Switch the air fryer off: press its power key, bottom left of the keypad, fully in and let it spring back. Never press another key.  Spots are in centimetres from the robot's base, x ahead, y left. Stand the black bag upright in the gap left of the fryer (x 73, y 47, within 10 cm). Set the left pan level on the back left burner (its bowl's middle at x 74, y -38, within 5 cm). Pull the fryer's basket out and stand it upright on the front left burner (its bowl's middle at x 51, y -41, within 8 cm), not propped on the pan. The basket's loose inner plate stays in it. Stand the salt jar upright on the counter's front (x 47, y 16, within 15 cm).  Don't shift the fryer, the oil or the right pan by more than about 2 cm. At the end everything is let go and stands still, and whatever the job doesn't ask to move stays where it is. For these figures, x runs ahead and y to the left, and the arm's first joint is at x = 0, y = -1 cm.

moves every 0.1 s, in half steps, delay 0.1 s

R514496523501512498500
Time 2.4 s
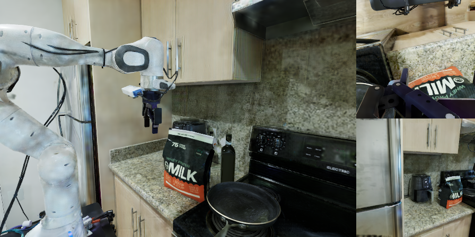C508 R472540424493599508452490587088e366484376

R529494546499524496500
R552488581501542490500
R568484611499556487500
R579480624498564485500
R585478626498570485500
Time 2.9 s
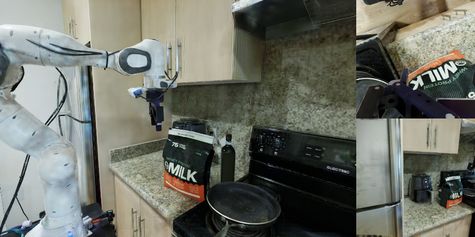C508 R478539434501600509469492595088e368482379

R585478620499572483500
R584478613497572481500
R581478602496570476500
R580478591492570471500
R578482578487566465500
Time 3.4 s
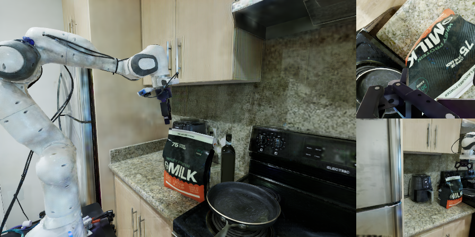C508 R492536458520598502514495599088e377478392

R576484569484564462500
R571486559482558462500
R566486552481552464500
R559488542482544468500
R553490534481538472500
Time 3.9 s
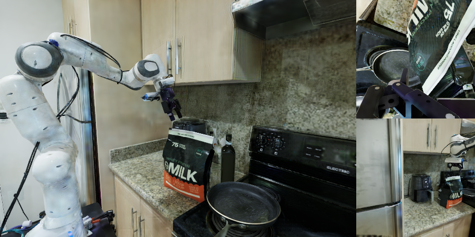C508 R502535469541589480546499589088e385476402

R542490522483532479500
R533488516486528484500
R524488509491520489500
R516488502495514495500
R511488499496508499500
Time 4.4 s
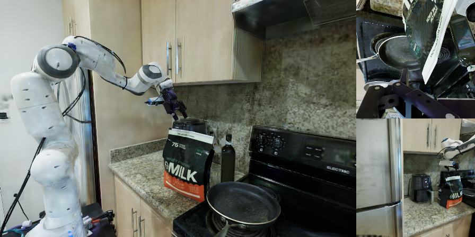C508 R507536473547582468557499582088e392476407

R505488495498506499500
R504488495498506501500
R504488495
R503492497
R504496501
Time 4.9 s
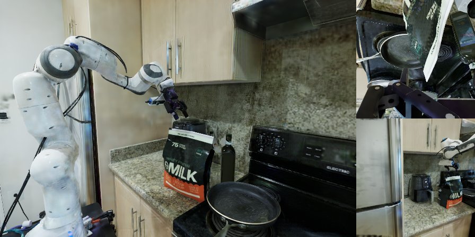C508 R508534472546582467559500581088e393476408

hold
hold
hold
hold
hold
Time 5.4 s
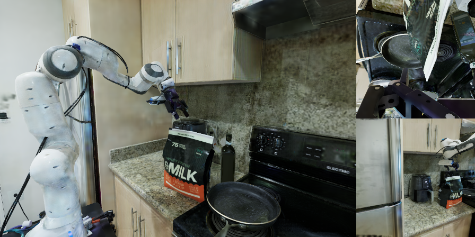C508 R508534473545582466560500580088e394476409

hold
R507520496501498498474
R517542492501498498474
R524568488501498498460
R530588488501498498468
R529592487502498499477
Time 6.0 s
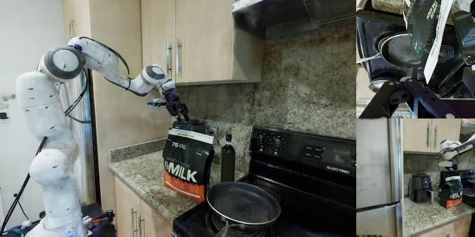C508 R511540471545582465560501580056e396476409

R524586488502498499486
R520570489502498499495
R515558490
R510542493505496497500
R508534494505496497500
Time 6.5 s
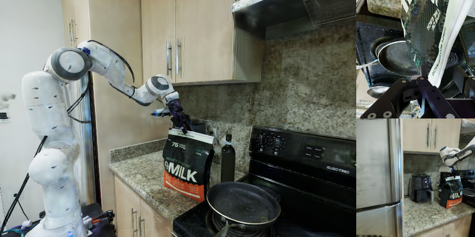C508 R514552470544582464561502580042e400477410

R505522495505496497500
R503516497
R501512496503496497460
R501510496503496497460
R501510498503498497463
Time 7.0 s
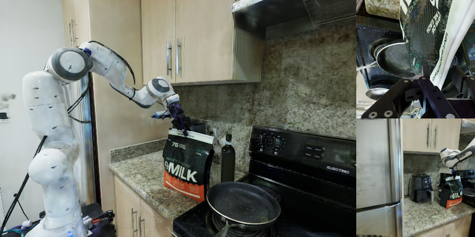C508 R515554469545582464560502580028e400477410

R501510498505498497472
R499508496502498499481
R499504498502498499490
R499506502502498499493
R499506502502498501494
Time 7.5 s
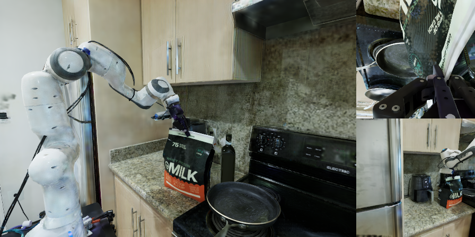C508 R515555469546582465560500580006e399477410

R499506502502498501494
R499506502
R499506502
R499506502
R499506502
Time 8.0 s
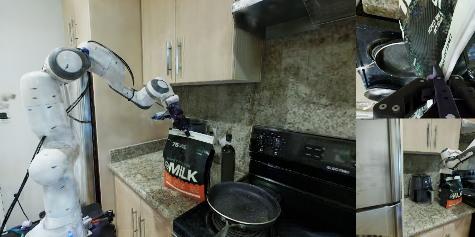C508 R515555469546582466560500580006e399476410

R499484502
R499464502
R499448502
R499434502
R499434502
R499434504
R499434504
R499434504
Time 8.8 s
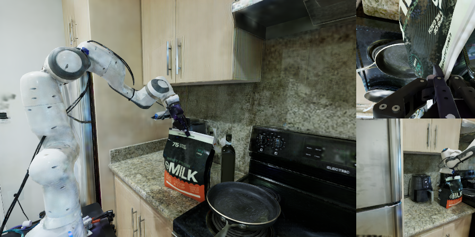C508 R515554469546582466560499580006e399476410

R499434504
R499434504
R501436502
R502444501
R501460496
R502482494
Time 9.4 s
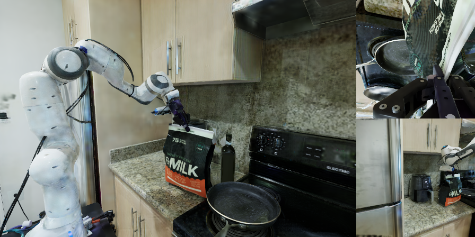C508 R515547470546583467559500581006e398476409

R500500494
R501512496
R501514498
R502512501
R501510502
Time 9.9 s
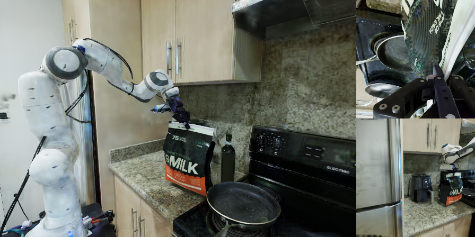C508 R515545469546582466559500580006e397476409

R503508503
R503504505
R503502505
R503500505
R503498505
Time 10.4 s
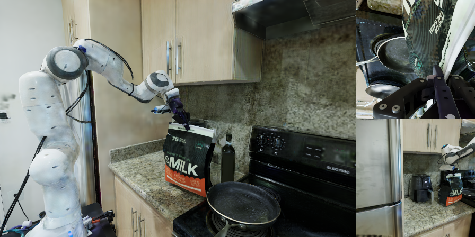C508 R515546469545582466559501580006e398476409

R503498503
hold
hold
hold
hold
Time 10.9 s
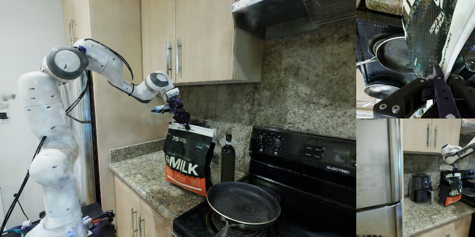C508 R515546469546582466559500581006e397476409

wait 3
R470496517
R438492535500502500495
R396488558
R361482571498504499495
R341476578
R335472578
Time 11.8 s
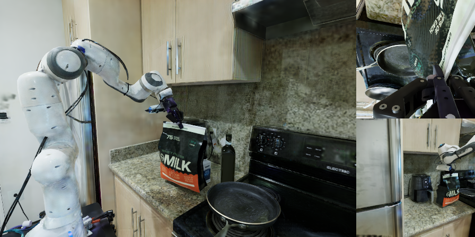C508 R501545481547582467559498581006e394476410

R340468575497500503495
R346464573497498503495
R357460574497494503495
R362458577497492503495
R366454585497486503495
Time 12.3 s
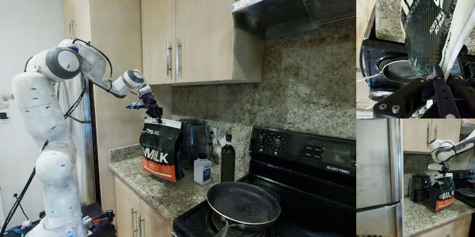C508 R472541498549582470555498583006e388476410

R369452590496482505495
R374450600496472505495
R380448608496466507495
R399446607496456507495
R419442604494450507495
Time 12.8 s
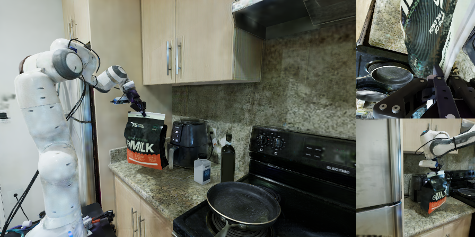C508 R446533517555582481538496592006e387477412

R447440593491444504495
R467440586491442502495
R481446582493438502495
R485450581494438500495
R488458580496436501495
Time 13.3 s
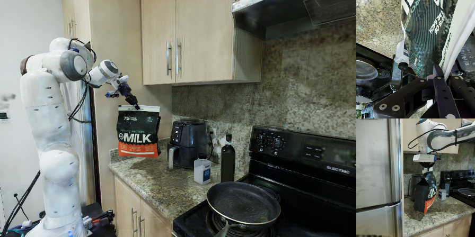C508 R437524533557582499504498600006e388477413

R488462580496436501495
R490470578496436501495
R493478577496436501495
R497496576498436501495
R501512577497436503495
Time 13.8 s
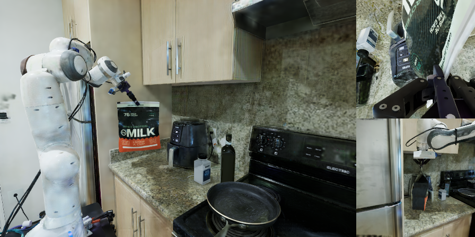C508 R434520547555581520466500594006e389477414

R512542576497436503495
R521564574497436503495
R536594577499438502495
R548616580499442502495
R561616594499452502495
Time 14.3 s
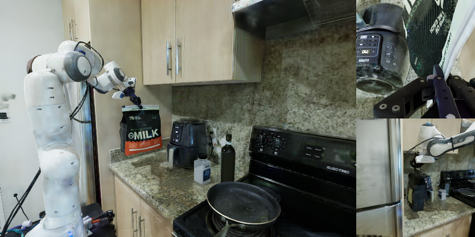C508 R438532560544582538433501575006e395478417

R571610607499460504495
R578574628501474502495
R581542648503486503495
R577508655505496504495
R570492657505504504495
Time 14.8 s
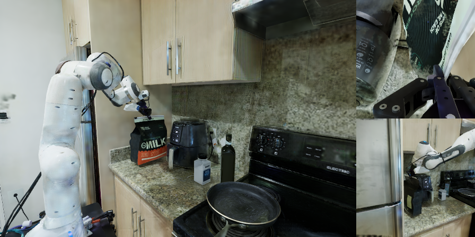C508 R450549575538582542423503564006e409484429

R558494641505510505495
R545504627503512505495
R529524597503510505495
R517540573503508505495
R507540548501506504495
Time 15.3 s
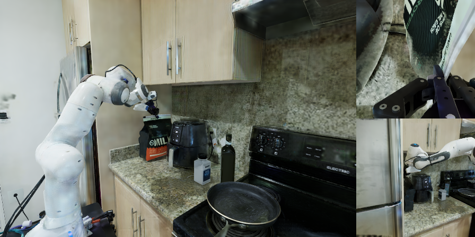C508 R461551595539582542425501567006e419497447

R502534530
R496516520
R496510513
R495510511
R495510511
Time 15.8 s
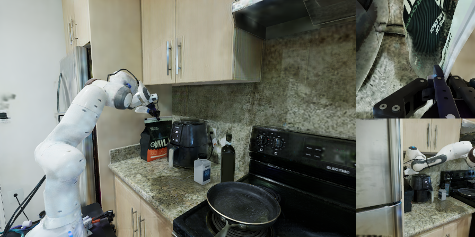C508 R462554597539582542426501567006e421501451

R495510511
R495510511
R495510509
R496510507
R499508504
R502508501
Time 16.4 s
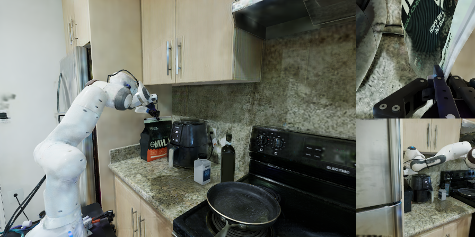C508 R461555599539582542427500568006e420502452

R502508499
R503508497
R501508496
R501508496
R501508496
R501508496500500500540
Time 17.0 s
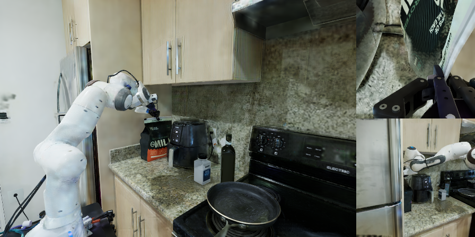C508 R461555599539582542427500568006e420502453

R501508496500500500540
R499508496500500500540
R495516495498500501531
R491520493497498503522
R489520495497498503513
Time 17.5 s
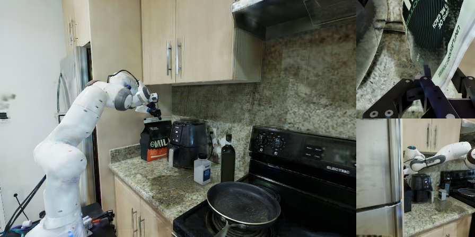C508 R462553599540581542427500569044e420502453

R491518495497498503505
R491514495
R494508498
R496502499
hold
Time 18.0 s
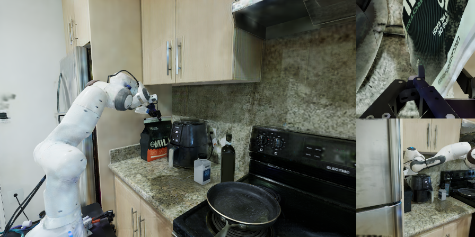C508 R461556599539582541427501568049e420502453

hold
hold
hold
R489480488
R477464477
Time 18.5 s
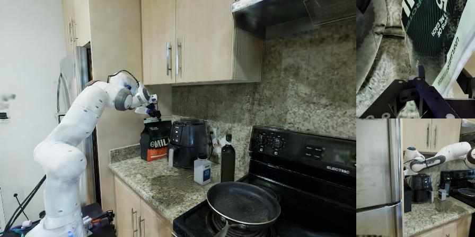C508 R461556599539582541427500569049e420501451

R458436444501498498511
R443412413501500498511
R450412367499500496518
R464420332500500494510
R497452304498500493516
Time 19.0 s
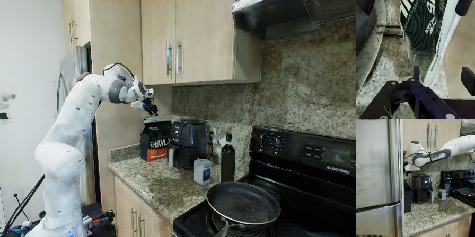C508 R453541588537582544427496568070e414491440

R525480287496500491507
R556504285491498493511
R574518290491498495500
R591522303488496499506
R598522316489494501500
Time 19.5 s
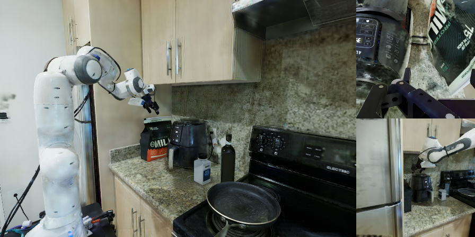C508 R463539554535583542426497567083e400478417

R600522329489492503505
R601522341488490505500
R604524351486488506500
R605526357485488508500
R604528361483488510500
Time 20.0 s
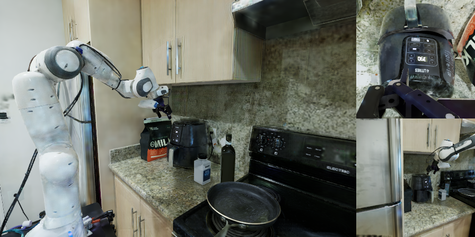C508 R483543527531587538424498566088e393476406

R603530363480488511500
R597530363483486510500
R593530362485486510500
R585532360485488510500
R580536356487488509500
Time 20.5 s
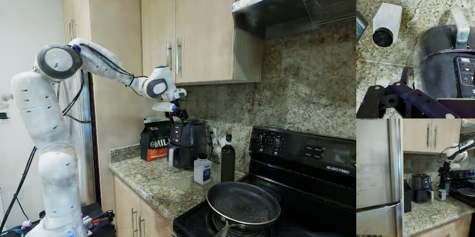C508 R506550496524592531422500562088e396476403

R573538352490488507500
R566540348490488507500
R559542344492490506500
R553540342492490506500
R545540340495490505500
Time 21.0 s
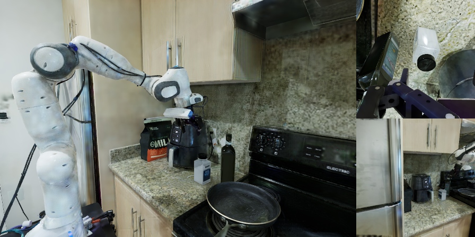C508 R520557465521594527420501560088e398476399

R539540339496490505500
R533540339499490504500
R529540338499492502500
R525540337499492502500
R523540336499492502500
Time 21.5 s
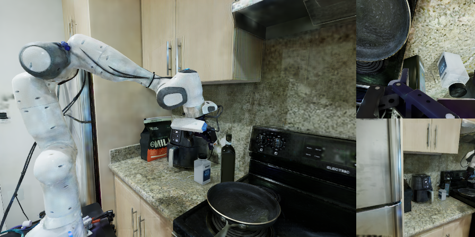C508 R528564432520594527419500559088e400476396

R521540336500492500500
R521542336502492501500
R520542335502492501500
R518542335504492501500
R517540338504492501500
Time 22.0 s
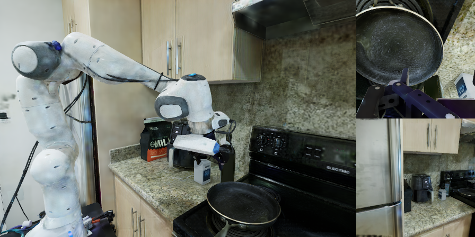C508 R530572398522593530419500558088e403476393

R520536341502492499500
R522532357502492499500
R523528374502492501500
R522522400501492502500
R523518419499492502500
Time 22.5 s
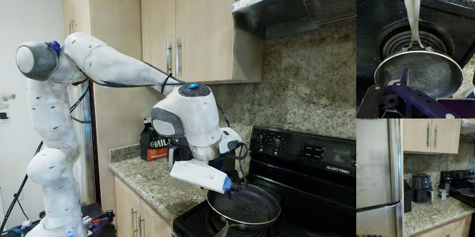C508 R530578371524591533419500558088e409478391

R522510452499492502500
R519504476499492504500
R517500492499492504500
R515496500499492504500
R513496499499492504500
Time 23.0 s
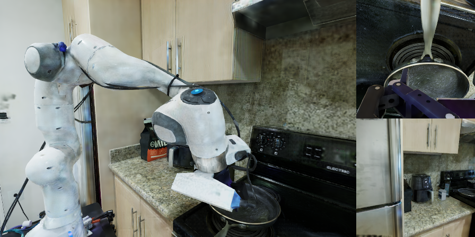C508 R532580365524591533418501558088e415479391

R513496499499494502500
R511498499
R507500498
R503502497
hold
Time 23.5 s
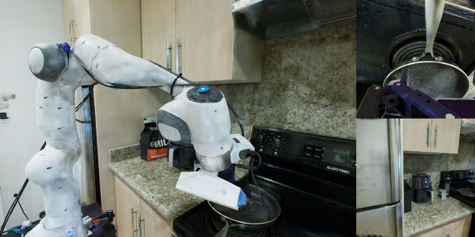C508 R533580365522591534417500555088e417479392

hold
hold
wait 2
R497498503
R501522504500498500485
R506544508500498500485
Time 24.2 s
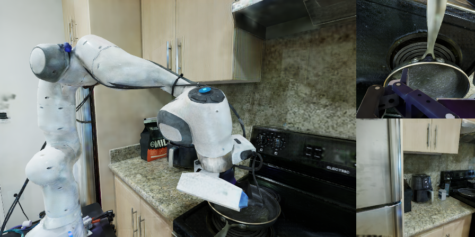C508 R534580365522591534417500555084e419480392

R509576511500496500471
R515604513500496500481
R519612514498498499476
R521612514494500500484
R520596516494500500493
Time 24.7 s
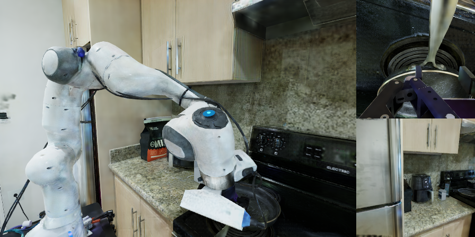C508 R535592367521590537415498553052e425482394

R520580518494500498500
R517562513
R514550510
R511536505
R510528501
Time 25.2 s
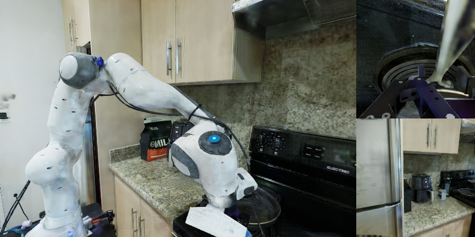C508 R538606371520591537415498552048e433486396

R509518498
R507512498
R505508495497502497460
R505506495497502497460
R505506495495502496460
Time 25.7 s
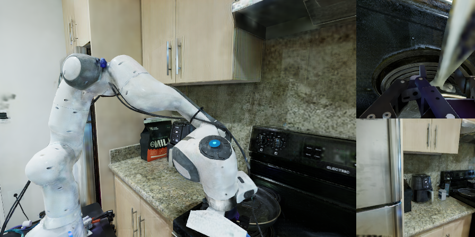C508 R538607372520591537415498552035e435487397

R505506497494502498465
R504506499496502499474
R500506500498502499484
R498506499498502499484
R498506501498502501484
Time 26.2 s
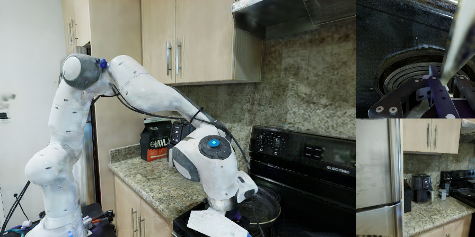C508 R539607371522591536415500553017e435487396

R498506501
R498506501
R498506501
R498506501
R498480501502502499490
R499456502505502495490
R503430503515502490490
R509402505523502486490
R512396508528502481490
R516398511531500480490
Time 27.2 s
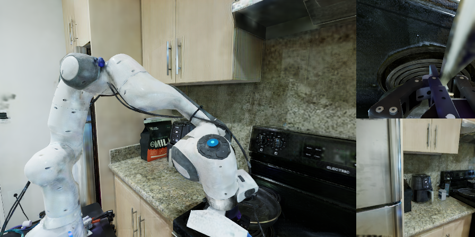C508 R540603370525588539416500554017e434486395

R513418512525498484490
R508436515518498488490
R508448515512498493490
R507450519512498495490
R507450519512498495490
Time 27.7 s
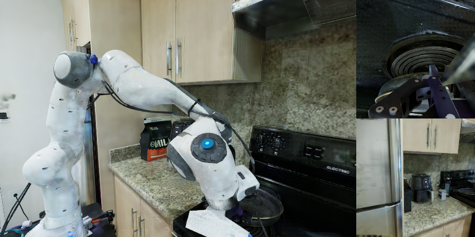C508 R540599370529585545416500554017e432485393

R507450519512498495490
R508452517510500494490
R507458510508500494490
R502468507505502495490
R497484503
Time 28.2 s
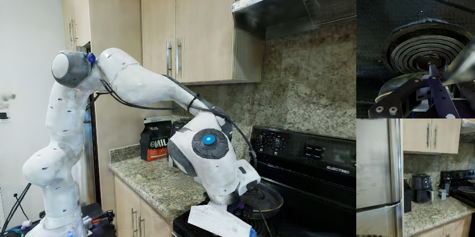C508 R542593372531582549415500553017e430485393

R496498501
R494508500
R494512500
R496512501
R498508499
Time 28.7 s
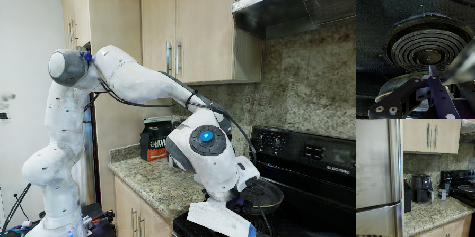C508 R541592372531581549415500553017e429484393

R502506501
R504502499
R504502499
R504502499
R520506502500510500490
R538510505501520498490
R559516511501536498490
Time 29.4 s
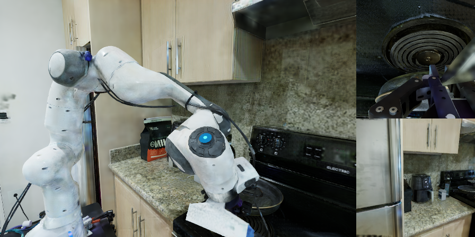C508 R543592372533581549417499556017e429484393

R574520517501546498490
R577518528501554498490
R574514533501556498490
R566504539500558500490
R559496542498558499490
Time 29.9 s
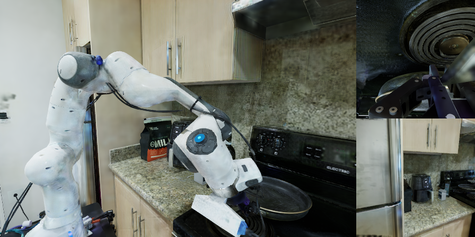C508 R556594378548579537440499580017e432485398

R550486551498558499490
R546480559496558499490
R530482585496556499490
R518484607494556498490
R497494628492548498490
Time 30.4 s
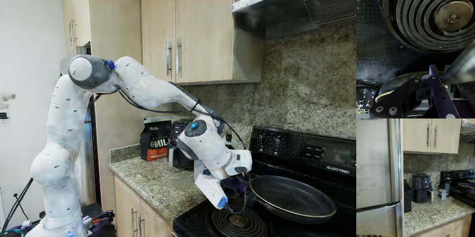C508 R563593393558580518475496597017e431485406

R483500641490540497490
R470508641489530495490
R467512632487524494490
R471514610486518492490
R479516596486514490490
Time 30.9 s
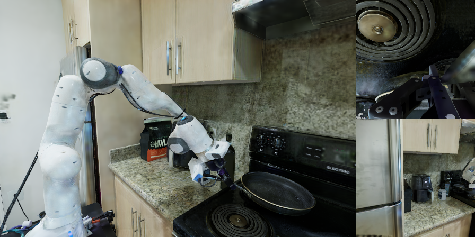C508 R555598423556582507498493600017e427486419

R494518573485512487490
R505520557483508487490
R512530532482504489490
R512542516482500491490
R514542502483496493490
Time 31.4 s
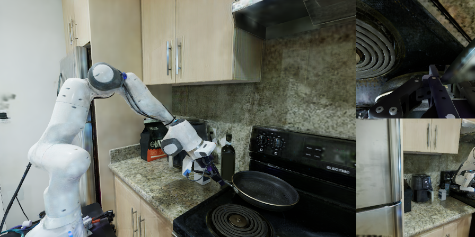C508 R551603436559581501507494600017e425489431

R516542496485494494490
R517532492487494496490
R519522491487494496490
R519514491487494496490
R519512491487494496490
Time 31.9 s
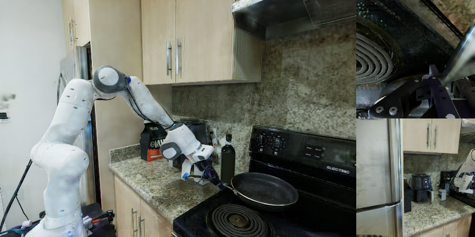C508 R551607437559580500507495600017e427491432

R519514491487494496490
R519514491487494496490
R517514490487494496490
R513512491488494497490
R508512492490494499490
R504512495492494500490
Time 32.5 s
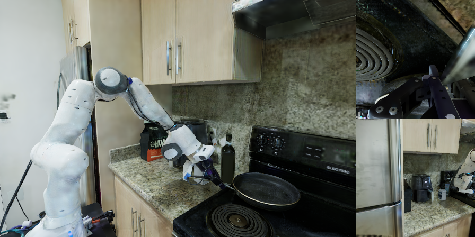C508 R553607436561579498507497600017e429492433

R502512494494494500490
R499512496496496501490
R497512497
R494510498
R494510498
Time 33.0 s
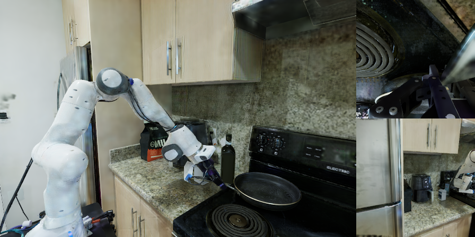C508 R554607436562578498504500600017e430493433

R494510498
R494510498499500504528
R494510498499500504528
R494510498499500504527
R495502503501500502518
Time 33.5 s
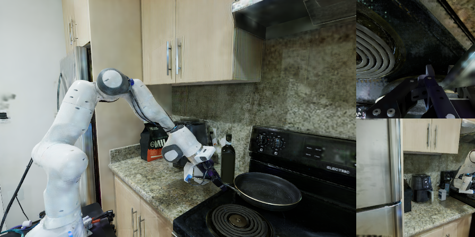C508 R553609435561579496504501600035e430493434

R498492506504500501509
R498488508
R498488508
R496490505
R495492505
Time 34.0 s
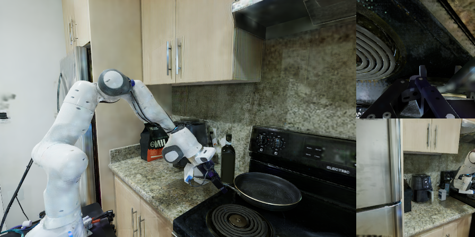C508 R554609435561579496504501600045e430494434

R493494504
R493496502
R492500500
R488484499
R486466498
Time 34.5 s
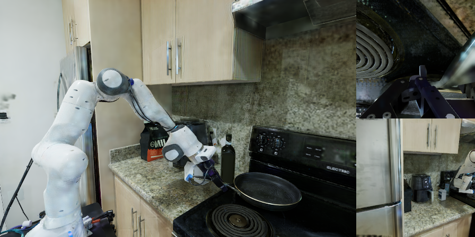C508 R554608436561579498504500600045e428492434

R481428501
R482434503
R477410506
R476396512500492500500
R477374516501486498500
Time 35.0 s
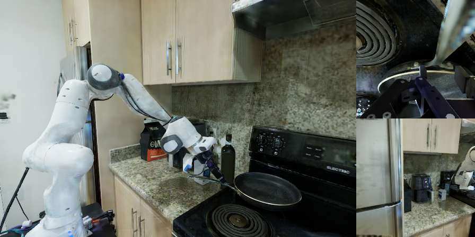C508 R552594436561580498503501600045e418488435

R479382538501472496492
R481400553503460497492
R485434567503446497488
R493456575503434497493
R489470590505428497488
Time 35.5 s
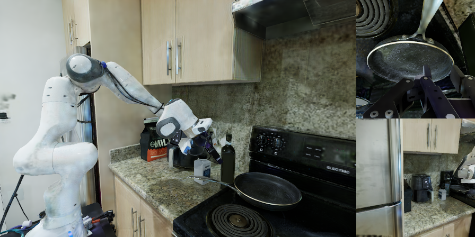C508 R548578443561579508485502599032e408482427

R486470602507426496493
R465462625510430494489
R445458644510434493493
R422450651508446492491
R407448646507456491495
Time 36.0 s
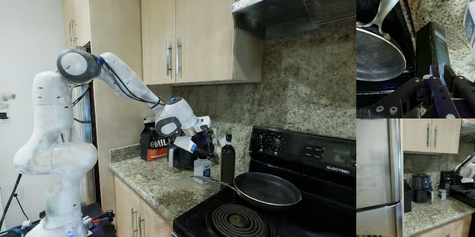C508 R539577465549580534443500582014e412478406

R395450635507472491494
R392454625504482493500
R391462621504490495495
R393470620502496494500
R397476623
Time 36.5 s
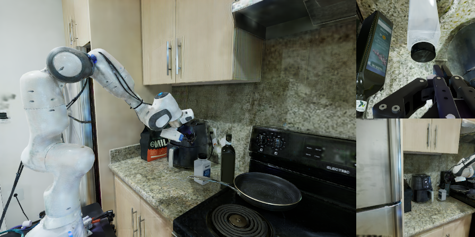C508 R517571491544579542431499573004e407477399

R400484626
R405490629
R411494631
R426500629499506502490
R440500631499508502496
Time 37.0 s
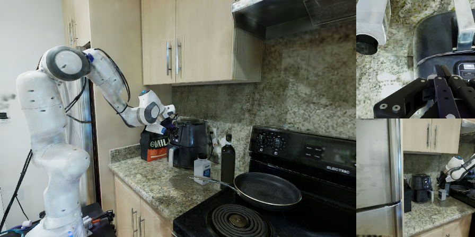C508 R495567514545578543431500572003e402476403

R457504623498508501500
R467506615498508501500
R481510598499508502500
R488510586500506500500
R497512563
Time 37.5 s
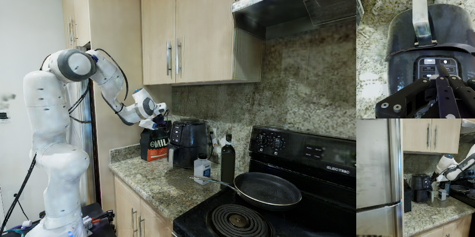C508 R485566530546579541433500575000e402477409

R502512546
R505510535
R506510529
R505510526
R504510524
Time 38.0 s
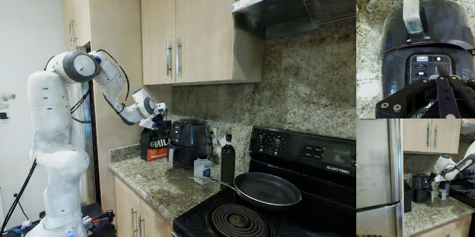C508 R485567534547579540434500575000e404477413

R503508518
R504504509
R504500501
R503498497
R500496494
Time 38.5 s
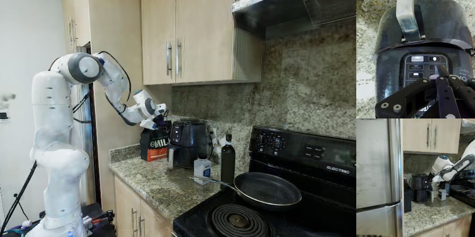C508 R486568536546579540434500575000e405478415

R497498495
R497498495
R495498496
R497498495
R497498495
R497498495
R497498495
R497498495
R497500495
R497502495
R497502495
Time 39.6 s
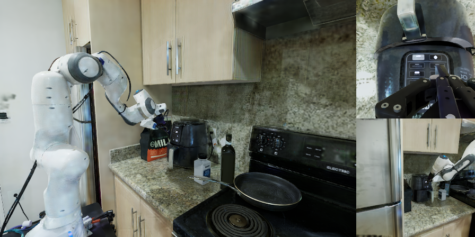C508 R486568536547579540434500575000e405478415

R497502497
hold
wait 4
R501506502
R501512504
R501518504
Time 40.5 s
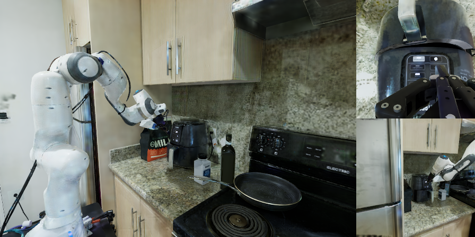C508 R485568536546579540434500575000e405478415

R502522507
R504524509
R505526512
R504522514
R506524516
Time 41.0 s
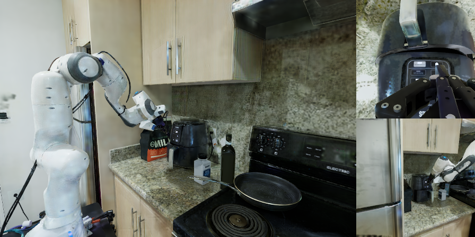C508 R485571535547579539434502575000e405478415

R507524519
R507526519
R507528521
R509528521
R509528521
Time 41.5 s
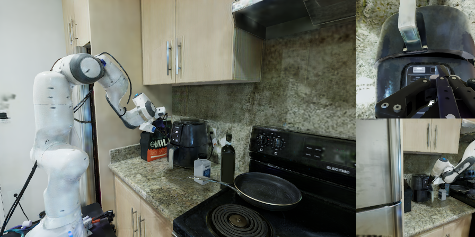C508 R485574535547579539434502576000e406479417

R509522521
R511522522
R512520522
R516522525
R518524526
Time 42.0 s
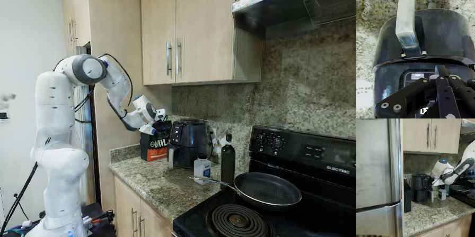C508 R484577535547580539434502575000e407479419

R519524528
R518524530
R519518528
R522514531
R524512534
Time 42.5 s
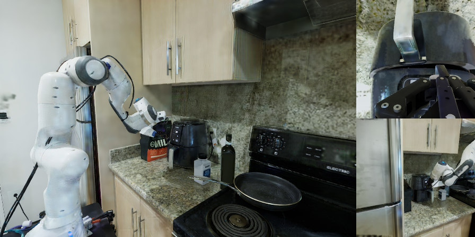C508 R485581536546580539434502576000e409480421

R528512535
R527512537
R529514537
R526512534
R526510532
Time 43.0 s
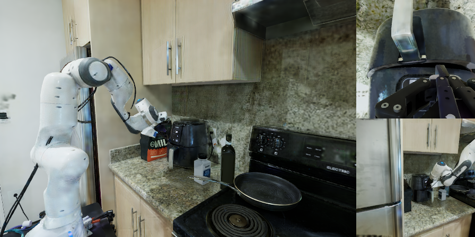C508 R487582539547580539435502576000e410481423

R524508532
R525506530
R522506531
R522508531
R520508531
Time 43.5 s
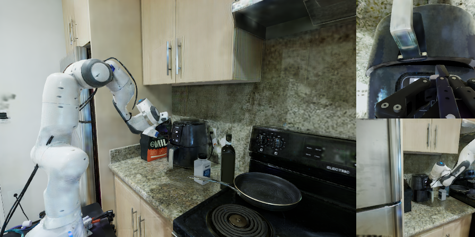C508 R489582540547579539435502576000e411482425

R520508531
R520508531
R520506531
R520508531
R521508529
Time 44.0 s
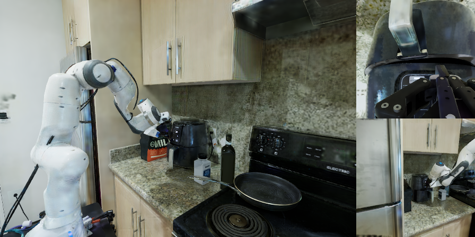C508 R490582541547579539435501576000e412482426

R521508529
R520508531
R518508530
R518508530
R520508531
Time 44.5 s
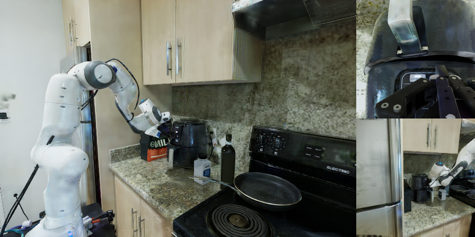C508 R492582542547579539436501577000e413483427

R522506533
R524506534
R525506536
R500500500500500500500
hold
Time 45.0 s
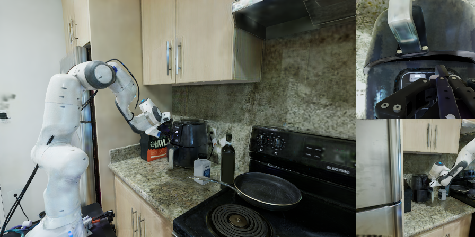C508 R492582542547579539435501576000e413483427

hold
hold
hold
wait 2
R489498488500498500500
R476496475500496500500
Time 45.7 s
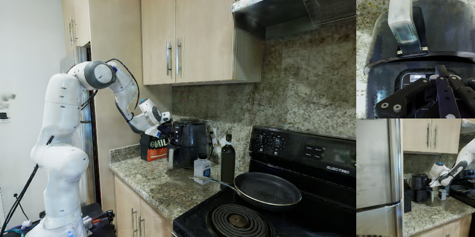C508 R492582542547579539435501576000e412483426

R469496454497488503540
R468494437496482505540
R480494424495472509540
R493496423495470509540
R499498437496472507538
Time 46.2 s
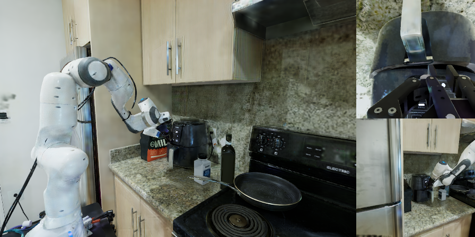C508 R489582533540582540429500570030e410480421

R503514447496472505529
R503532453495472505520
R505552468497478503512
R507564483498486499500
R512570503501492498500
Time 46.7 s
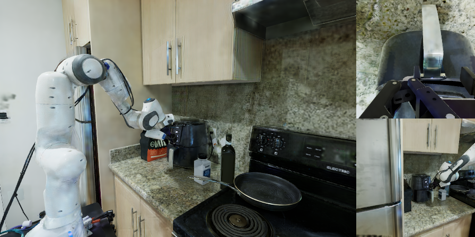C508 R489587524531586542420499560059e409480419

R517576519
R529568537502496499485
R540558549502498499485
R547536555502498499488
R547522555
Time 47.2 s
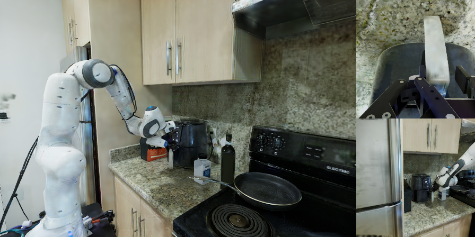C508 R491598527530586541419500559044e414483425

R537512544
R529508531
R519506520
R517506515
R513504512502498499460
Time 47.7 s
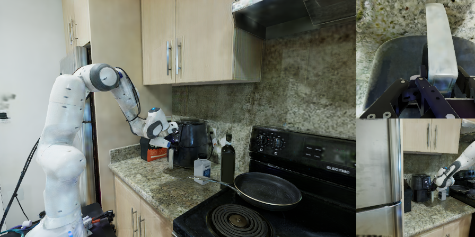C508 R494598531530586542419500559044e417485429

R514506510502498499460
R512506510502500499460
R505506512502500501469
R504506514502500499469
R504506514502500499469
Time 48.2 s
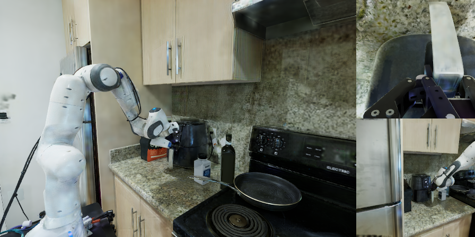C508 R495598531530585542419500558031e417485429

R504506514
R504506514
R504506514
R504506514
R500502515502504499490
R496498515502508499490
R487494517502514499490
R478488519502520501490
R470488518504524501490
R464488517504526501490
R461488512504526501490
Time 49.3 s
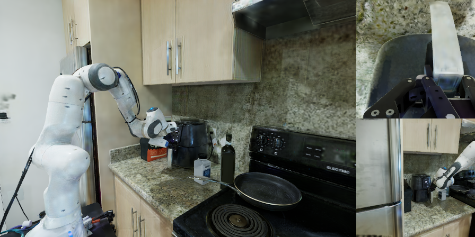C508 R493598533535585539424501565031e413485431

R460488508504526501490
R463488504504522501490
R466488501503520503490
R475488501503514503490
R481488501503510503490
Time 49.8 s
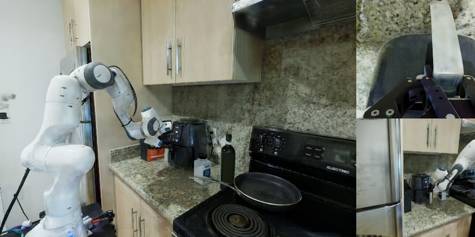C508 R489598534539585535431502572031e409485433

R484488500503508503490
R485488500504506501490
R485488500504506501490
R485488500504506501490
R487488501503504503490
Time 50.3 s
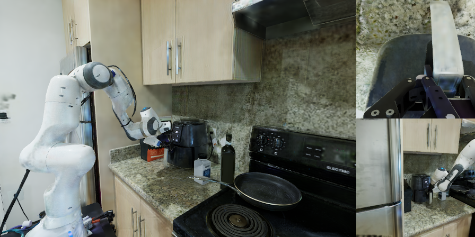C508 R488598534540585534432502574031e408485433

R490488499
R492488500
R492488500
R494488498
R494488498
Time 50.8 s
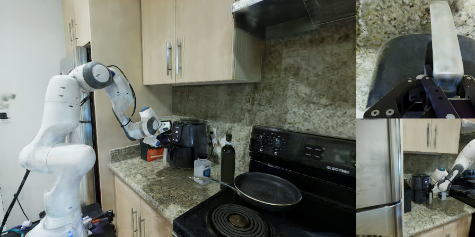C508 R488598534540585534434501575031e407484433

R496488499
R498490499
R500492500
R502494501
R504498501
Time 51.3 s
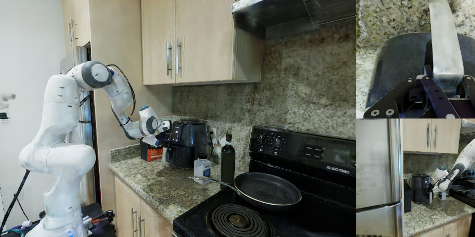C508 R487597533539585535434500575031e407484432

R504500501
R504500501
R504500501
R499490498
R492478492
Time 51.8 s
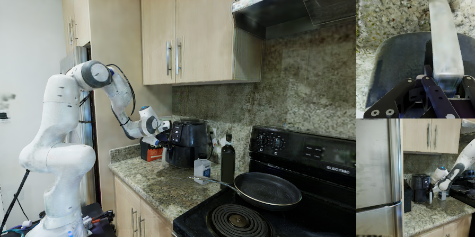C508 R486597533539585535434499575031e407483431

R487480488
R483480485
R479480479
R477480479
R466482472
R458482463
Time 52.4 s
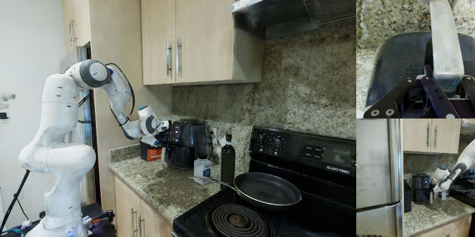C508 R484596531539585535433500574031e407482428

R443482451
R434484440
R423486428
R417490420
R413492417
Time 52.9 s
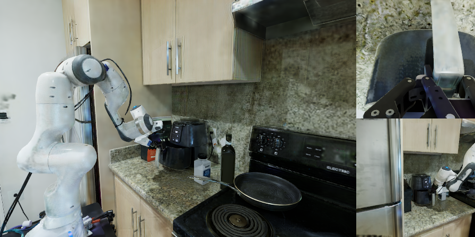C508 R473595523539585535432501573031e406479417

R414492415
R416494416
R415494418
R421488419
R428480424502506499490
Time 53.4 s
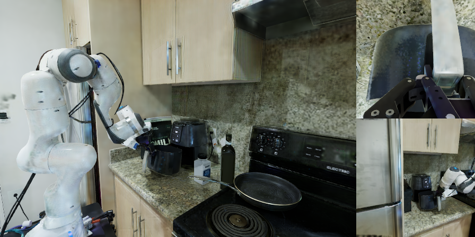C508 R457595509538586535432500573031e405477398

R448468435503506497490
R463458448505504497490
R484462468505504497490
R500464485505504495490
R511470499505504495490
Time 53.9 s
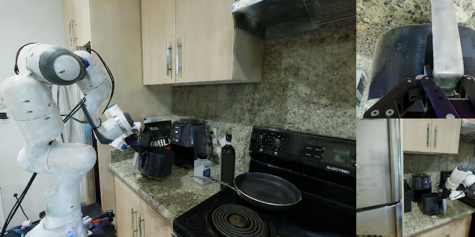C508 R447593500537586534433500574031e404478383

R515474506505502495490
R516478511505502495490
R516480511504502495490
R516480511504502495490
R514482510
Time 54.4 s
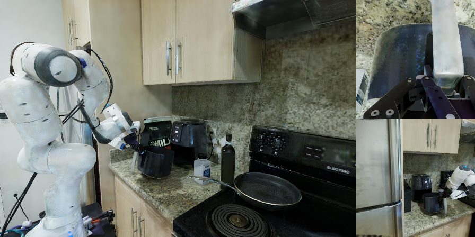C508 R447592499538586534433500574031e404478380

R512486510
R508492508
R503498505
hold
R498506501
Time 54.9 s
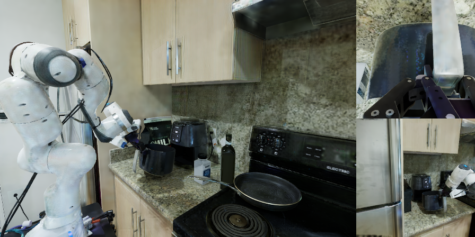C508 R449589500540585536433500575031e404479379

R498506499
R500506500
R510492478
R521478454
R539452420500502500490
R552430390
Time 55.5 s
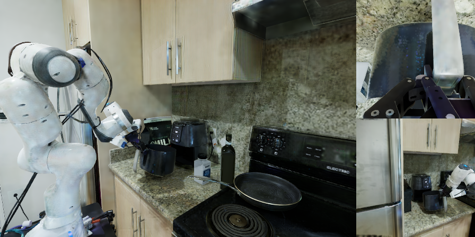C508 R451588499542584534435502576031e403480376

R555412370503502503490
R553404365505502505490
R545400371507504506490
R539398382509504507490
R541396397509506505490e458608376
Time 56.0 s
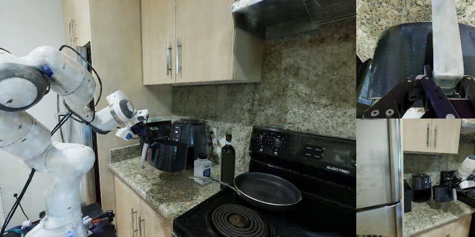C508 R469570475546584529443504582031e396493349

R545396409507508504490
R554398411508512502490
R562400414506514502490
R569416403504516501490
R573432396504518501490
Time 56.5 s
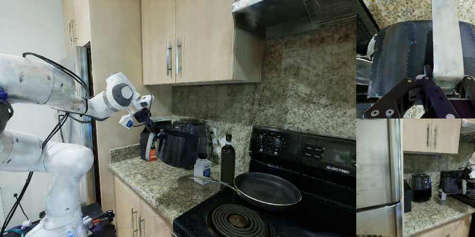C508 R481551454552582524457501590031e387506335

R570456385502520501490
R567478380502520501490
R564498377502518499490
R567510373501518498490e441514504
R567522373501518496490e443510509
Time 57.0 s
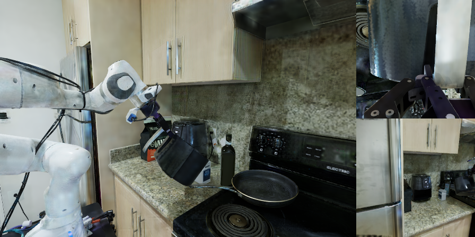C508 R495545428557581514477499597032e376512333

R567532373499518496490
R569544382500516494490
R568556390500512494490
R568576405502510494490
R567592417502508494490
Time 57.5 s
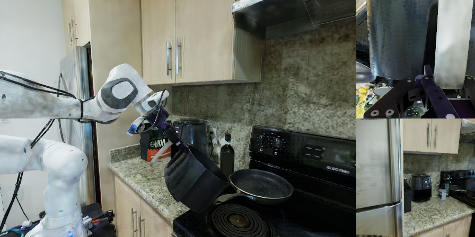C508 R507552399561579502496500600032e367514335

R562608441502506494490
R557618460502504494490
R546620486e550432531
R533636501499498502490e564428531
R518648509499498510490
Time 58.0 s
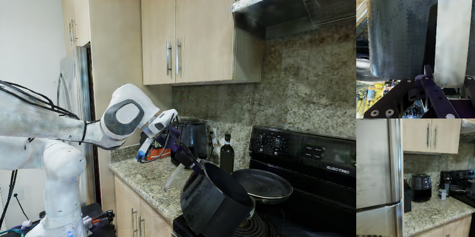C508 R518564385569573499502499600032e367513335

R500500500500500500490
R500500500500500500490
R496490507
R496494513
R497498524501494502490
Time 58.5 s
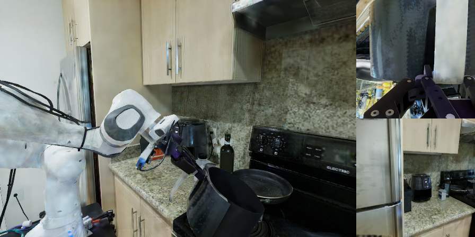C508 R519565380569572495508500600032e367512336

R498500531501492502490e509500496
R497500534501490502490e509500496
R497500534501490502490
R497502532501490502490
R498502529499492502490
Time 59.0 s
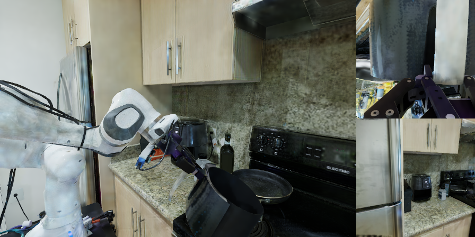C508 R519564381569572496507499600032e367512336

R498504522499494502490
R499506512
R499506504
R499506498
R499506498
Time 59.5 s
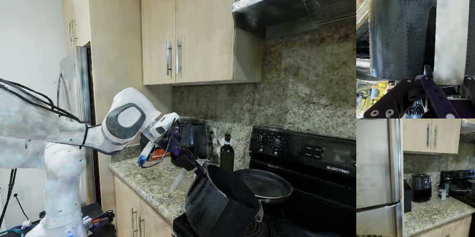C508 R519564384569573497504499600032e368512336

R499506498
R497496497
R492486498
R487470503
R482452505
R476440525499506498490
R474432540499508496490
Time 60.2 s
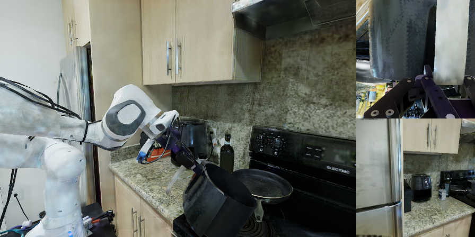C508 R517561387566575498503500600032e367511337

R472440563500510494490
R469454579502514494490
R471470587502518494490
R476480593501518496490
R479486596501520498490
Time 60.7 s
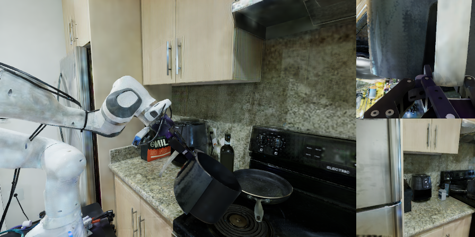C508 R510555402567574495507500600032e368507340

R484484595501520498490
R484482593501520498490
R485480589499522496490
R486478585499522496490e541436559
R489476584497522495490
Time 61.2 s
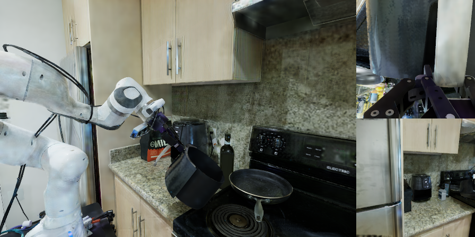C508 R503556423565576492513499599032e375498346

R493474583497522495490
R495474584497524495490
R497480584497524495490
R499488585497524495490
R502504580497522495490
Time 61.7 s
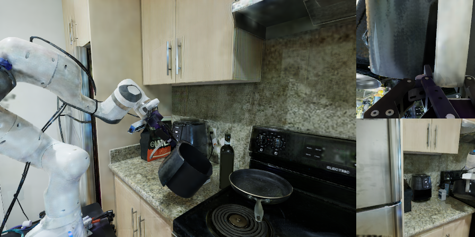C508 R496557442563576488520499598032e382488357

R507518573495522495490
R511530555495520495490
R517538542496518493490
R523538527498516493490
R528534518498514491490
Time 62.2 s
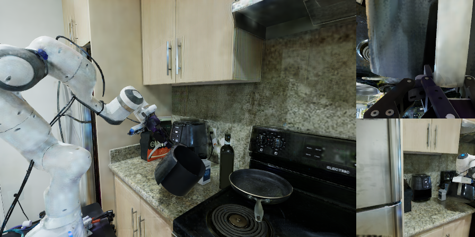C508 R492567455562577484525500597032e389481369

R531522509498512491490
R533510501499510489490
R537494496499508489490
R536482491499508487490
R536474489499508487490
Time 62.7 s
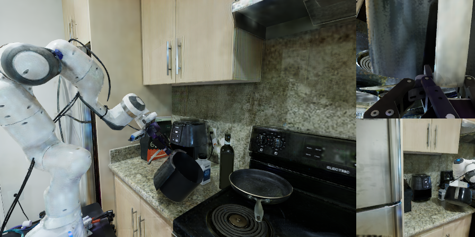C508 R491574459560578483526501596032e392479376

R535474487499508489490
R533474486499508489490
R533474485499508489490
R530478483498508491490
R524484482498506493490
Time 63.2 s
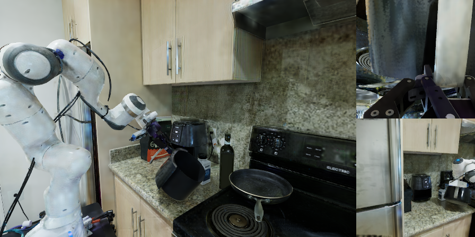C508 R494572459563576482528499596032e392478377

R515492483499506498490
R506498487
R500502494
R496504499
R496502501
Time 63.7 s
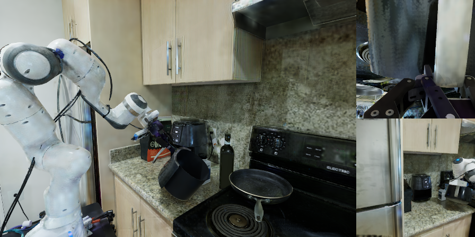C508 R496571457563575480530500595032e393478377

R496502501
R496510501
R496520501
R496528501
R496534501
R495536503
R497536503
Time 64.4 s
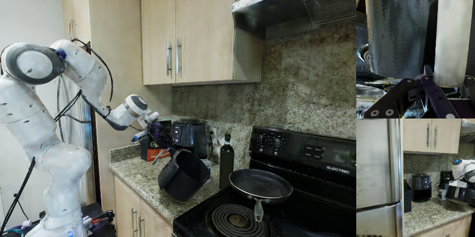C508 R496574456563574478532501595032e393478379

R488536507
R481534509
R465538513
R450544515
R434554521503496503490
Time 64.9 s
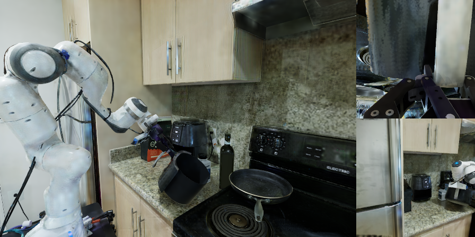C508 R495576457565573478532500595032e394478380

R423564522503496505490
R415572520500496506490
R414576517500498506490
R415580513500498506490
R418584512500500506490
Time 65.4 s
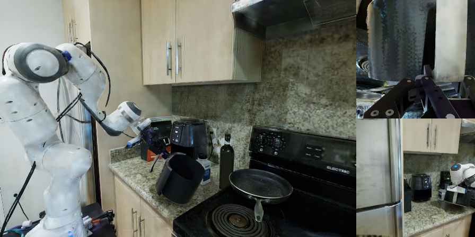C508 R485582462566573480530499595032e394477382

R423584509500500508490
R427586507498500508490
R434582504498500508490
R437582501500500508490
R447576497500500508490
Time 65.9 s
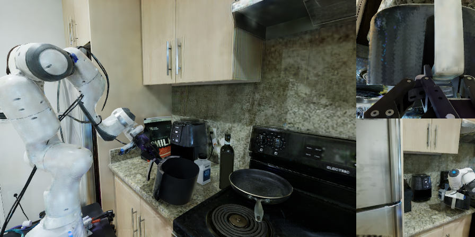C508 R476591465567572480530498595032e395476387

R452570495499500510490
R458562492499500510490
R463556490499500510490
R468550487499500510490
R471546486500500508490
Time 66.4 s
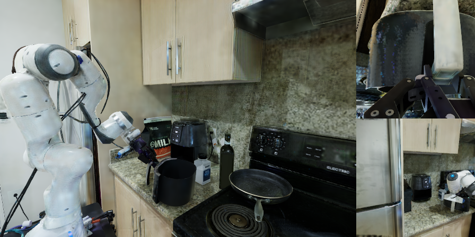C508 R473595467567572480530499595032e396476390

R473542484500500508490
R475540485500500508490
R475538485500500508490
R475538485500500508490
R478534483500500508490
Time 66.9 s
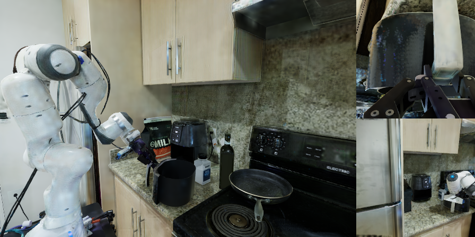C508 R472597467566573481530499596032e396476391

R483528485500500508490
R483528485500500508490
R483528485500500508521
R483528485500500508521
R483528485500500508521
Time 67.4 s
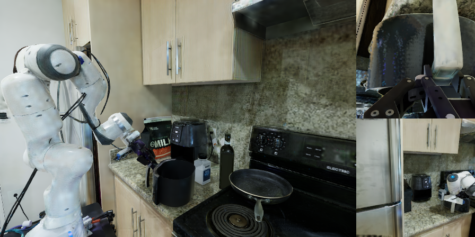C508 R471597467566573481529499596038e396476391

R487524486500502506514
R493514490499502504505
R497506495
hold
hold
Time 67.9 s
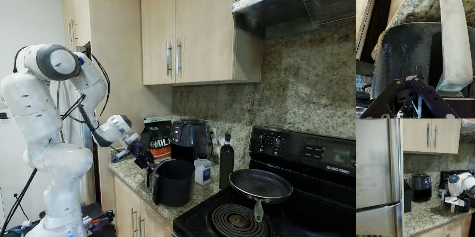C508 R469600465564574480529500596053e396476391

hold
hold
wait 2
R497476503
R490454506
R487406509500500500509
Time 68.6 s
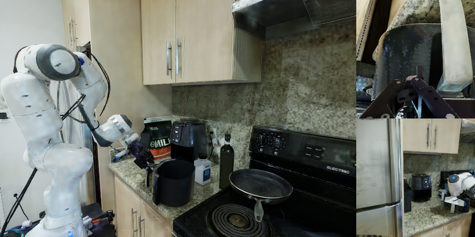C508 R469600465563575480531499595053e395476389

R485362508498498499509
R507328506499500502512
R530314498500500506506
R563322489501504511509
R588336483502506515500
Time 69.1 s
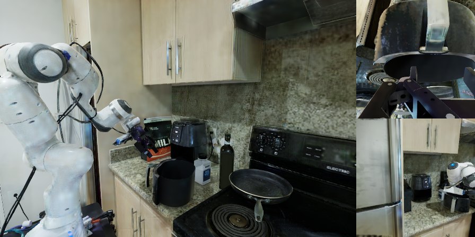C508 R472574468560578481533498594069e393478379

R614356480501508517507
R629372478501510519500
R641388478500510521508
R650402478500510523500
R657422467499504525506
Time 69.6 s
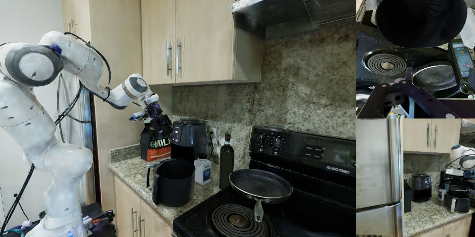C508 R495550464549585484539495592081e395479377

R661440458499500527500
R662468442499490527500e549486591
R661490431501482527500e551490593
R652520418501474525500
R644540408501470525500
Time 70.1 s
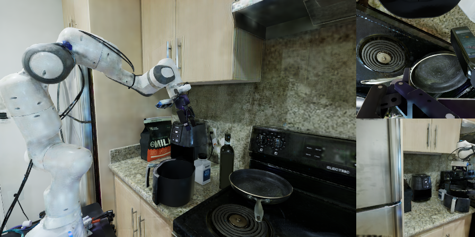C508 R521545453535593489537497593083e402477386

R628562401499464525505
R618576398497460524500
R608586397496456522500
R604592396493452519500
R605594394490444514500
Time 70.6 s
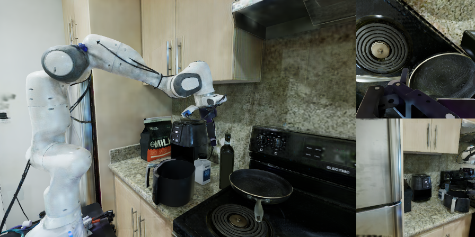C508 R543559430519598503514494599088e415479402

R607598393487436511500
R603590400486430504500
R596584409487426501500
R583568428493424496500
R575552440498424493500
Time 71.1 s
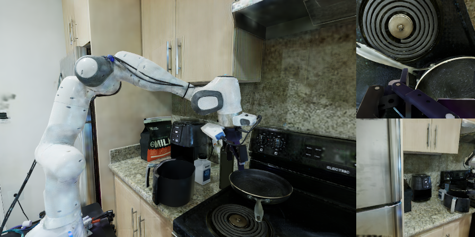C508 R560576409515599506474499596088e431487415

R567536453503424488500
R561526459506426485500
R555516468511426482500
R551512475514426481500
R545506481515430483500
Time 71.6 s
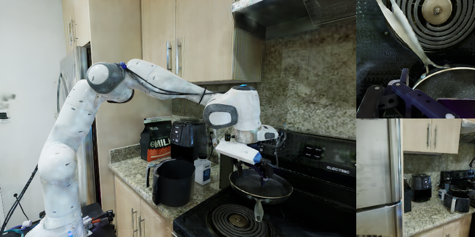C508 R570582398520596518435500576088e442493412

R539504488516432486500
R532500497518438488500
R529498502517444490500
R523496508516454494500
R518496511514460496500
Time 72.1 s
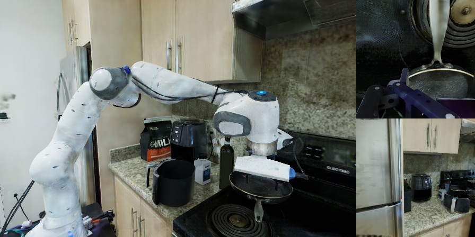C508 R575582393520592534413501550088e448497405

R512496516511472499500
R509496519506482500500
R505496520504488501500
R502496521503490503500
R500496521503490503500
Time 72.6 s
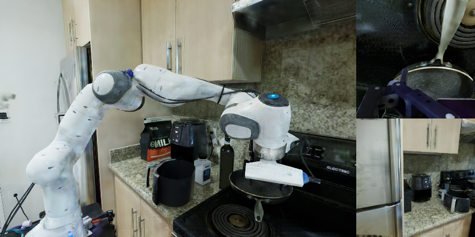C508 R577583392519590538409502542088e452500402

R499496518503492503500
R499496512503494503500
R500498506
hold
hold
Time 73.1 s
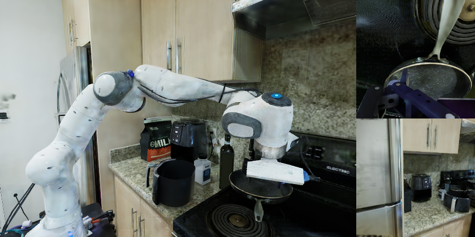C508 R577582395516590540408499539088e452501402

hold
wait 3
R485520500498504499500
R473540501498508499500
R476572512498510499483
R482596526498508499483
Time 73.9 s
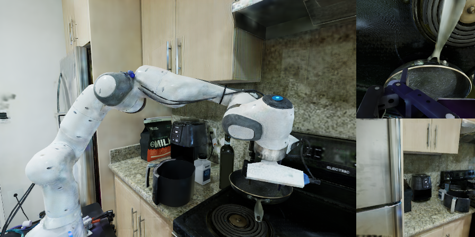C508 R576586394516590540409498540084e453502402

R491600539499506498477
R503598542499504498486
R507586535497504495486
R511574528497504495493
R509556519497504495492
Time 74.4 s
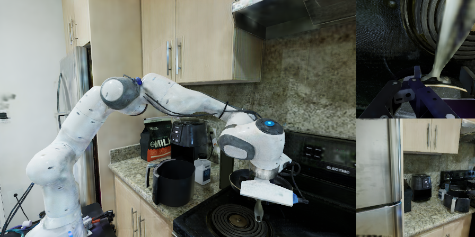C508 R576603401516590540409497542053e456505405

R506542514497504495500
R504526509497502495500
R505518505497502495500
R503510503497502495500
R502506501497502495500
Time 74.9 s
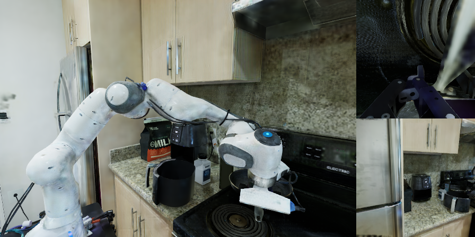C508 R577609404516590541409497542050e458507406

R502504501497504497460
R502504499497504497460
R502504499497504497460
R502504499497504497463
R500504500497502497473
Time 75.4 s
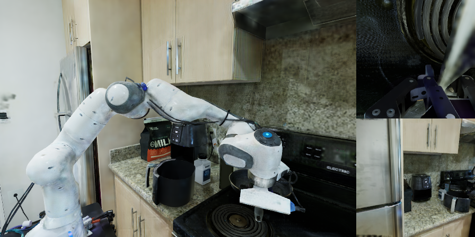C508 R577609403517590540409498542018e458508406

R498504501497502497482
R493504504498502499485
R493504504498500499485
R493502504500500500485
R491502504
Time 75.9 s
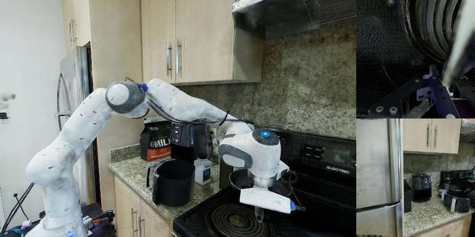C508 R578609403518590539410500543016e458507406

R491502504
R491502504
R493502504
R494484500504500499490
R495464495509498496490
R499446487516498494490
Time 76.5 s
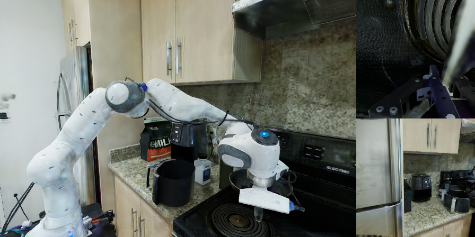C508 R578609403519590539410500543016e457507406

R504426478524498490490
R506420473526498489490
R509416467526498489490
R508422479524498490490
R508428494519498491490
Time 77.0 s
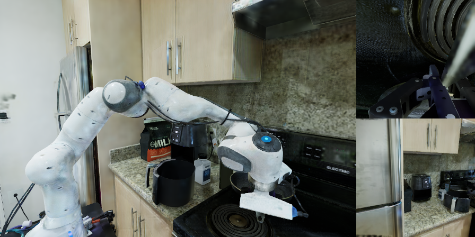C508 R577606398522586546410500544016e457506404

R509432507517498492490
R509434513514496494490
R509434513514496494490
R509434511512496493490
R509440505512498495490
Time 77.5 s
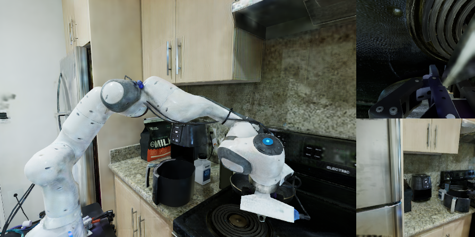C508 R577603399523584549410500543017e456505402

R508454500507498496490
R507476498
R508494500
R505506504
R505512504
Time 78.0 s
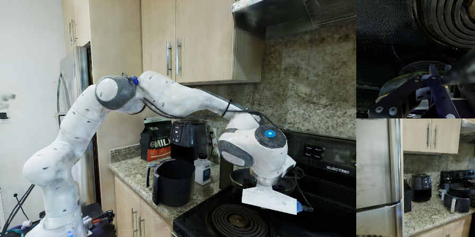C508 R578596399525581553409500542017e454503400

R504512501
R505512497
R505510495
R505506495
R505502495
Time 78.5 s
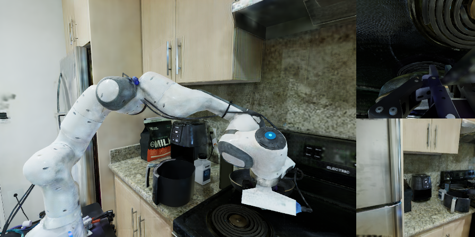C508 R578598400524581553409499542017e455503400

R505500495
R504498495
R501498496
hold
hold
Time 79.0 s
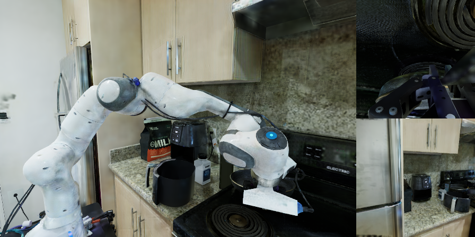C508 R579598399524582552409500542017e456504400

hold
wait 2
R514502487499492502490
R531504471499484502490
R547514457498476501490
R559526444498470501490
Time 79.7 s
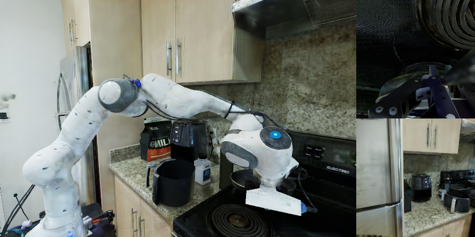C508 R580597398522582553408500539017e457507399

R555542447498472501490
R549556458498474499490
R536560475500482500490
R525560486501486498490
R513558489498490499490
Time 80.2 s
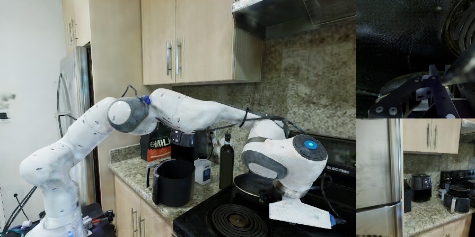C508 R588602391515582555404499528017e466521392

R507556490498494499490
R503546490
R500538492
R500532492
R500530492
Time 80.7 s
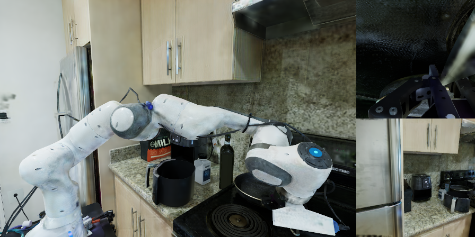C508 R589605391514582555404499527017e468525391

R500530492
R500530492
R500528492
R500522494
R501514496
R499514496
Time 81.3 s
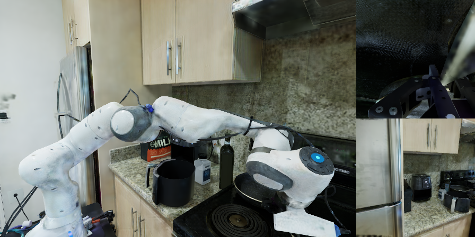C508 R589607390514582556403499525017e468526390

R497514495
R497514495
R497514495
R497514495498500501527
R497514495498500501527
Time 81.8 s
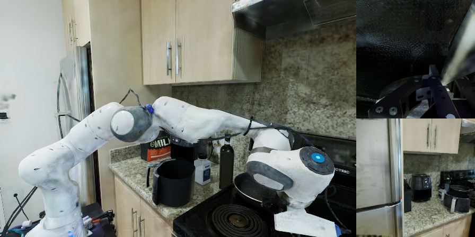C508 R589608390514582556403500525017e469527390

R497512497498500501527
R499500502500500500518
R503484505502500499509
R503478505
R501480504
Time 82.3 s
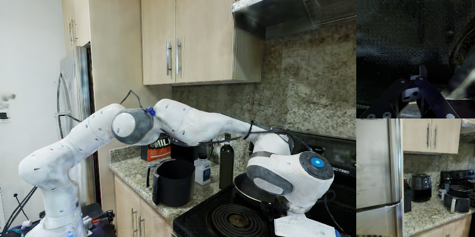C508 R589611389513583554403500525044e469528390

R497486503
R495490503
R495492503
R493494502
R493494502
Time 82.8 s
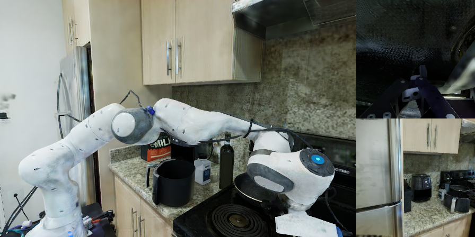C508 R590610389514583554403501524044e469528389

R492476500
R492458498
R492416492501502502509
R491382487499502502509
R486352492495512503514
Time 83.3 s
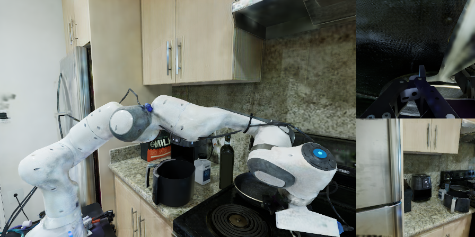C508 R589600389514581556403500524053e467523390

R481336495488520505507
R468340518483536510511
R455352541478550512506
R447380562475560516509
R444402574475566516500
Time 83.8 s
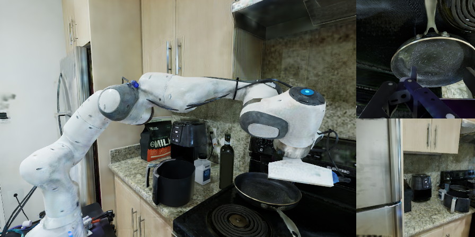C508 R587569392522586546410499544068e457507395

R434426579477568516506
R426442579479570517500
R405458585481570515506
R390466594484570514500
R372480601488566511505
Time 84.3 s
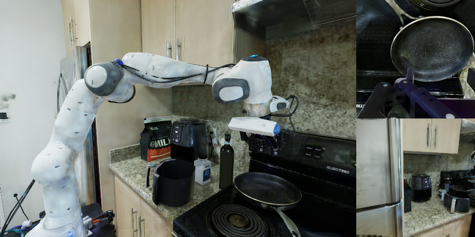C508 R577555408526593525433499574077e441492407

R358490605492560508500
R350504603496552505500
R345512600499546502500
R344522597502540501500
R344526597502534499500
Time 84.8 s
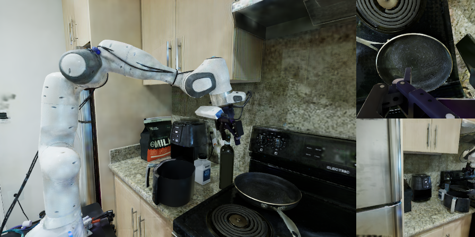C508 R551554431525597508466501594080e417480405

R343532599504532495500
R344534597504530493500
R341540590505530489505
R341542584505530489505
R340546575506530487505
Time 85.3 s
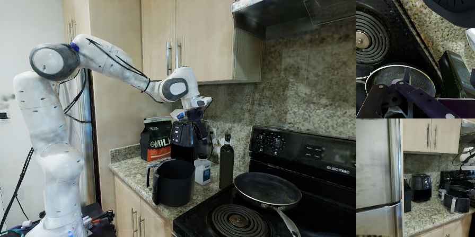C508 R523560449526596502486502599086e400476394

R339548569504530485500e406504451
R339552563505532483500e406508459
R342556553504532480500
R344560543502534478500
R348562536502534478500
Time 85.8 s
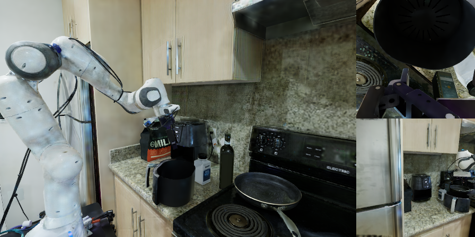C508 R492571463533594496507502600087e386477388

R357560528502532478500
R367556523500530477500
R387550516500526479500
R401544512499524481500
R424532505499518483500
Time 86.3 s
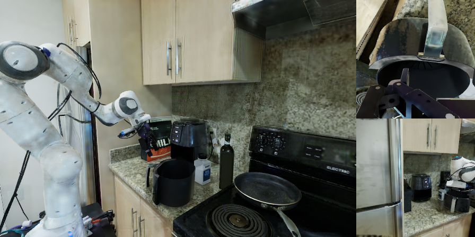C508 R466583469542590488526501597087e376478386

R439524503498516485500
R464512502499510489500
R481502501500504494500
R494496500
R498494501
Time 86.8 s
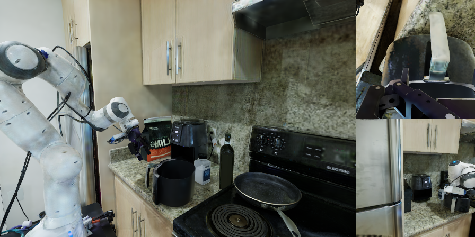C508 R459586469545588484532500595087e372479386

R498494501
R498494501
R498494501
R498496501
hold
hold
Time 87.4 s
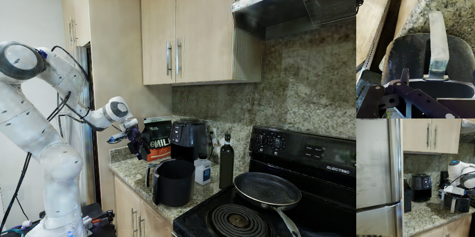C508 R458585469546587485532500595087e372479386

hold
hold
hold
hold
hold
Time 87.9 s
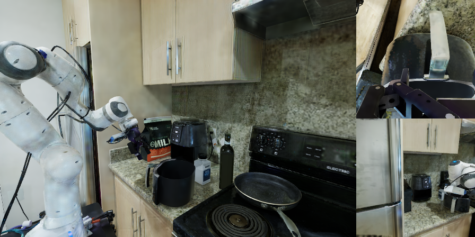C508 R459585469546587485532500595087e372479385

hold
R510520501501500498482
R521540500499502498482
R529562500499502498475
R534578503501502498485
R536586504502500501491
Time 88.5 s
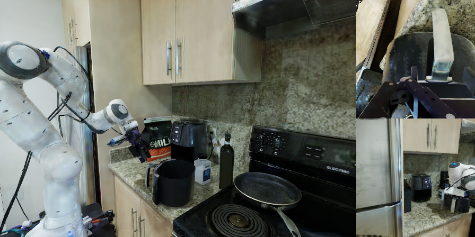C508 R461589468548586483532500595062e374479387

R536588506
R543574502501500502490
R550562500501500502492
R548542501503500503490
R544526500
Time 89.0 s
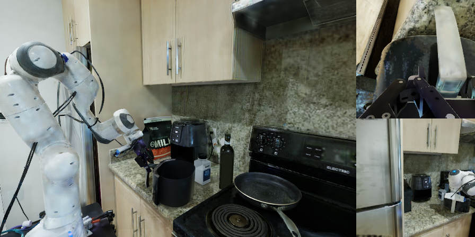C508 R468602465549586483532501595047e382476397

R531516507
R523510508
R515508513
R513508512
R513508512504500501460
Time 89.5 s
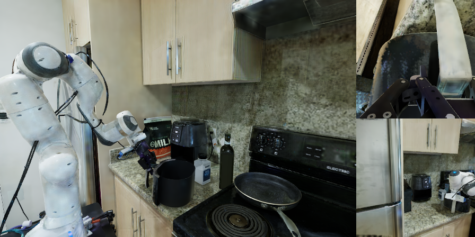C508 R471603464549586483533501595043e384476399

R513508512504500501460
R512508510501500502461
R508508502499502502469
R505508504499500502469
R503508503499500502469
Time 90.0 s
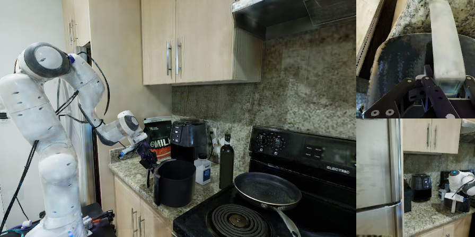C508 R472603465548586484533499594031e385476400

R503508503
R501508502
R501508502
R499508502
R499500502
R499490502498500499490
R497476503
R495460503497500497490
R495444503
R493430504497498495490
R493422504498498493490
R492416506496498491490
R496420505497496489490
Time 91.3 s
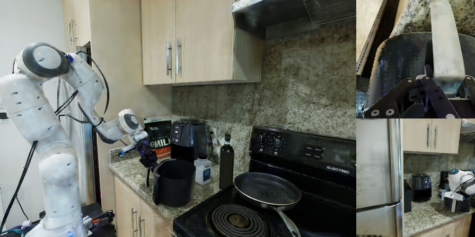C508 R471601465547587483534500594031e384476399

R501424504497496489490
R505428505499496489490
R505434504499496489490
R505436505498496491490
R505438505498496491490
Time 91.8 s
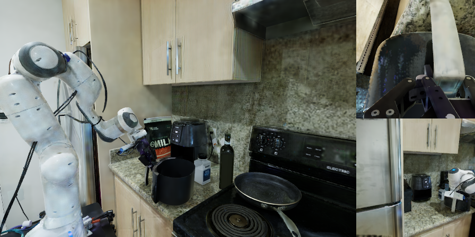C508 R471599465547586482534501594031e381476397

R505440505501496490490
R505448505501498490490
R505464504502498492490
R504480501
R502496499
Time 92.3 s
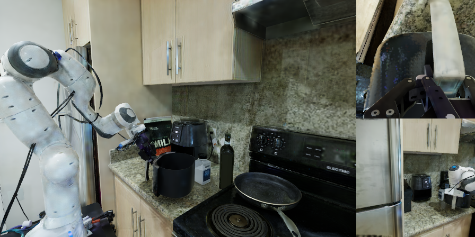C508 R471590466552584483532500595031e378477394

R501506498
R499512498
R499512498
R500510500
R501508502
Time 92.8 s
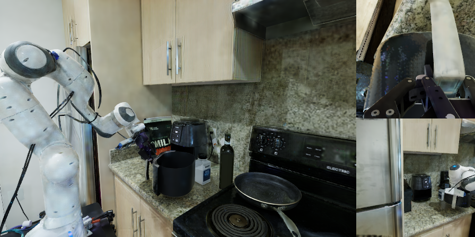C508 R471591465552584482532500595031e377477393

R503506505
R503504505
R503502505
R505500505
R505498505
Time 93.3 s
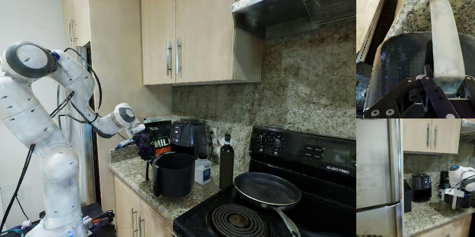C508 R471591465551584482532501595031e377477393

R505498505
R503498503
R503498503
hold
hold
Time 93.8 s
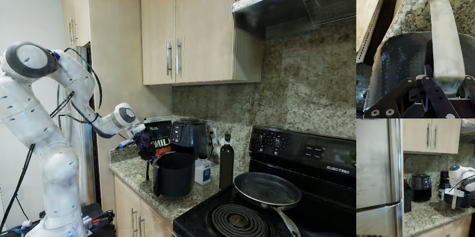C508 R471591466551584483532500595031e377477393

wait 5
R500488500
R500474500
R501448496
R500426492
R504400478498498501490
R505380468498494501490
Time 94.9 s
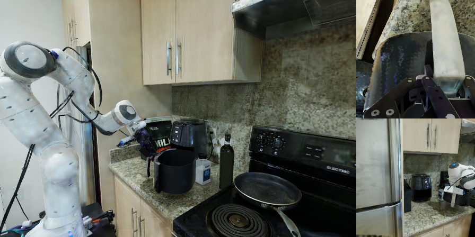C508 R473585467551584483533499594031e375478391

R513372447498492501490
R519372433498490499490
R531390411498488501490
R540410397498486501490
R547438386499484502490
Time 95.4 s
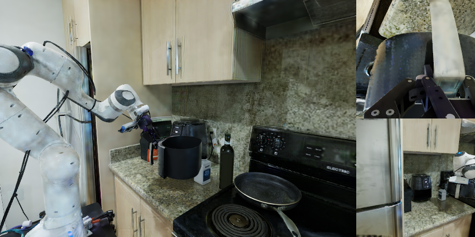C508 R480563456553583484530499595031e367482381

R553460380499482502490
R558482375498482499490
R562496376499480498490
R566504384501478496490
R566506390501478496490
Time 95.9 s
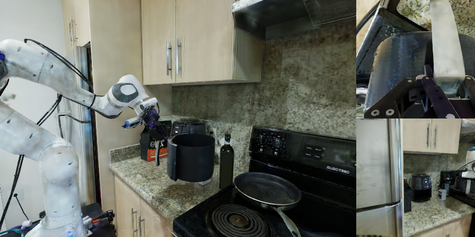C508 R492558432553584486524501597031e361487373

R567508396503478497490
R568510401504476495490
R568512405504476495490
R570514407504476495490
R569518418502478494490
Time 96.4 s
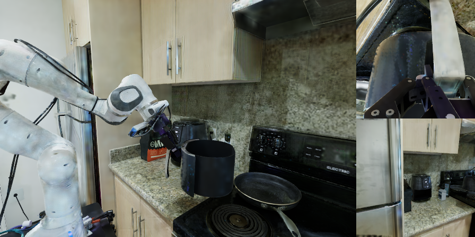C508 R504560409554584490516501599031e361488370

R568518428502478494490
R566514442502480494490
R565510454502482494490
R559504467502484494490
R556502478502486492490
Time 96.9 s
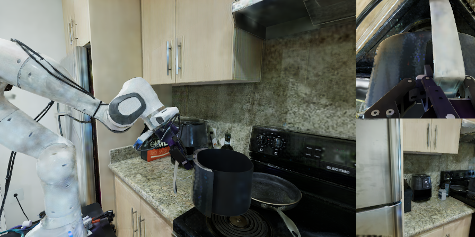C508 R512564392554584494510501599031e365487369

R544498498502486492490
R535494514504488493490
R526492526504488493490
R524490532504490493490
R522490533506490493490
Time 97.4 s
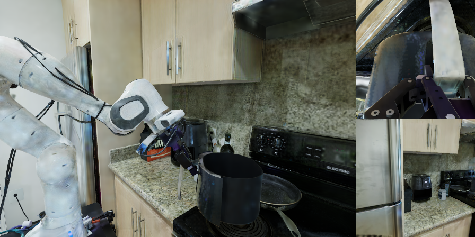C508 R515565388554584493509502600031e368485370

R522488533506490493490
R519490528504490493490
R514494518503494497490
R507498506
hold
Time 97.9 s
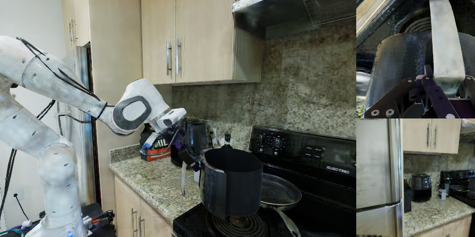C508 R518564392557582498504500600031e370485369

hold
hold
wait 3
R499514502
R502530501
R504556501
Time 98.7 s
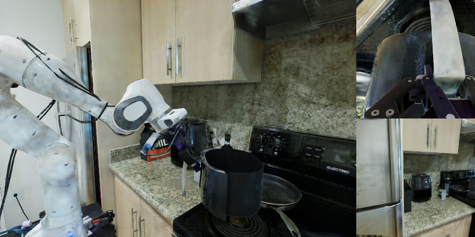C508 R518564392557582498504500600031e372484369

R504578501
R502594499
R501602498
R499600496
R499594496
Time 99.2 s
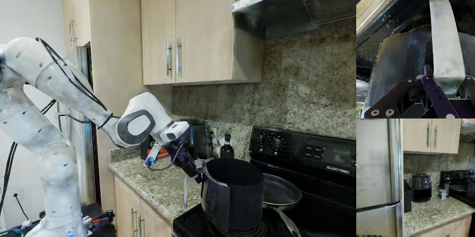C508 R520576392557582498502501600031e379481374

R497580495502506501490
R497570495502506501490
R495554496504506499490
R494540498504506499490
R494524498502506499490
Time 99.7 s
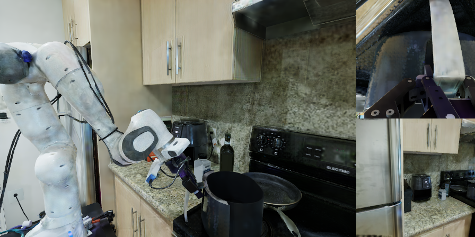C508 R521589392558582499501501600031e392477383

R491522495501508502490
R489520495501506504490
R488520492501506504490
R488520492501506504490
R488520492501506504490
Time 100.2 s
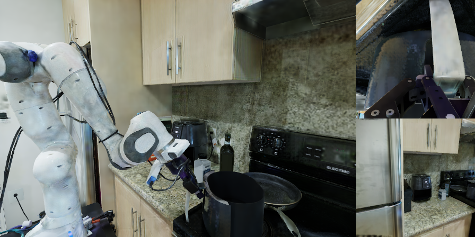C508 R521589393559581499502500600031e394477385

R488518492501506504490
R487518494501504504490
R487518494
R487518494
R487518494499502504522
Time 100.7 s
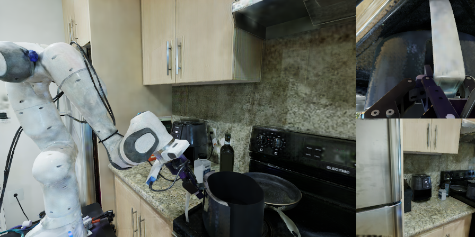C508 R521589393559581499503499600031e394477385

R487518494499502504522
R489518495499502504522
R489514501499500504514
R493510509501500502506
R495504511
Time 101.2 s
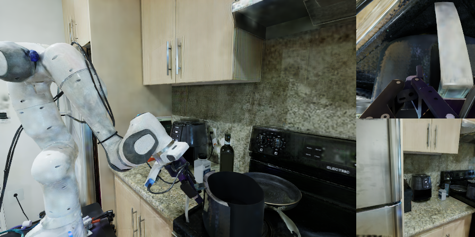C508 R520591391557582497504500600053e394477385

R497500510
R498498506
R499498504
R499498504
R499498504
R501496504
R489480503500500500505
R476464504500500500505
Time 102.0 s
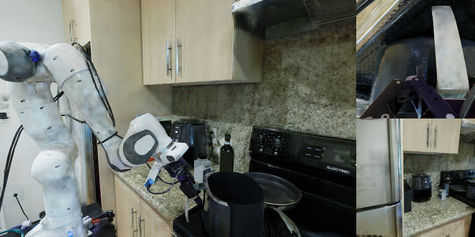C508 R520592392557582498505499600055e391477384

R453428505499498502512
R430400505498498501509
R423378530500496500513
R422368557501494498507
R444378594500494500506
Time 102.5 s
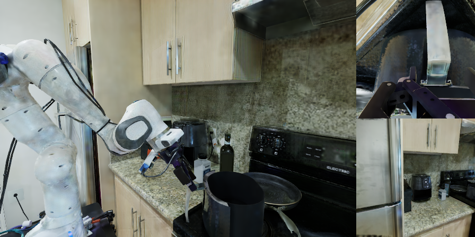C508 R513576396557582496507500600074e376481376

R468394620499494502500
R500424639499490504500
R527448647498490506500
R551474650495486509500
R568496650494482513500
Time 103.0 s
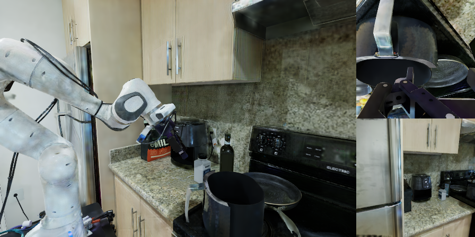C508 R510560422558582503499497600076e370485371

R580518651492478514500
R588532652489472516500
R592542651490466514500
R597548650490462512500
R596552648490460507500
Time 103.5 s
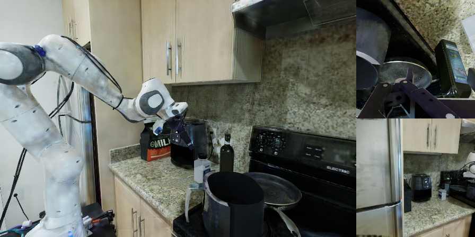C508 R518564452548587513482496598076e391478383

R590554646488460505500
R579552639489460501500
R571550630490462497500
R562544611491466495500
R554540594491468493500
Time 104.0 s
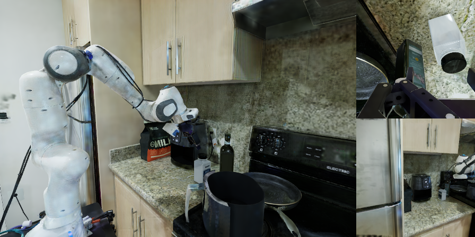C508 R525573477540589521461496592076e407477401

R546530573493474494500
R542524558493478494500
R536514535495484495500
R530506519495490495500
R527500508495494495500
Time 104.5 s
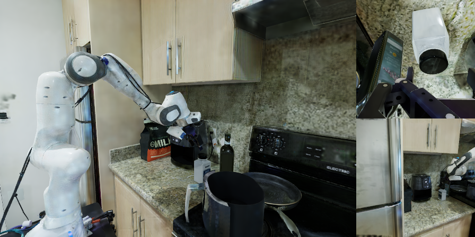C508 R528579490538589525449498586076e413479414

R525498501497496495500
R523498500497496495500
R521498500497496495500
R519500499
R516502496
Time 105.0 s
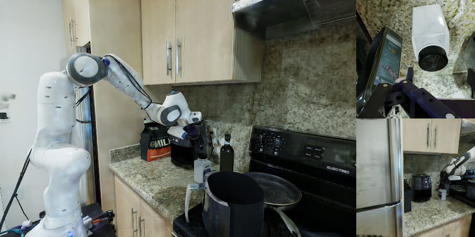C508 R530578490539589525448499585076e413480415

R512502495
R508502494
R503500497
hold
hold
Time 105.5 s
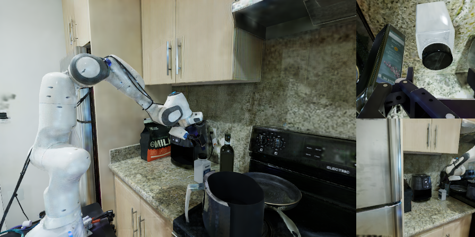C508 R532579490540589524448500585076e414480417

hold
R502516507
R507536512
R515556519
R522570525
R526570526
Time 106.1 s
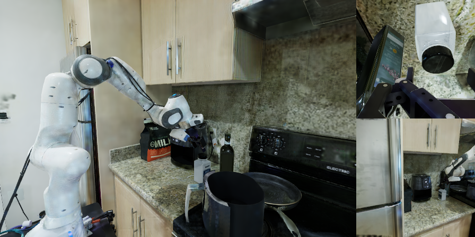C508 R533584491539588525448499585076e416482420

R528564525
R528552520
R524540519
R518528516
R513518514
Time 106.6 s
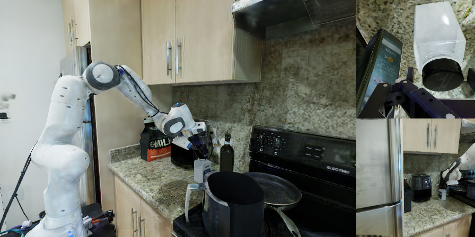C508 R536594493540589524448500585076e421486428

R507510510
R504504509
R502500509502498501460
R500500508502498501460
R498500508502500501460
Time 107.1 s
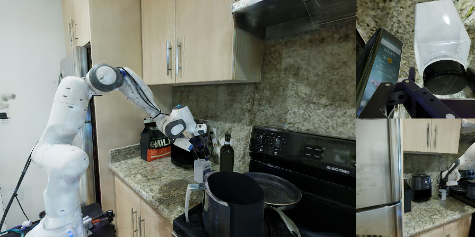C508 R538596494540589524448500585062e422487430

R498500506500500500460
R499500502500500500460
R499500502500500500460
R499500502500500500460
hold
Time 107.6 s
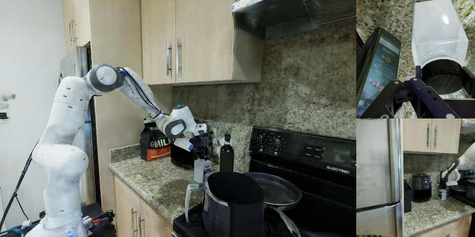C508 R538596495539589524448500585056e422487430

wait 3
R498486501
R496474499
R493458496
R488444492
R482436489
R475432485
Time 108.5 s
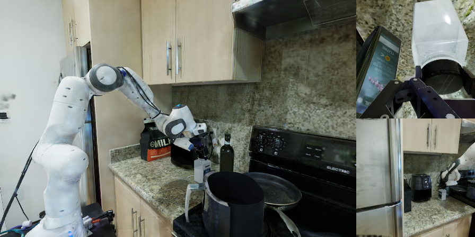C508 R538594495540588524447502584056e422487429

R476440483
R478454483
R478466483
R482472484
R481474486
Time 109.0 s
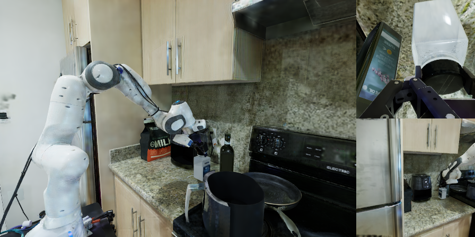C508 R537590495540588524447501585056e420485426

R483472487
R484472489
R488478492
R491486495
R496496499
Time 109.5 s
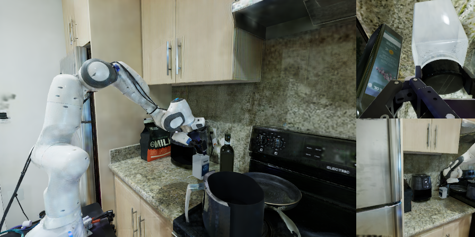C508 R535586493539589525448500585056e418484424

R502504501
R503506503
R505506504
R507504504
R509504505
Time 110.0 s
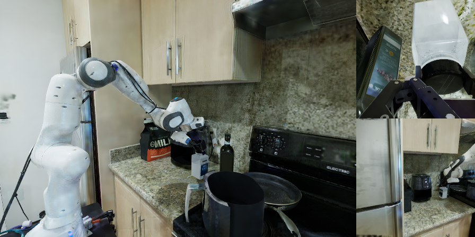C508 R534586493539589525447499585056e417483422

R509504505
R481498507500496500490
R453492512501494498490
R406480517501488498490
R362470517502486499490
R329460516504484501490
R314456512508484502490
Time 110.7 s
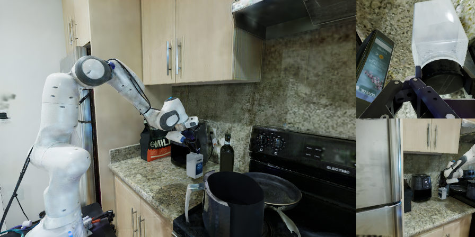C508 R521585497539589524443503582056e413480417

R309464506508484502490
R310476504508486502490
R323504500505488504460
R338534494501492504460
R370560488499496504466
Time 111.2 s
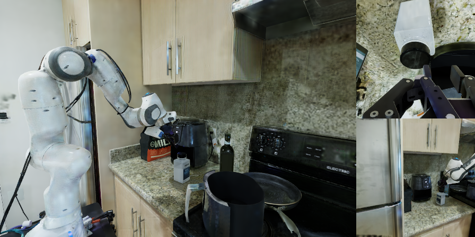C508 R490580502537588531436500577028e403476401

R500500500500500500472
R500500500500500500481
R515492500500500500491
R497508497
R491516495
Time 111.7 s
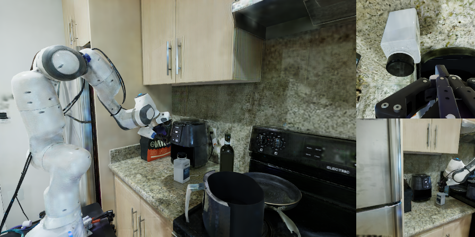C508 R487580503537587532436499577000e401476398

R491516495
R504514487495498503540
R516512480495498503540
R531512471493498502540
R543512466493498502540
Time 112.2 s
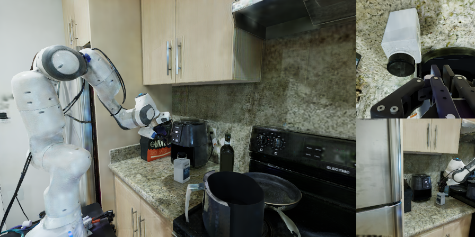C508 R488580502537587532436499577021e401476398

R549512466493500502540
R552514471493500504540
R551522475493500504540
R551528481493498504535
R549538489493498504527
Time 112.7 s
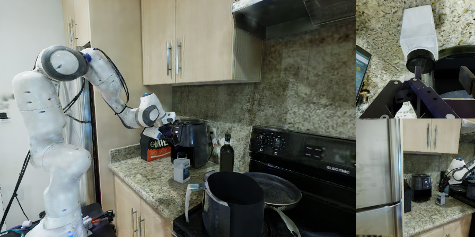C508 R496580496537588530438499578065e403476399

R545546496493498502518
R539554509494498500509
R532558517
R531562523
R529562523
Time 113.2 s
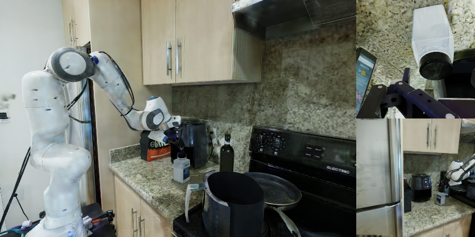C508 R502587496536589528438500578084e406477406

R529558521498496499492
R529556521498496499492
R527546516498496499495
R521536512
R516526511
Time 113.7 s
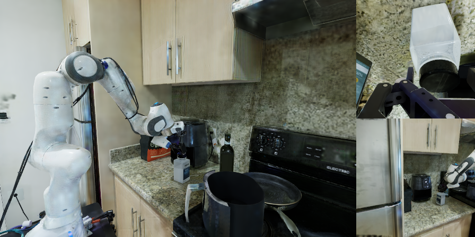C508 R505594498535590528438500578075e410479414

R510518507
R507514506499498498460
R505512505499498498460
R503512505499498498460
R505512504499498498460
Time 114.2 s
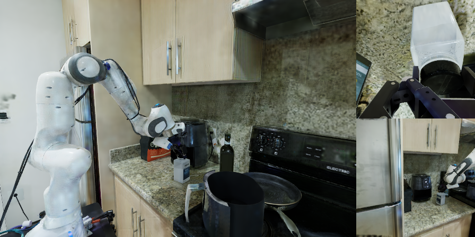C508 R506595499535589528437500578056e411479416

R503512503499498498460
R504512501498498499460
R502512501498498499460
R502512499
R501512498
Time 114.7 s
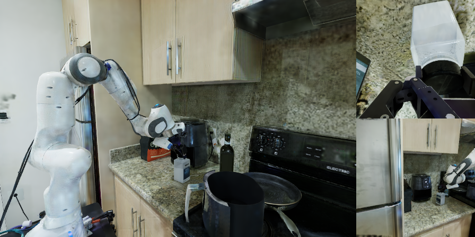C508 R507595500536589528437501577056e411479417

R501512496
R501512496
R501498496
R501486496
R501474496
R501464496
R501464496
R499466496
R499466496
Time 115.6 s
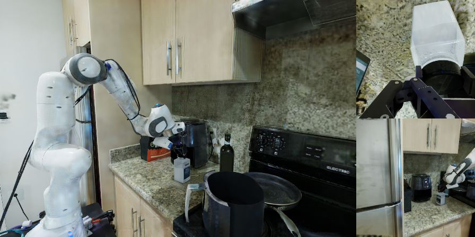C508 R507595500536589527436502576055e411479417

R499466496
R499466496
R499466496
R499468496
R499472498
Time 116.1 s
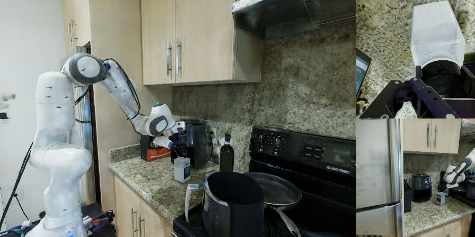C508 R507593499536590527436502577055e410479415

R496482499
R496494501
R496504501
R498508501
R498510499
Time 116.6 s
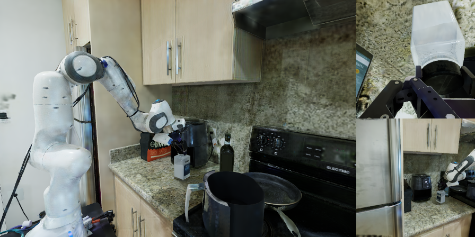C508 R507589499535589528437501577055e409478413

R501508498
R501508498
R502506501
R504504501
R504502501
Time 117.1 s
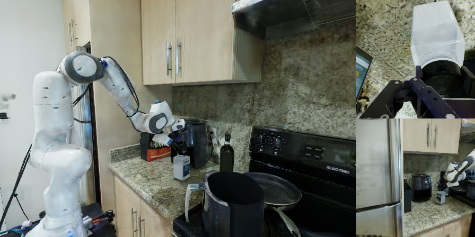C508 R506590499535590527437501577055e409478413

R503500503
R505500504
R505498504
R480498505
R457498506
R421498507502496501490
R392496507
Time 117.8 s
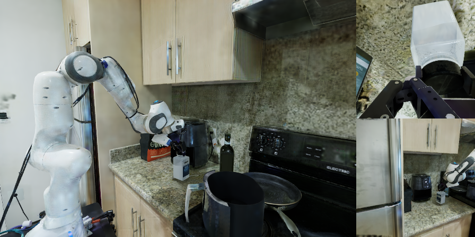C508 R505591500536589526437503577055e409478413

R372492505503494503490
R362490503504494501490
R370492497504494501490
R382496492504496501490
R411506485
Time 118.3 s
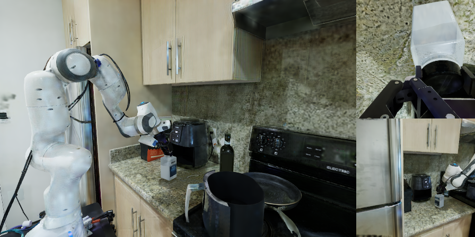C508 R484593503535589528434502575055e405477406

R436514484
R463518483
R481520486
R489516487
R489516487
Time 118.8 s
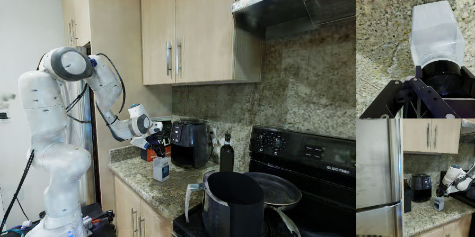C508 R475595503535589530433501574055e402476403

R489516487
R489516487
R489516487
R489516487
R491516487
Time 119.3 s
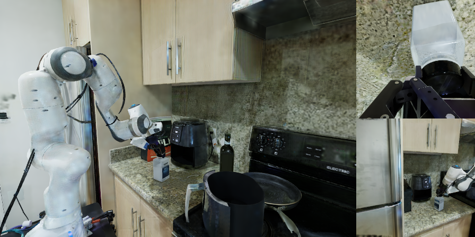C508 R475595503535589531433501574055e402476403

R491516487
R491516487
R491516487
R491516487
R491516487495498503532
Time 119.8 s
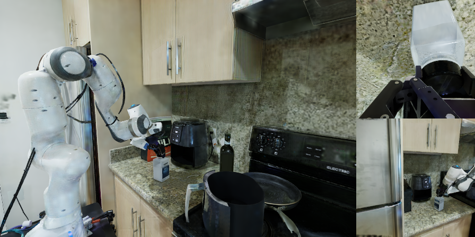C508 R475595503535588531433500574055e402476403

R491516489495498503532
R491516489495498503532
R496508493498498501524
R502498501498498499515
R505494504500498500506
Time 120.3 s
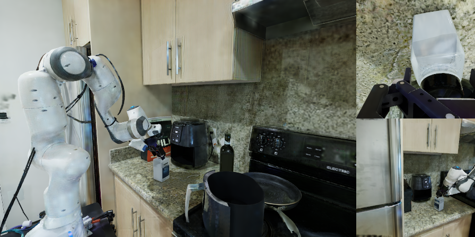C508 R473598501534589530433501574088e402476403

R507492504
R507492504
R505494504
R503494503
R501496502
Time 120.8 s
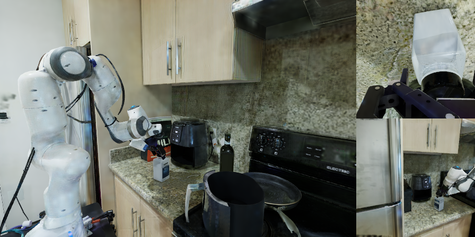C508 R474597501534589530432501574088e402476403

hold
hold
R493484494
R487468488
R474438476
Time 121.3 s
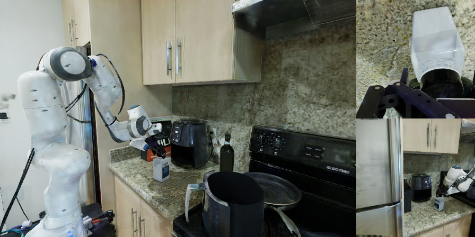C508 R473596502533589530432500574088e401476400

R462412464
R456402456
R450402450
R452418451
R457434455
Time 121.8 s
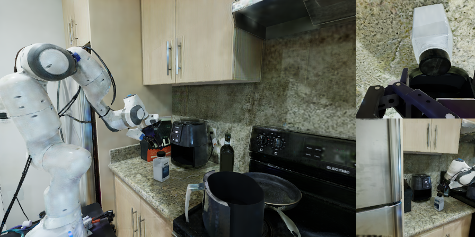C508 R469581499534589530433501574088e395476388

R465454463
R473470472
R481486480
R485496485
R491504489
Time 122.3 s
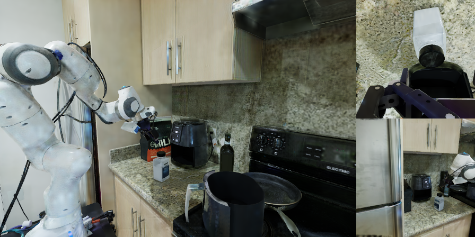C508 R465572494533589531432500574088e391479375

R492506492
R494506492
R494504492
R495504495
R497502495
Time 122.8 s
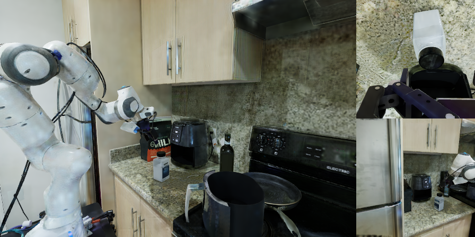C508 R464573494533589530432500573088e390479375

R499500496
R504498495
R505498495
R505500497
hold
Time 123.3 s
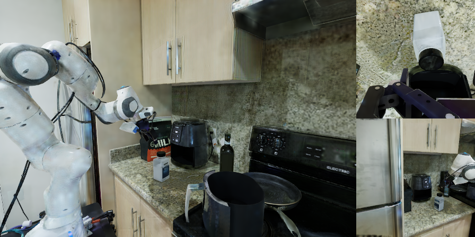C508 R464572493533589530432501574088e390479374

hold
hold
hold
hold
hold
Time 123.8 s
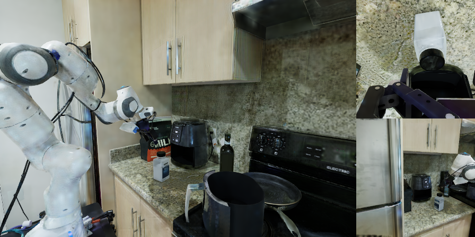C508 R464573493533589530432501574088e390479374

hold
hold
hold
hold
hold
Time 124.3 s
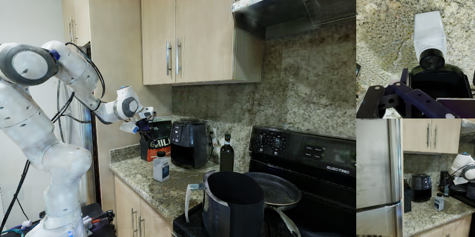C508 R464573493533589530432501574088e390479374

hold
hold
hold
hold
hold
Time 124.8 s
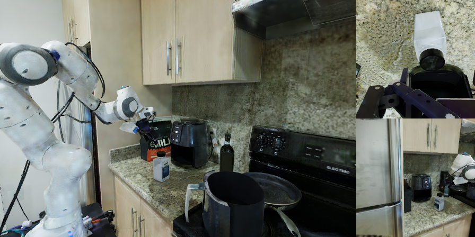C508 R464573493533589530432501574088e390479374

done
